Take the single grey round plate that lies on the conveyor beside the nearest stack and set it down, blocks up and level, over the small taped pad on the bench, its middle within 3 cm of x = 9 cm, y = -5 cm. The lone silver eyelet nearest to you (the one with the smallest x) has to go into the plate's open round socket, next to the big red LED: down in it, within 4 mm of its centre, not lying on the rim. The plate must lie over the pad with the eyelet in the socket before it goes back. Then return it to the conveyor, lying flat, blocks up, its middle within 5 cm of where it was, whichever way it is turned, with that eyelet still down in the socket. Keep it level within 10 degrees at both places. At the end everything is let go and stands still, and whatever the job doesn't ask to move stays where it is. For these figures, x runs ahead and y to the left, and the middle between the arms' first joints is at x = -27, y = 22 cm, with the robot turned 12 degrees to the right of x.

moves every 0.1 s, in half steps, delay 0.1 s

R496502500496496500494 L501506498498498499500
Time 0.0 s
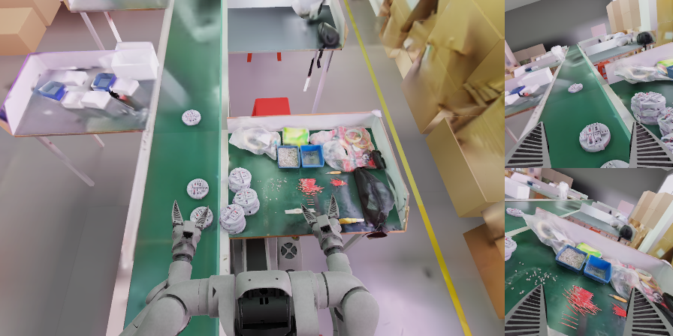C560 R566773370495535593592466518119e552740207 L438772366497533594596529493118e391714222

R491506501492490499494 L502510496499498497500
R482506506484480498488 L504520495498494495500
R473508508477472497488 L503530493497492492500e513538495
R465504511475466498488 L503534493497490492500e517544496
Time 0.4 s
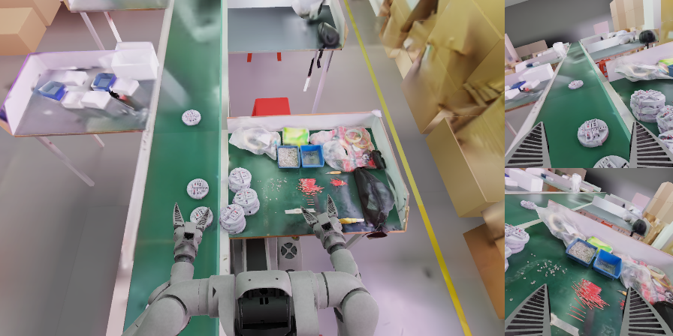C560 R564776370486545588589468531105e559748213 L439775365495535593597525495118e391716222

R462504512473462497488 L501538492498488490500
R463500517471462497488 L500538494497488492500
R466500518472462495488 L500538494497488492500
R471502518472462495488 L500538494498488490500
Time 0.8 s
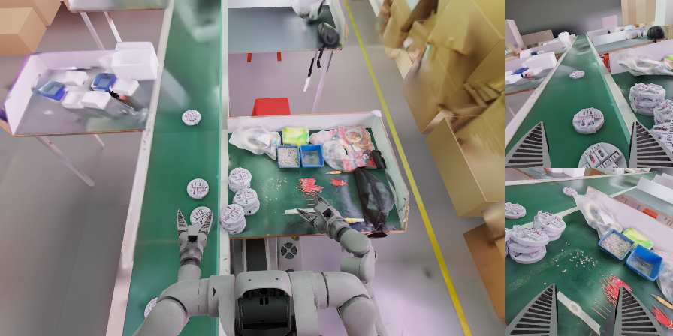C560 R555780369465563569577478560084e586767242 L440784362491539592598519502118e394725222

R475506518472462495488 L499538493498486490500
R477508519473464493488 L499536493498486490500
R474512515472462490488e591424640 L500536494498488490500
R473520517478462486488e577416623 L500538494498488490500
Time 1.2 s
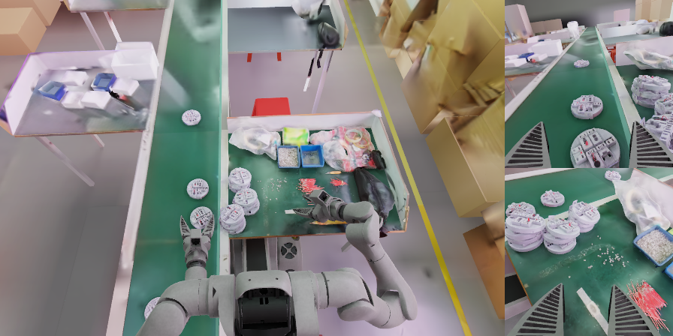C560 R547784370450577540557494582064e609762275 L441792360486543589599511510118e398732222

R479526524484464480488 L499540493495486491500e545540480
R472536521491462475488 L499538493495486491500e551540476
R470536526499460471488 L501540492496488490500
R467536532502460470488e506426615 L503538493498490490500
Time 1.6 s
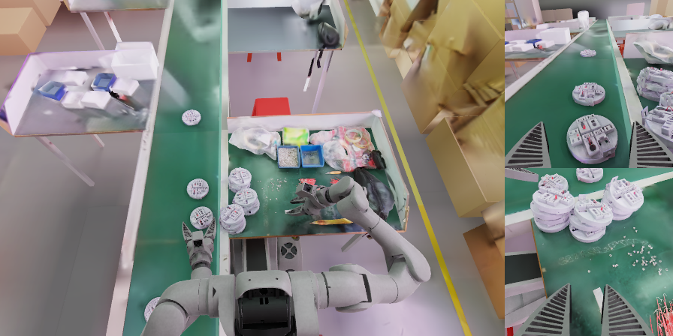C560 R539795368454588513530502595043e618748297 L441801358481547586598505518118e405739219

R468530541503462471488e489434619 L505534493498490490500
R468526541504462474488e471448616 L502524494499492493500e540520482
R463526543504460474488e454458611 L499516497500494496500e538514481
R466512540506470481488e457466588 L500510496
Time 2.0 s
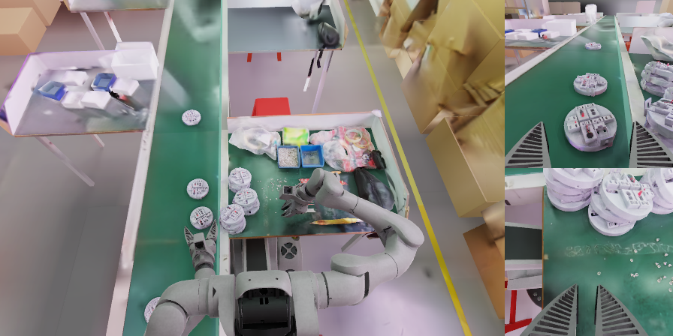C560 R533807368469595499505503600023e616739315 L442806357479549585597500524118e411743217

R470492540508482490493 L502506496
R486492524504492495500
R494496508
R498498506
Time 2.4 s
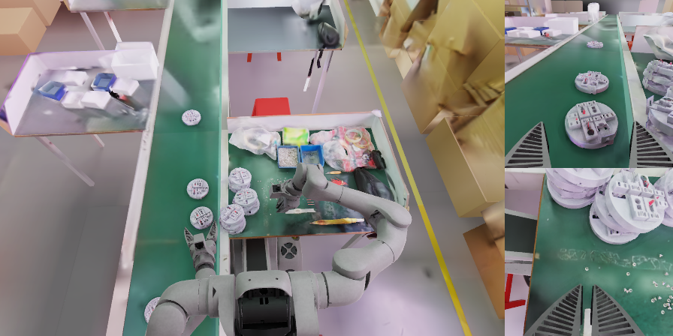C560 R528808373476597498493501600013e610736326 L442807356479550584597500525118e413744216

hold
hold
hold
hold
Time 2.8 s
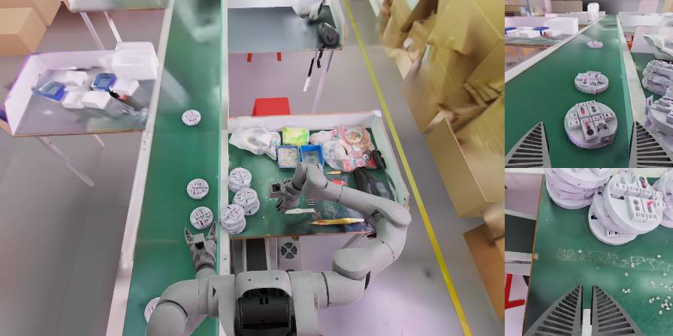C560 R528808373476597498493501600013e610735327 L442807356479550584597500525118e413744216

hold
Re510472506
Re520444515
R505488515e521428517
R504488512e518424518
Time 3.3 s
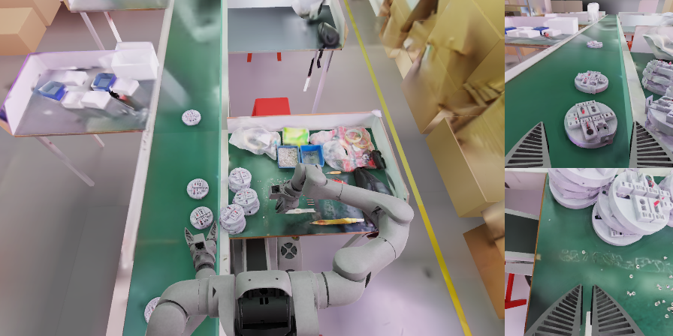C560 R528809372476597496492502600013e612730329 L442807356479550584597500525118e413744216

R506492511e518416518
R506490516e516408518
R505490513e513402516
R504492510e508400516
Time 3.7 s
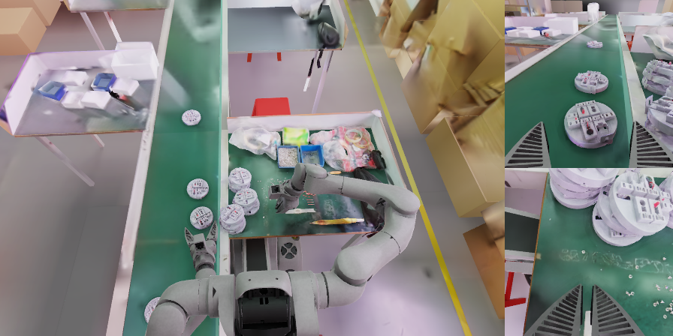C560 R528809373477597497491501600013e614718332 L442807356479550584597500525118e413744216

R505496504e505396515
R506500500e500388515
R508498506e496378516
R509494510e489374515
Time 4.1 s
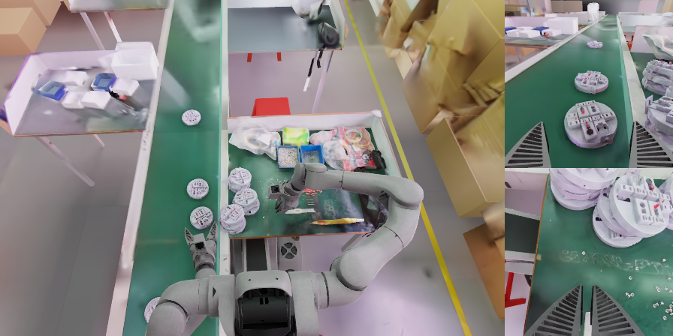C560 R527809372476597496490502600013e614706334 L442807356479550584597500525118e413744216

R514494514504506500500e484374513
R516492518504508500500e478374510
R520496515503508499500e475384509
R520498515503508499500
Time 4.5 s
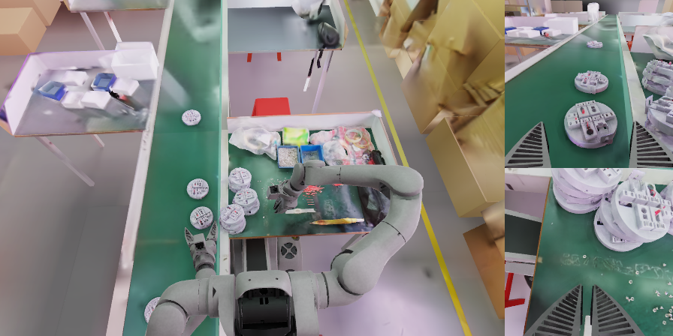C560 R526808371476597496489501599013e612693337 L442807356479550584597500525118e413744216

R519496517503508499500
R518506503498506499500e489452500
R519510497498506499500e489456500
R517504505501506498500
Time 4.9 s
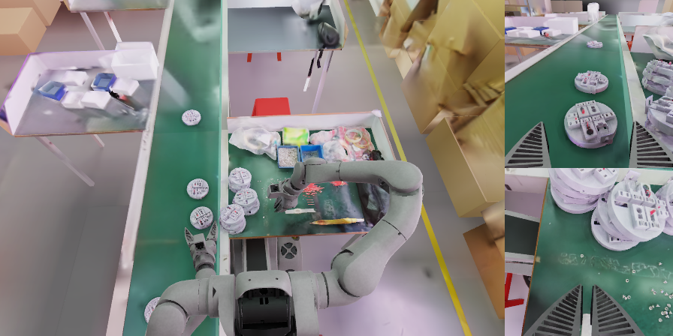C560 R526807373476597497490500599013e610687338 L442807356479550584597500525118e413744216

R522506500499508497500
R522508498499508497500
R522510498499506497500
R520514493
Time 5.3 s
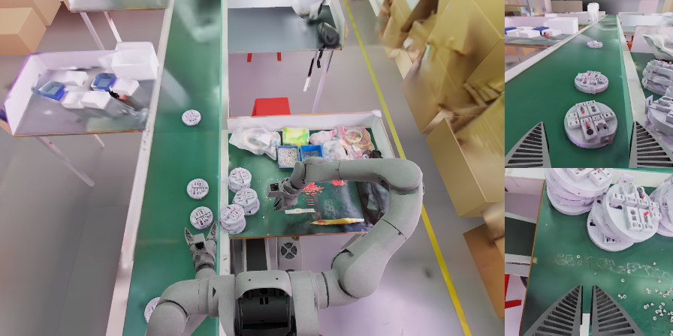C560 R526806374475597499491499600013e609684338 L442807356479550584597500525118e413744216

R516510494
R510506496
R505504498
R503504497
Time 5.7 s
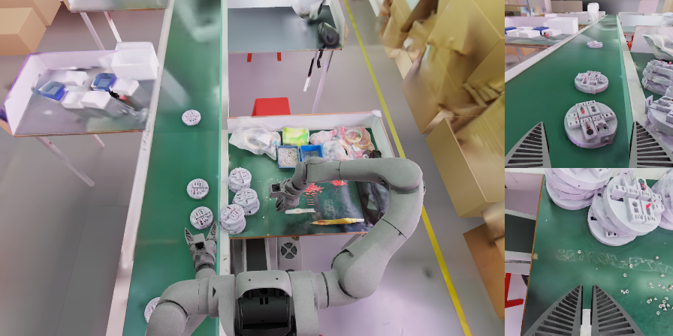C560 R528808374476597498492500600013e609683338 L442807356479550584597500525118e413744216

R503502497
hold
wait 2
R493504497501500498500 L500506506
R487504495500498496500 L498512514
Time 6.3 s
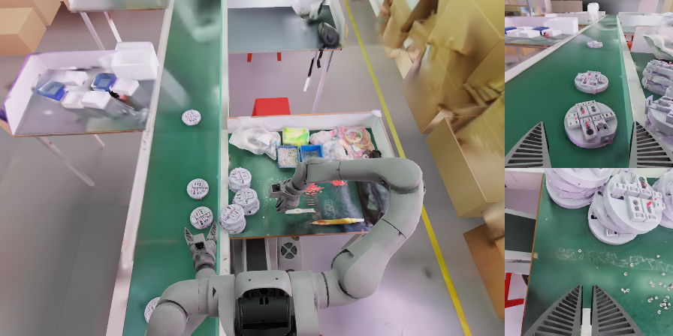C560 R528808374477597499493500600013e608683338 L442808356479550584597500525118e413744216

R472508488500494489500 L497524527500498500500
R464512487502494484500 L498534536e526544522
R458518482502492479500 L494534541498498499500e527546524
R453520478500490478500 L491532542
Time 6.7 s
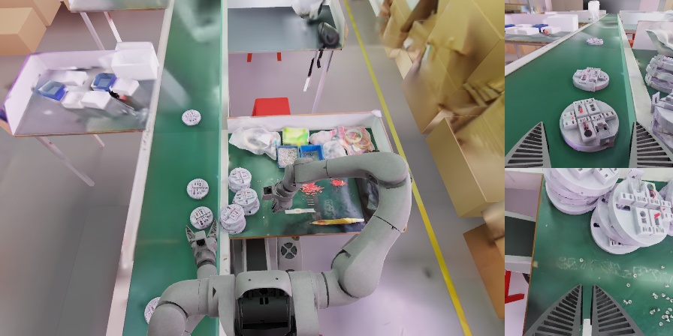C560 R522809372484599499491499600013e599682345 L442813361478550584597500525118e416749219

R455522479502490479500 L492522536
R458524480501492481500 L490516528
R469526485502494486500 L492510518
R479526489501496492500 L495506513
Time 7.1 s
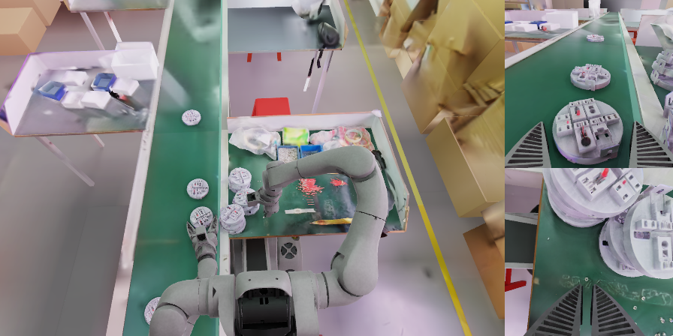C560 R514813369497600500486500599013e582683353 L441818367478550583597500526118e418755223

R490520494 L497504507
R495514496 L496502505
R496506498
hold
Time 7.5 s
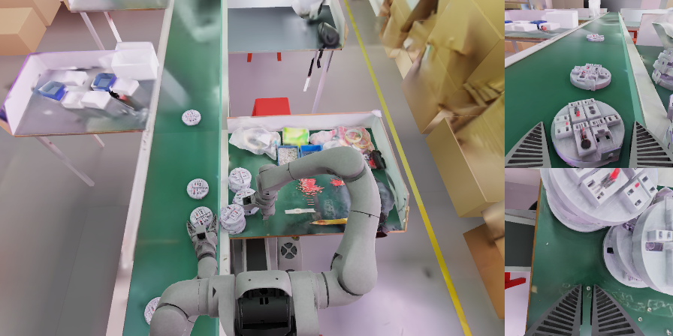C560 R512816368500600500485500599013e576686355 L441818368478550584597500526118e418755224

hold
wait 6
R501502503
R500502504
R500504504
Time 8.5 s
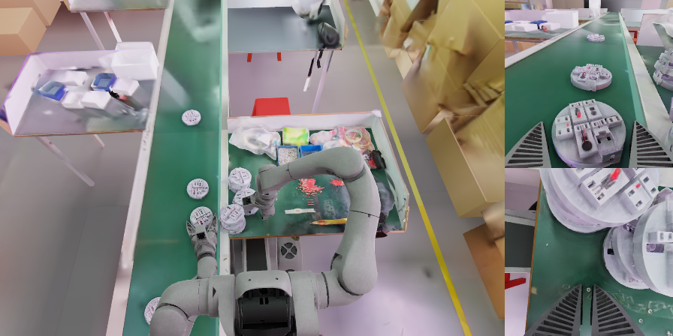C560 R512816368500600500485500599013e576686355 L440818368478550583597500526118e418756224

R502506501
R501506498
R500506500
R502506501
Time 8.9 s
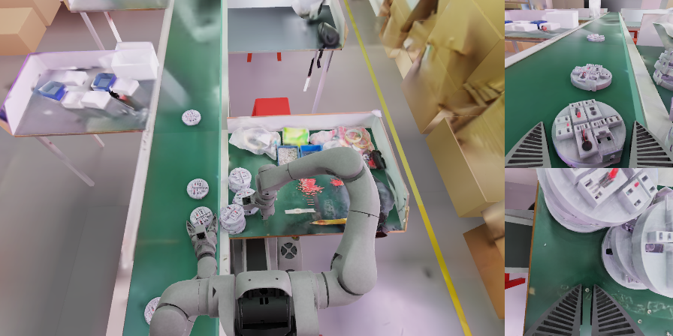C560 R512817368500600500485500599013e576687355 L440818368478550583597500526118e418756224

R502506501
R503506499
R503506499
R503508499
R504508500
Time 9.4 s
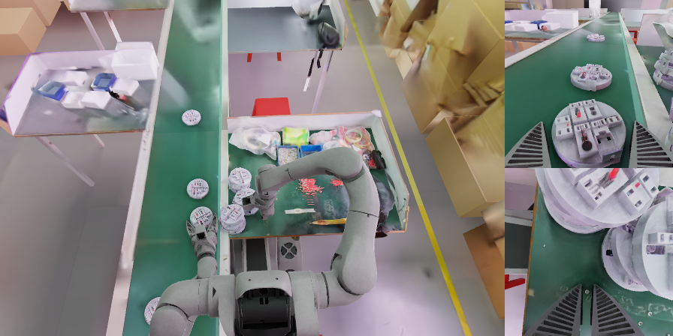C560 R511818368500600500484500599013e576687355 L440818368478550583597500526118e418756224

R504508500
R504506502
R504506502
R500500500
hold
R500498500
R502498501
R502496501
R502496501
hold
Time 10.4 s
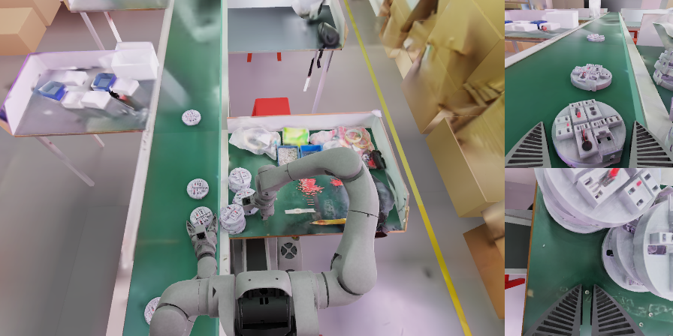C560 R512818368500600500484500599013e576688355 L440818368478550583597500526118e418756224

R501500498
hold
hold
hold
hold
hold
R500502500
hold
hold
hold
hold
R500502500
R500504500
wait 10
R500502500500500500495 L500500500500498500494
R500502500500500500495 L500500500500498500494
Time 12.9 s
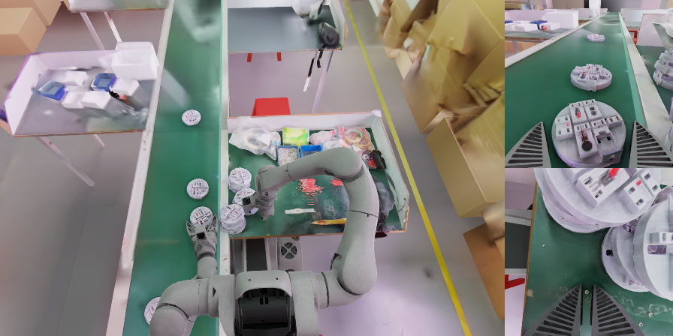C560 R512818368500600500485500599011e576688355 L440818368478550583597500526117e418756224

L501500498499498502488
R502498501 L501500498499500502488
R502490501 L500492500500500500488
R500486500 L500486500500500500488
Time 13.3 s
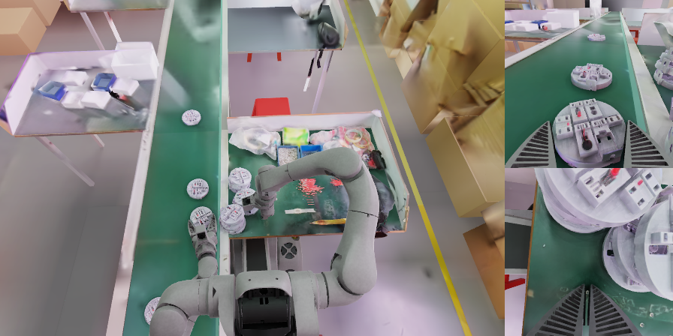C560 R512818368500600500485500599005e576687355 L440818368477551583596500526102e418756224

R499468502 L500470500500500500494
R500452500 L499456497500500500494
R498462504 L498468499502500501494
R500482504 L499490497500500500504
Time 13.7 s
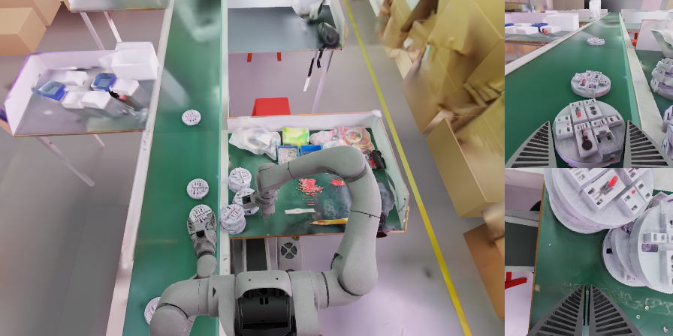C560 R512813368500600500484500599005e576684354 L441813368478550583597500526101e418755224

R500492500
R498494499
R498494499
R497494501
R497496501
hold
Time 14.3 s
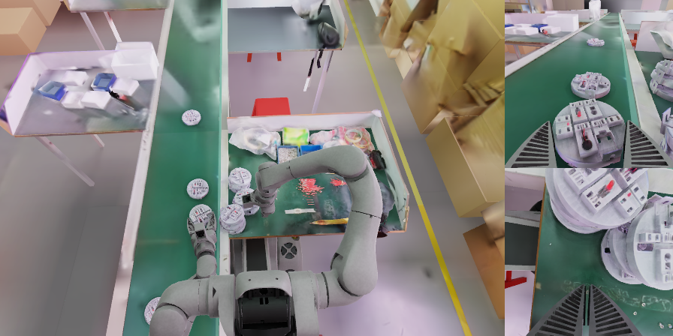C560 R512812368500600500484500599005e577683354 L441812368478550583597500526101e417755223

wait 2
R512492503 L500486500500504500500
R524486506 L500474500500506500500
R550474516 L506448500502516501500
R570466520 L508428501502524501500
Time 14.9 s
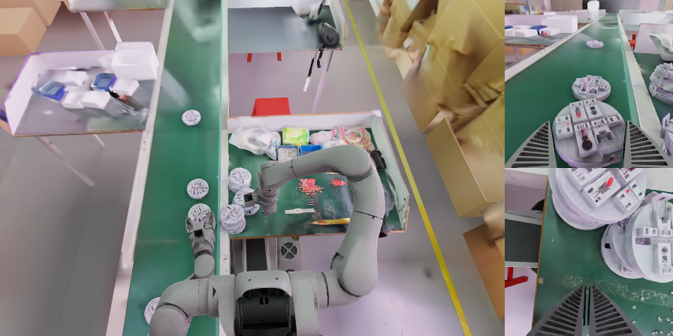C560 R515809368500600500484500599005e580681353 L439808368480550584597500523101e415752222

R586462527502504501500 L525420497500532500500
R594466528502506501500 L543422496498536499500
R596478529502510501500 L567442495500540500500
R592486528501510503500 L586460497500542500500
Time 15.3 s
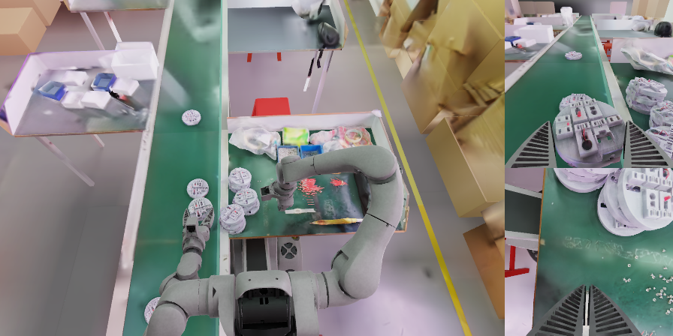C560 R533803373501600500487500599005e594675346 L444792369499549587600500502101e406742220

R593492526499510502500 L604482495498542499500
R593494526500512500500 L616492498500542500500e445488559
R594494528502512501500 L618494502502542501500e446500577
R596494529502512501500 L622496503502540501500
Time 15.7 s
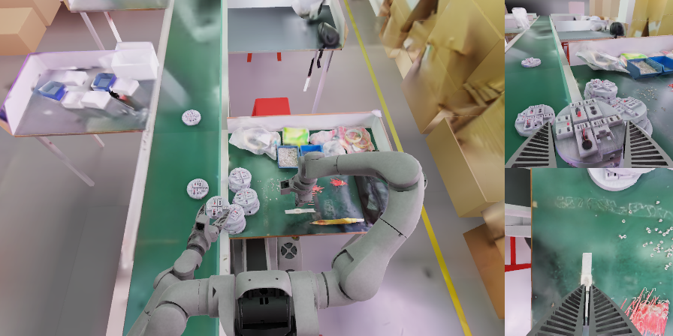C560 R552802377501600499495501600005e606673337 L465788368524550583596500473101e397738228

R594494528502512501500 L619498506501536503500
R594496530502512501500 L617496510501532503500
R584496526502510501500 L614494513504528502500
R575496523502508501500 L610494517506526502500e498546618
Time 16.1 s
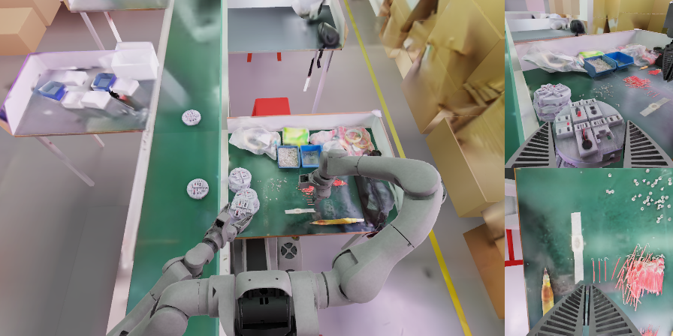C560 R572802381501600499503501600005e615673328 L491789367544551574587499450101e392745246

R551496517 L606500522504522502500e516556617
R536498513502504501500e521520481 L605504529506516502500
R519500506e516522487 L605510533506510500500
R508504501 L605514535504504500500
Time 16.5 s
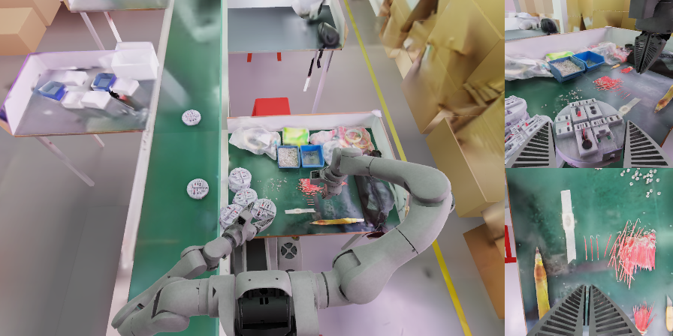C560 R581801384500600500506500600005e619675323 L514793367554551567578499438101e398757267

R503506499 L605520533504502500500
R503504499 L611520531
R504502500 L603526528
R504502502e505516498 L598528525501502498500
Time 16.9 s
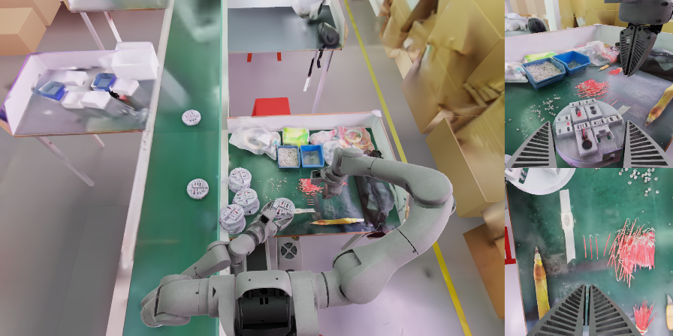C560 R581801384500600500507500600005e620676323 L536799371555551566577500436101e414769281

Re506518496 L579534524
R500506494 L563538520
L543538511
L529536508
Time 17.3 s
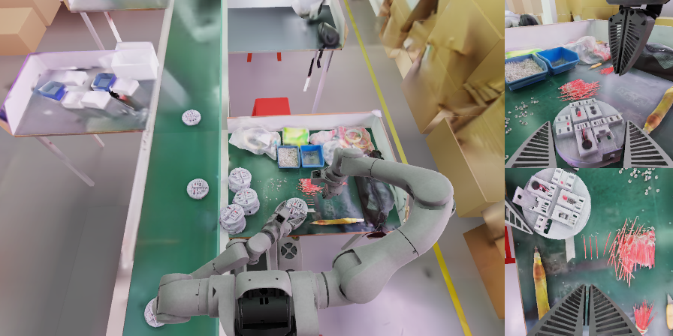C560 R582801384500600500507500600005e621678322 L550808374556551566576500435101e425773287

L517526507
L512518503
L508506501
L506500500
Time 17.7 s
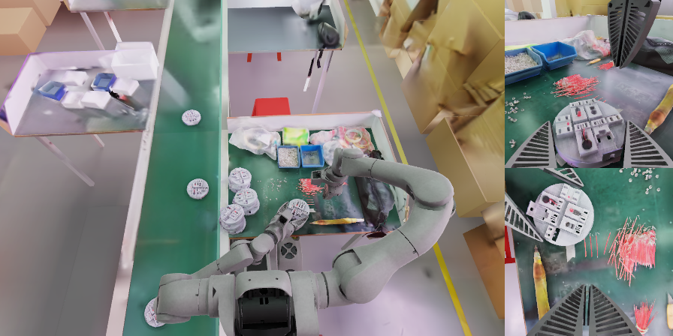C560 R582801384500600500507500600005e621678322 L552813375556551566577500436101e427774288

L506496500
L506496500
L506498500
L506498500
L504498500
hold
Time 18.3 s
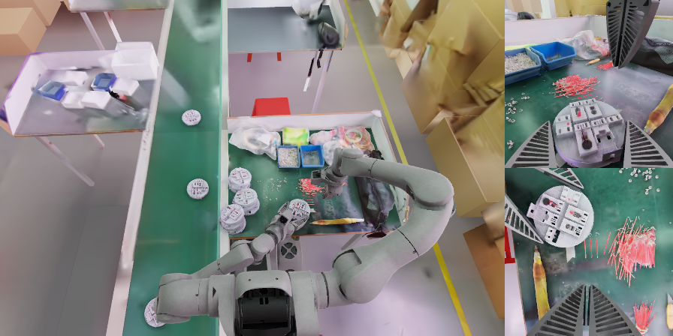C560 R582801384500600500507500600005e621678322 L553813375556550566576500435101e427774288

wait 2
L497504501
L497510503
L495514502
L496516500
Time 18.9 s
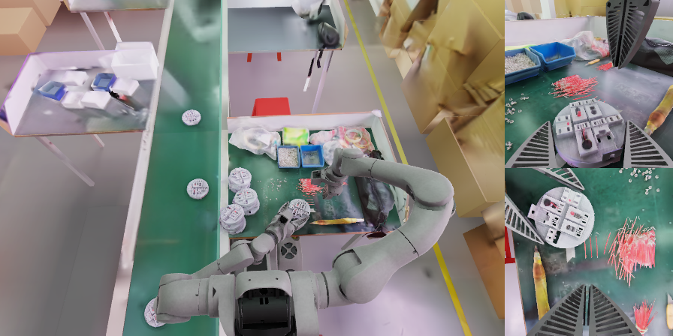C560 R582801384500600500507500600005e621678322 L553813375556550566576500435101e427774288

L496512500500500500519
L496508498500500500519
L496506498500500500513
L499506497
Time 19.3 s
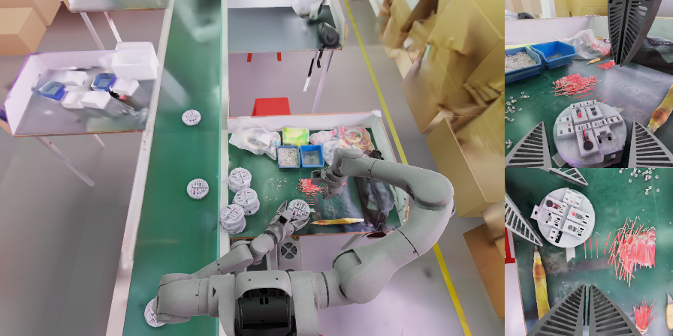C560 R582801384500600500507500600005e621678322 L553815376556549566576500435117e426774288

L499506497
L499504497
L498504499
hold
hold
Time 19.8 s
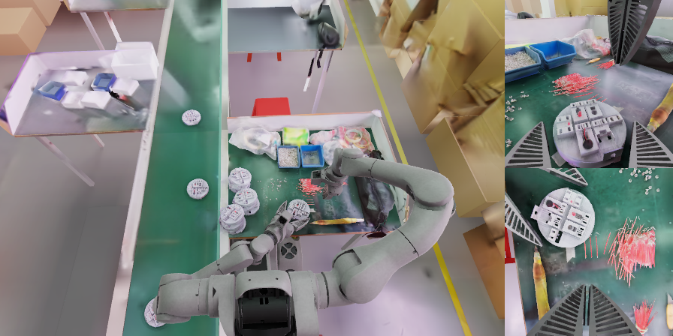C560 R582801384500600500507500600005e621678322 L553815376556549566576500435118e426774288

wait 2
L494496493
R498500499 L488494486
R483504495 L472484469
R467506491 L458480456
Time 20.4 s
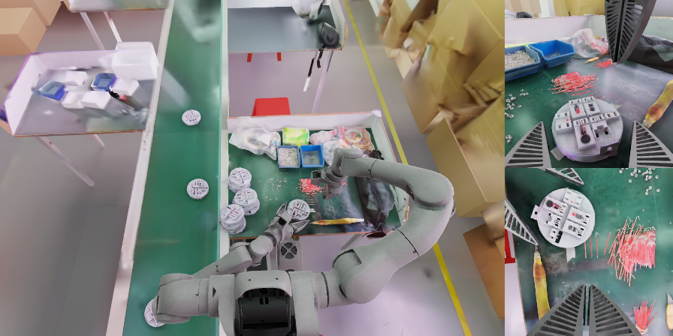C560 R581801385500600500507500600005e621678323 L551814373557549566576500435118e424773286

R444512479 L448480444
R426518474 L443480435
R424524469 L454486448
R428528466 L468490463
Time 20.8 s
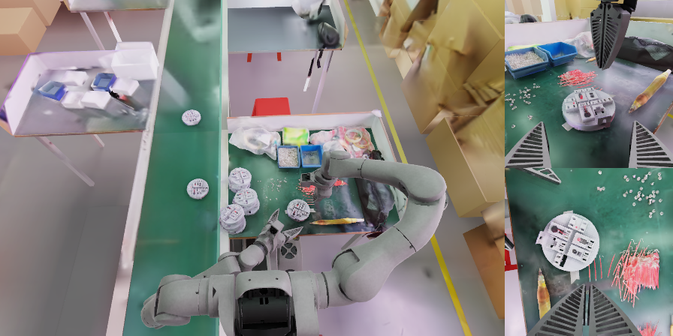C560 R569803382500600501507499600005e618679328 L542810362557550566576500435118e415770278

R442532472 L483494484
R458534476 L493496497
R475530483 L498496504
R486524488 L498494504
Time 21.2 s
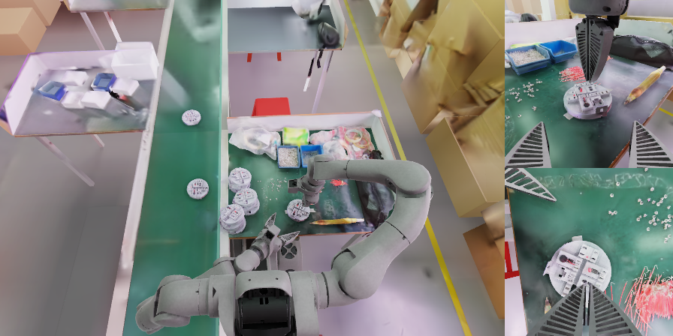C560 R558807379500600501507499600005e613682334 L539810359557550566576500435118e411768275

R494516493 L498494504
R497508497 L498494504
L499496502
hold
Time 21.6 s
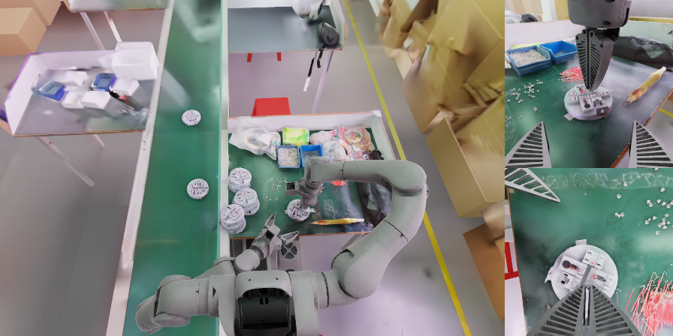C560 R556811377500600500506500600005e611684336 L539810359556550566576500435118e411768275

hold
hold
R502494501500500500505
R506486502500500500505
R521472507500500500507
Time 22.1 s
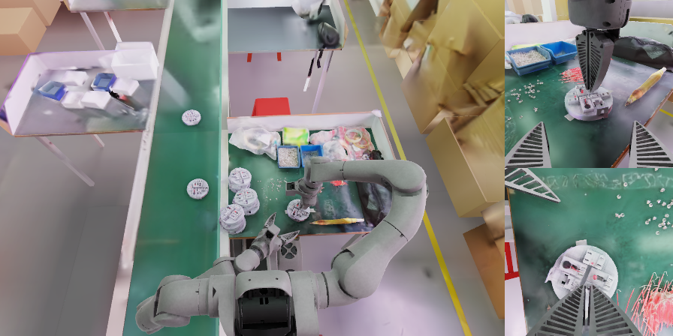C560 R556810377500600500507500600006e612684335 L538809359556550566576500435118e411768275

R537464511500500500505
R558464522
R576468530
R581474534
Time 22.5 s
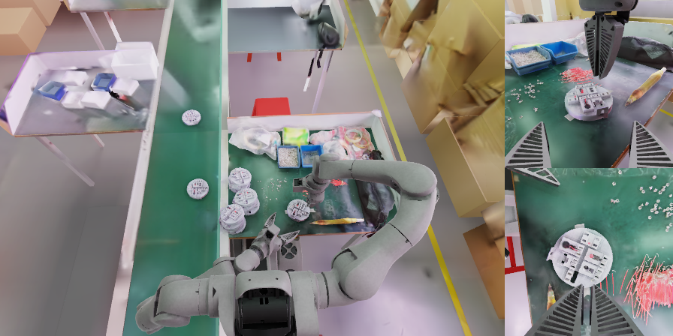C560 R566805378501600499506501600010e616680330 L538809359556550566576500435118e411768275

R580480536
R562486528
R540488519
R520494508
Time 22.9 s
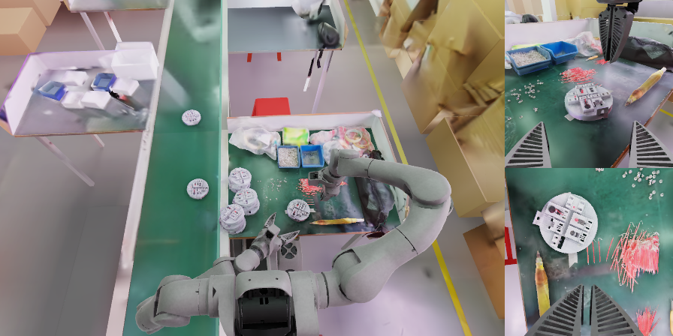C560 R580802384500600499507501600010e621679323 L538809359556550566576500435118e411768275

R507498503
hold
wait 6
R494502498499506502508
R487506495497512501508
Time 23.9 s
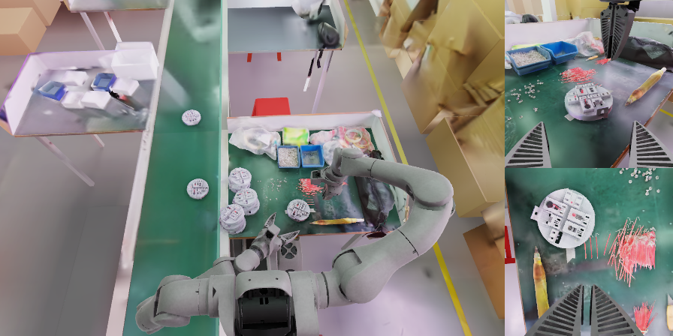C560 R581801384500600500507500600012e621679323 L538809359556550566576500435118e411768275

R470514490497524503505
R458522482496532505500
R454528474493536506500
R450532468492538508500
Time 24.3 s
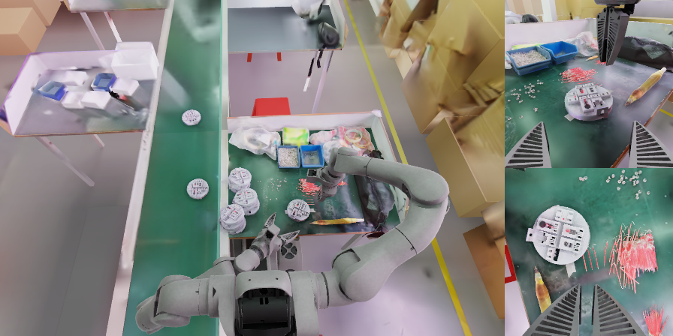C560 R574803383496600499525502597017e620682325 L538809359556550566576500435118e411768275

R459534474493530506500
R467532480495522502500
R475528487496512500500
R482526492
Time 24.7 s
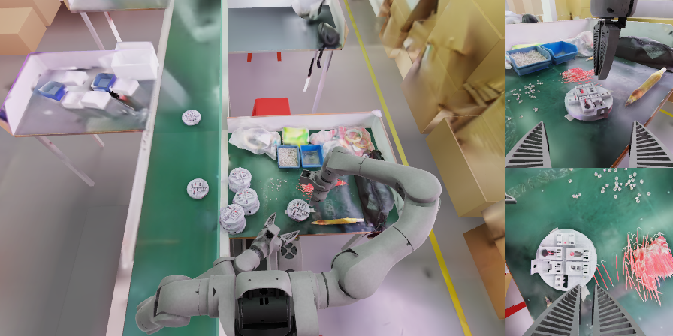C560 R566808380492600497543506590017e618688329 L538809359556550566576500435118e411768275

R486518496
R488510497
R490504498
R492502499
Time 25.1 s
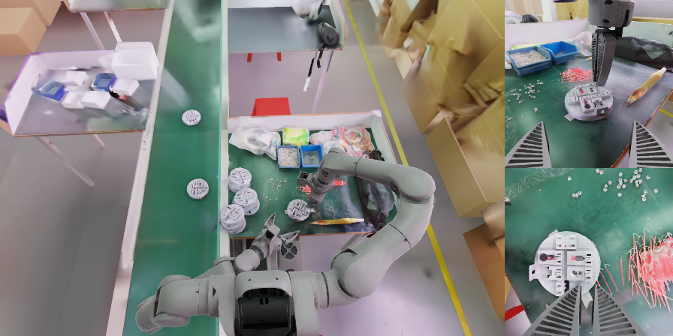C560 R565811380493600496544507590017e617689331 L538809359556550566576500435118e411768275

R494500500
R494500500
R492500499
R494500498
hold
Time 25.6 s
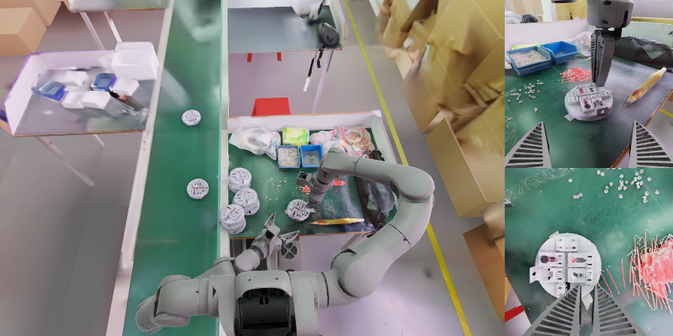C560 R564812380492600496544507590017e617690331 L538809359556550566576500435118e411768275

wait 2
R500502500500500500496
R500506500
R500508500
R500506500
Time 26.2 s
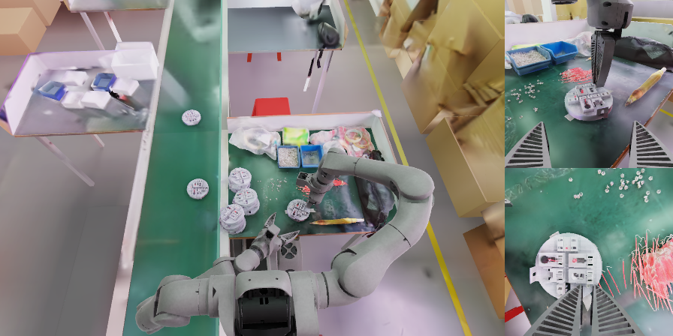C560 R564812379492600496544507590013e616690332 L538809359556550566576500435118e411768275

R499506502
R499506502
R499504502
R501502503
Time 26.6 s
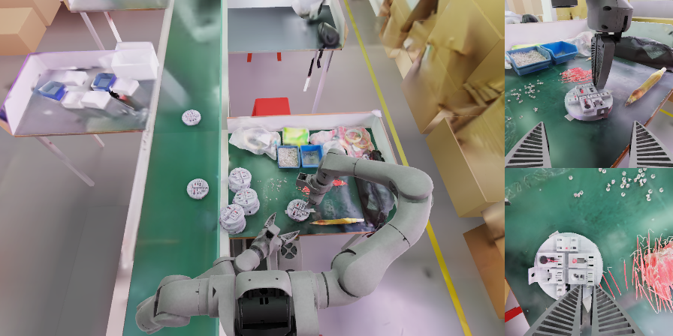C560 R564813379493600496544507590013e616690332 L538809359556550566576500435118e411768275

R501502503
R501502503
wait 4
R500502500
R500504500
hold
hold
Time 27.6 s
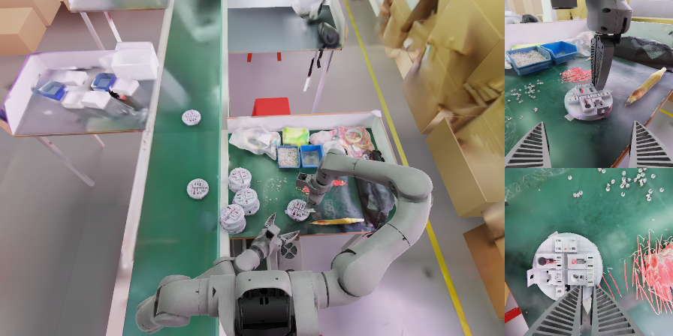C560 R563814379492600496544507590013e616691332 L538809359556550566576500435118e411768275

hold
hold
hold
R500502500
hold
hold
hold
hold
hold
R500502500
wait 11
R500502500
hold
hold
hold
hold
hold
hold
hold
hold
R500502500500500500495
R500502500500500500495
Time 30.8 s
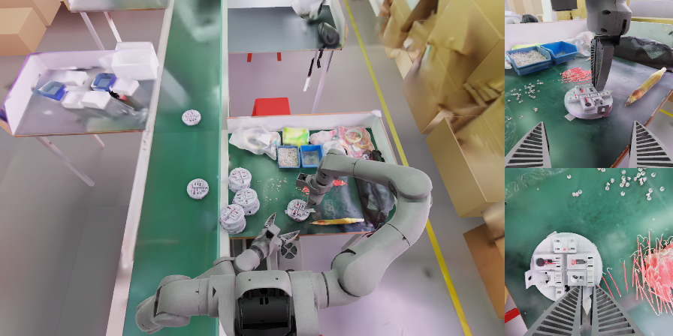C560 R564815379492600496544507590013e616691332 L538809359556550566576500435118e411768275

R501500498500500500495
hold
R501498498
R499494497
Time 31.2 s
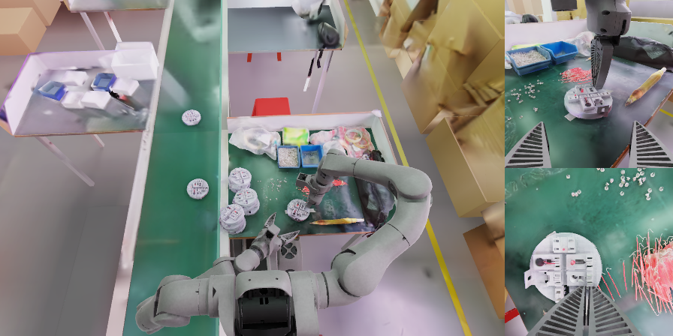C560 R564815380492600496544507590004e616691332 L538809359556550566576500435118e411768275

R501488498
R501484498
R503488499
R503494499
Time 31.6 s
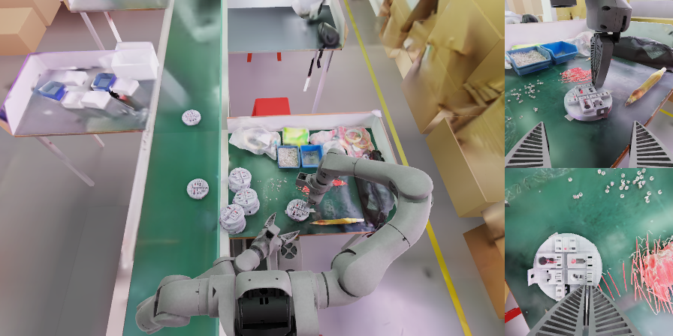C560 R563813380492600496544507590004e616690332 L538809359556550566576500435118e411768275

hold
hold
hold
hold
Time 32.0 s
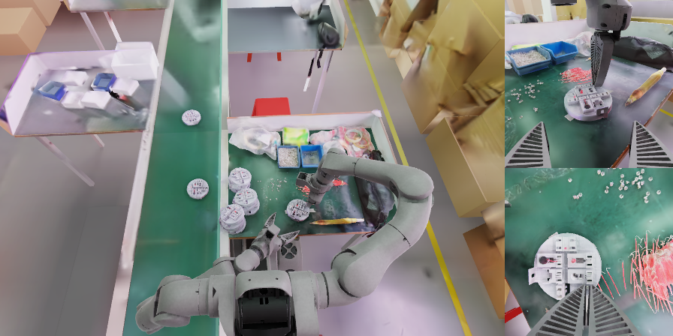C560 R564813380492600496544507590004e616690332 L538809359556550566576500435118e411768275

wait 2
R501498498
R501494498
R498488499
R498484499
R490488494502500496500
R480494492505500493500
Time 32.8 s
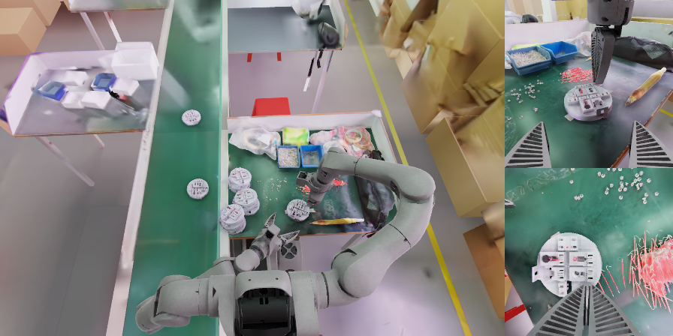C560 R564810379493600496544507590004e616689332 L538809359556550566576500435118e411768275

R473498491506498492500
R474504485504498491500e471484527
R481508488501498492500e473482523
R486506496502498494500
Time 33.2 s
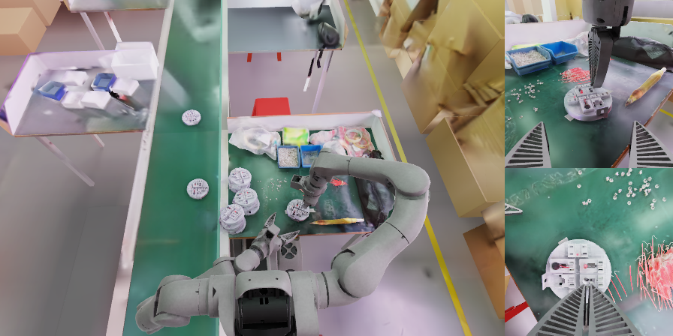C560 R559810376499600499544502590004e613687335 L538809359556550566576500435118e411768275

R490504502
R496506500
R496504500
R495502502e495490502
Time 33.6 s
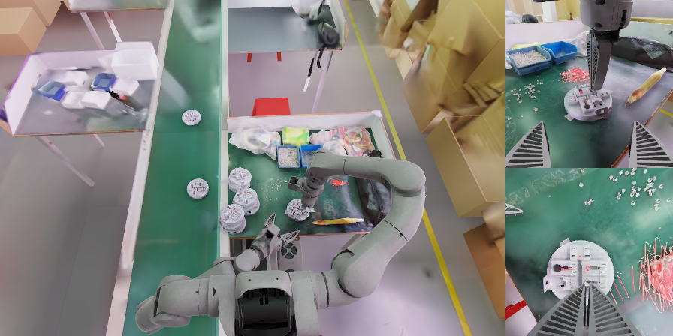C560 R559811376501600499544500590004e611686337 L538809359556550566576500435118e411768275

R495500502e495490502
R496498505
R498500504
hold
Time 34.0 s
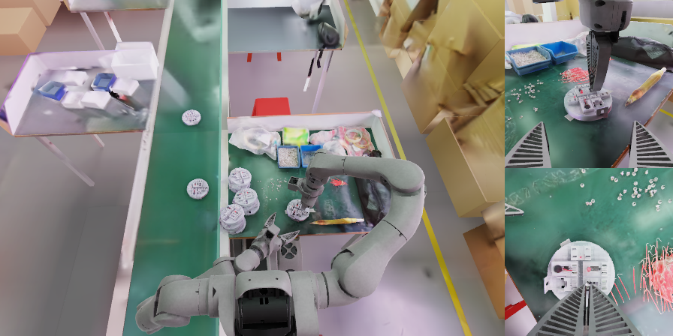C560 R558811376500600499544500590004e611686337 L538809359556550566576500435118e411768275

hold
hold
hold
hold
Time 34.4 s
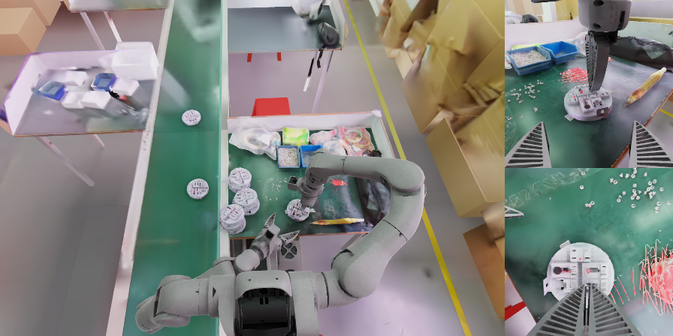C560 R558811376500600500544500590004e611686337 L538809359556550566576500435118e411768275

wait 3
R498500499
R497500501
hold
R497500501
hold
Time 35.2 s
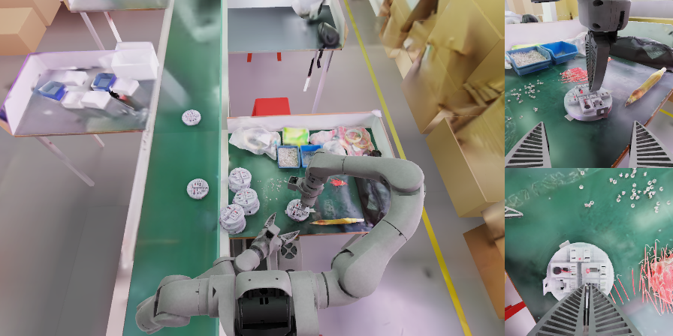C560 R558811377500600500544500590004e610685337 L538809359556550566576500435118e411768275

Re495490502
Re495490502
R500498504
hold
hold
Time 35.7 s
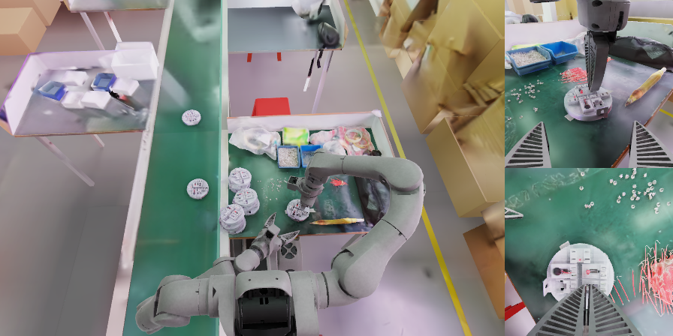C560 R558811377500600500544500590004e610684337 L538809359556550566576500435118e411768275

hold
R500500500500500500511
R500500500500500500511
R500500500500500500507
hold
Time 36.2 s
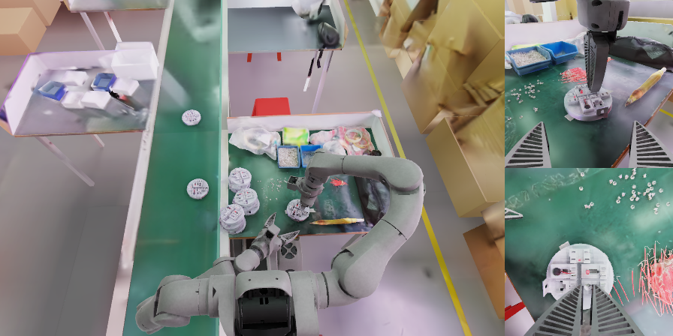C560 R558811377500600500544500590012e610684337 L538809359556550566576500435118e411768275

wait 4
R501498498
hold
R504488500
R508478501
R528470510501490498500 L504502506
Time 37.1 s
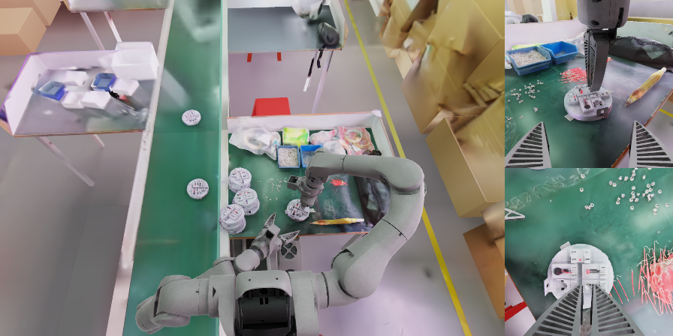C560 R557810377500600499544501590013e610683337 L538809359556550566576500435118e411768275

R545466517501482498500 L509502510
R562468522502472501500 L522504524
R574472531502464501500e533464451 L532508537
R568476528502464501500e527468455 L544510546
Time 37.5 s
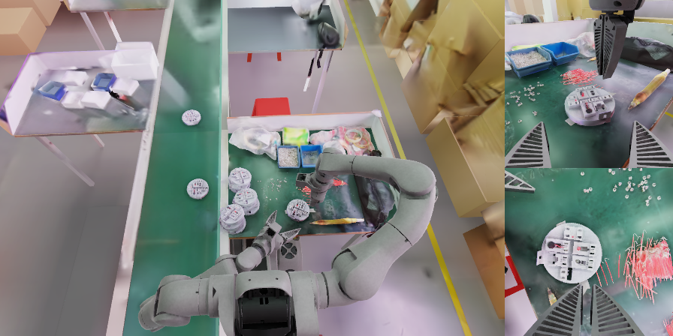C560 R569805379501600498529501596013e615679331 L541810363556550566577500436118e414770277

R561474536504466502500 L549510553
R545482527503476503500 L547510548
R528486522503484503500 L541512541
R514492514502492501500 L529514529
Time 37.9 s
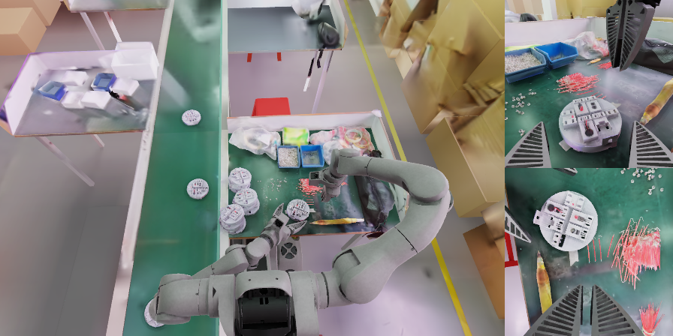C560 R580802383501600499509501600013e619675324 L549812372556550566576500436118e423773285

R505496509 L520512524
R502498505e509520493 L514508514
R500498504e512522492 L511506509
R499504497 L507502503
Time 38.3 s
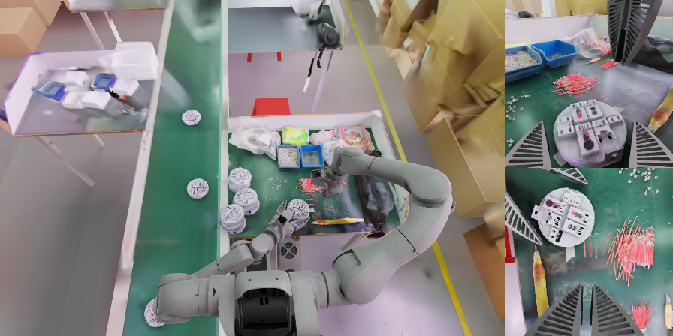C560 R582801385500600500506500600013e620676323 L552815376556550566576500435118e426774288

L504500502
hold
hold
hold
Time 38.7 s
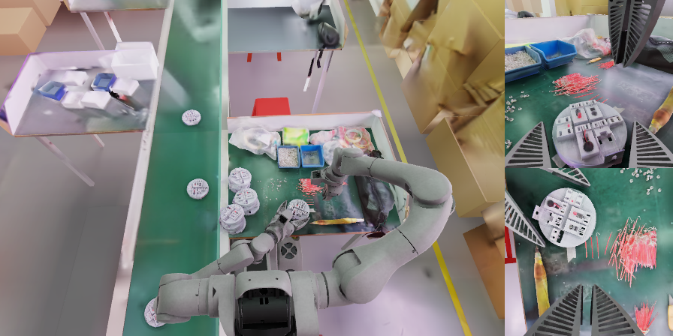C560 R582801384500600499507501600013e620677323 L553815376556550566576500435118e427774288

hold
hold
hold
hold
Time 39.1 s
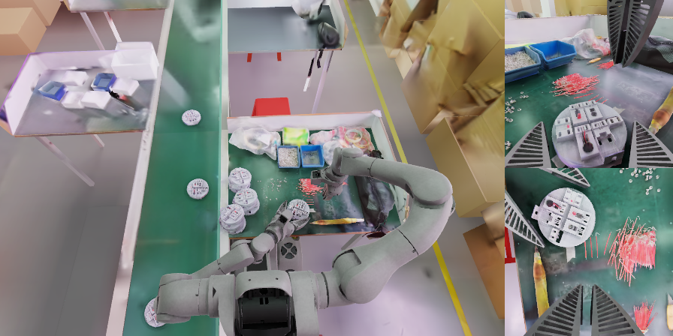C560 R582801385500600500507500600013e621677323 L553815376556550566576500435118e427774289

L500500500499502502494
L500500500499502502494
L500500500500500500488
L501500498500500500488
L501500498500500500488
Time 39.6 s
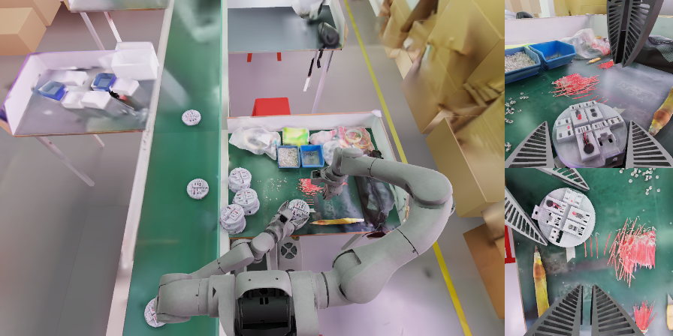C560 R582801385500600500507500600013e621677323 L553815377556550566576500435106e427774289

L501502498500500500488
L501502498500500500494
L501502498500500500494
L500494500500500500494
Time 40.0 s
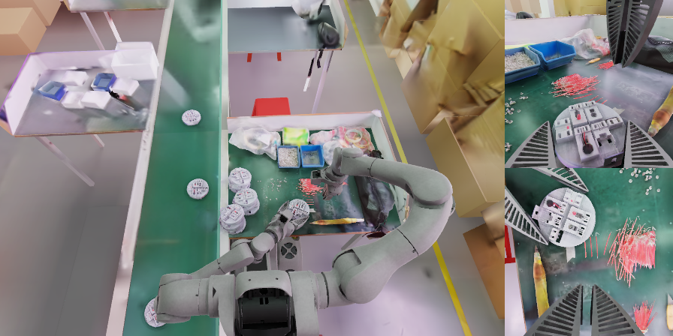C560 R582801385500600500507500600013e621677323 L553815376556550566576500435102e427774289

L500486500500500500504
L496468500
L492456503
L494470504
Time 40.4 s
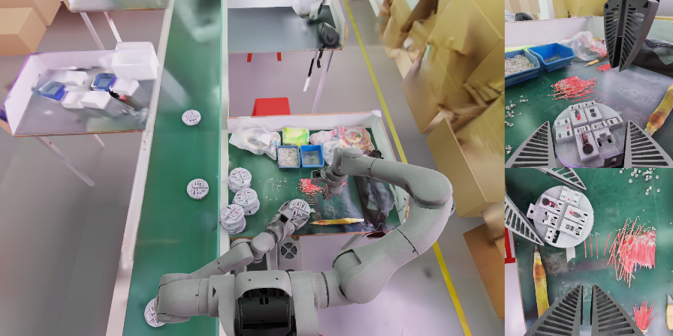C560 R582801385500600500507500600013e621677323 L553811376557550565575500434102e427774289

L497488503
L497498503
L496498505
L496498505
L496498505
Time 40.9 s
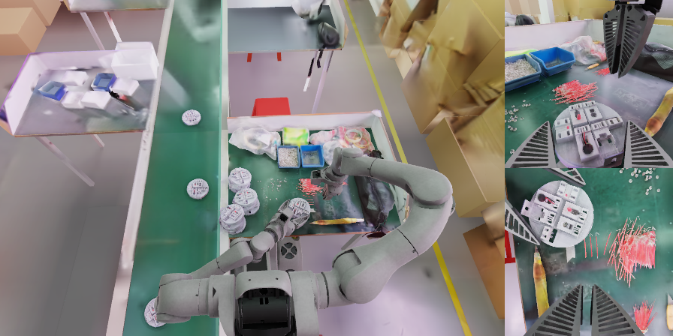C560 R582801385500600500507500600013e621677323 L553809376557550565575500434102e427774289

hold
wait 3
L492490499
L484480498
L462466493
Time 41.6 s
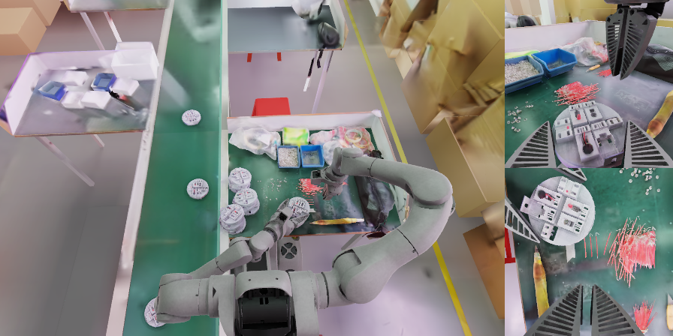C560 R582801385500600500507500600013e621677323 L552807376557550566576500435102e426773289

L444458490
L420456484
L404456480499498502500
L395466471
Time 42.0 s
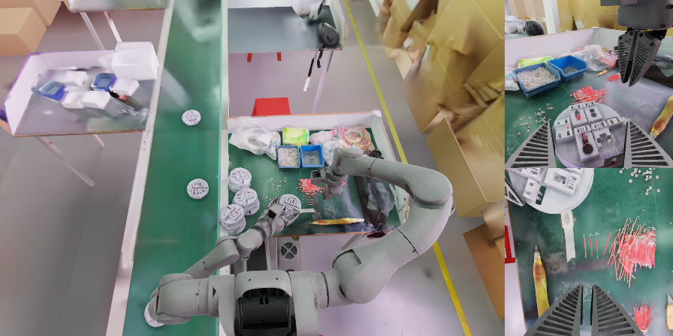C560 R582801385500600500507500600013e621677323 L538797375556549567577500436102e417770284

L392474468497498501500
L390482467
L392482468497498501500
L391490470497494501500
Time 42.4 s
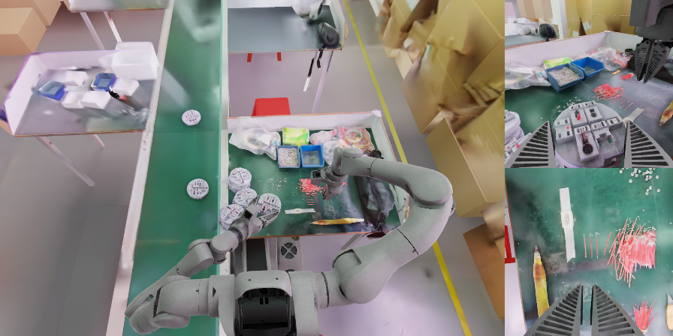C560 R582801385500600500507500600013e621677323 L514789373554549569579500438102e400759271

L393498471497490501500
L395508471496486500500
L394514473494484498500
L393516475494484498500
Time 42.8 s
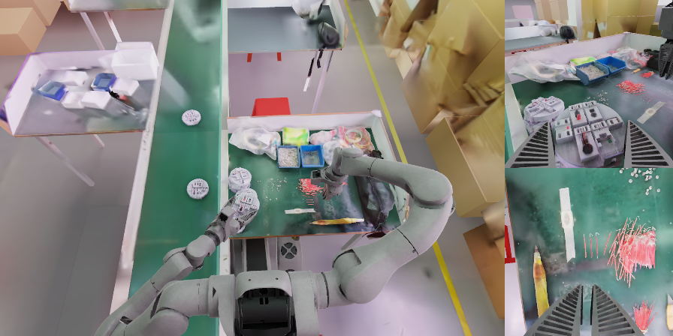C560 R582801385500600500507500600013e621677323 L490786371546549574584502446102e389742251

L389518480494482498500
L384520482494480498500
L382520488496480498500e516442420
L383522490496478498500e517450433
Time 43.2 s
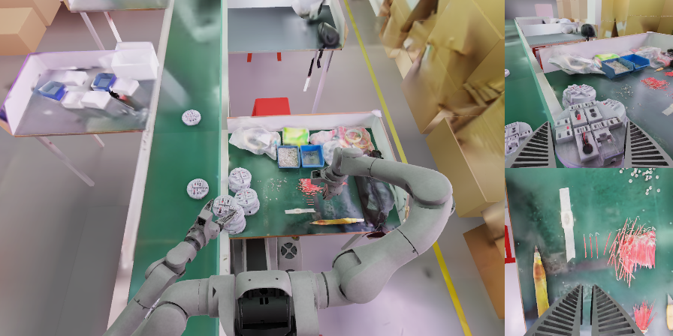C560 R582801385500600500507500600013e621677323 L467786370537549579590501457102e390730232

L386524492496480498500
L405542493498480499500
L422558496498480499500
L451576497498482499500
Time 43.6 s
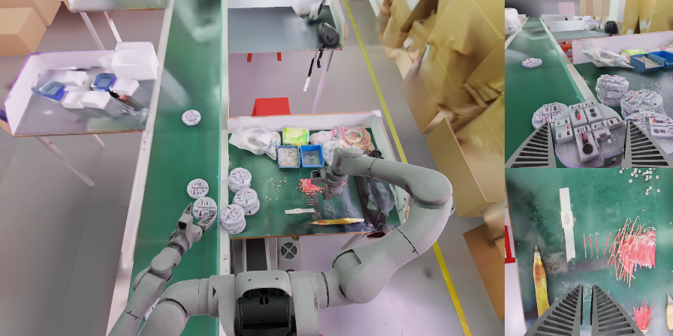C560 R582801385500600500507500600013e621677323 L446792369526550583595500470102e393724222

L468588500500482500500
L481582503503488499500
L487572505502492501500
L493554506
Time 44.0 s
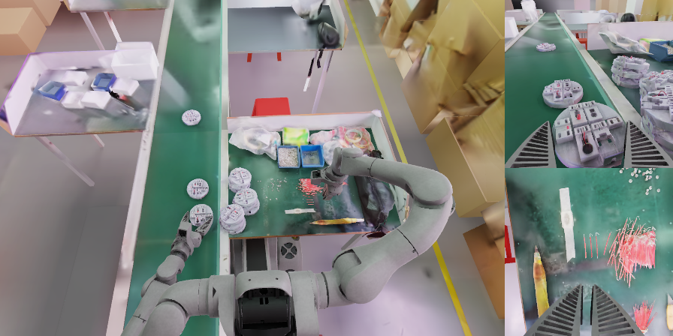C560 R582801385500600500506500600013e621677323 L441810368518551584598500480102e396730222

L495538507
L496526505
L498518504
L503508503
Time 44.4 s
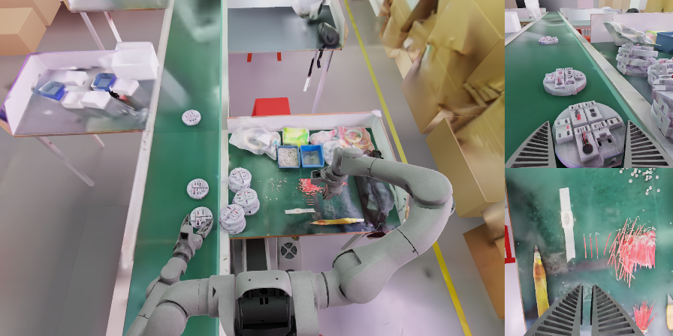C560 R582801385500600500506500600013e621677323 L440817368516551585598500482102e397734224

L504504502
L504502502
hold
hold
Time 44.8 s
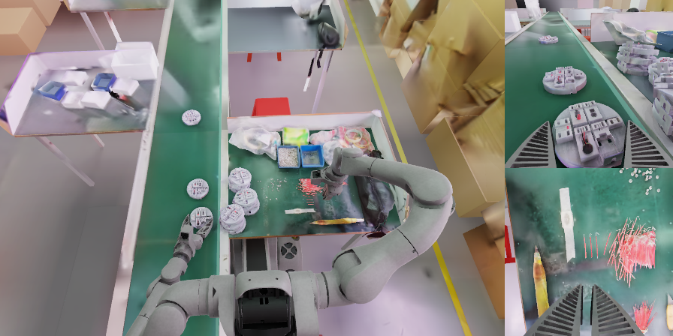C560 R582801385500600500506500600013e621677323 L440818368516551585598500482102e397735225

hold
hold
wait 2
L500500500500500500517
L500500500500500500517
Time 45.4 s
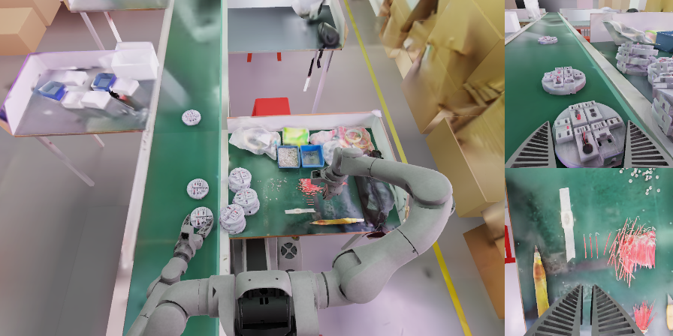C560 R582801385500600500506500600013e621677323 L440818369516550585598500481105e397735225

L500500500500500500512
hold
hold
hold
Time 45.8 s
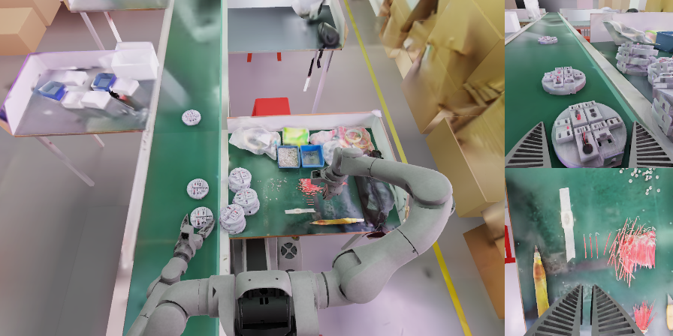C560 R582801385500600500506500600013e621677323 L440818369516550585598500481118e397736225

hold
L500496496
L499490491
L497472477
L493456465
L495448450
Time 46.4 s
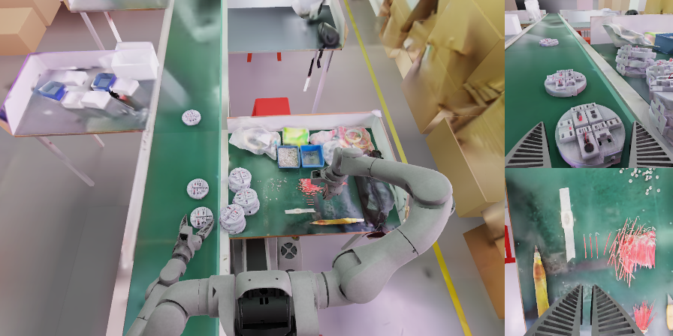C560 R582801385500600500506500600013e621677323 L439814366516550585598501481118e397732222

L495444444
L498458454
L499474465
L500488480e522486474
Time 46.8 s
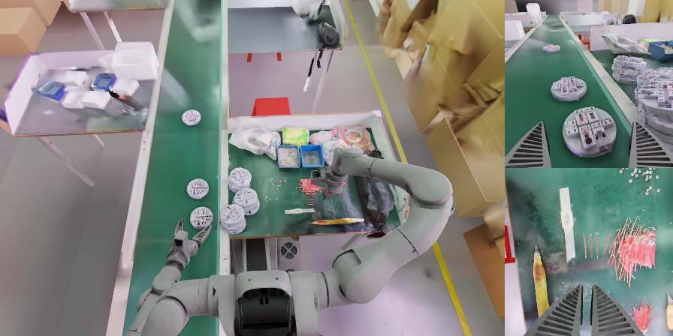C560 R582801385500600500506500600013e621677323 L438804358516550585598501481118e399720214

L501496492e518502484
hold
hold
hold
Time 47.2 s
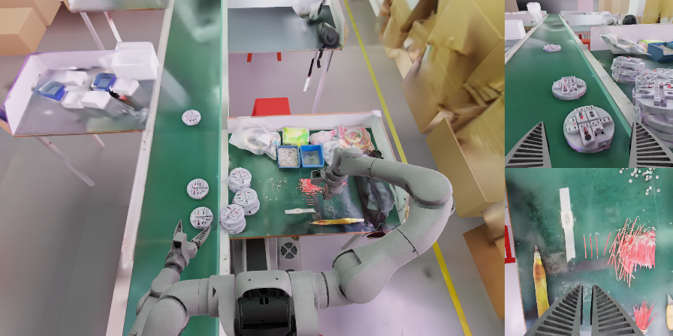C560 R582801385500600500506500600013e621677323 L437803356516550585598500481118e401719211

hold
hold
hold
hold
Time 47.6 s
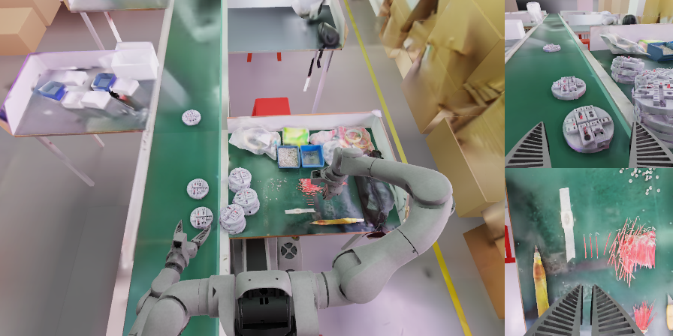C560 R582801385500600500506500600013e621677323 L438803356516550585598500481118e401719211

hold
hold
hold
hold
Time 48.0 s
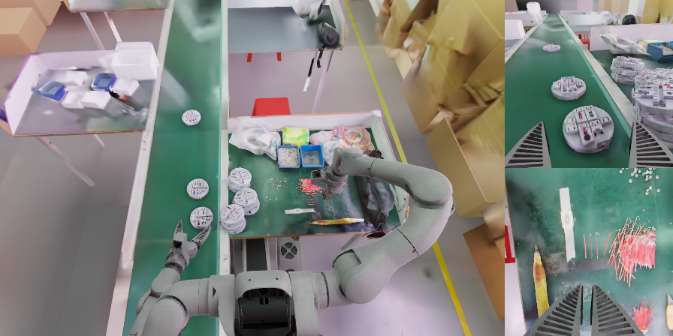C560 R582801385500600500506500600013e621677323 L438803356516550585598500481118e401719211

hold
hold
hold
hold
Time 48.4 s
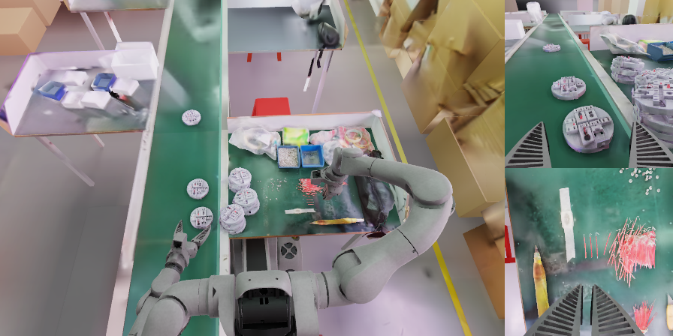C560 R582801385501600500506500600013e621677323 L438803356516550585598500481118e401719211

done
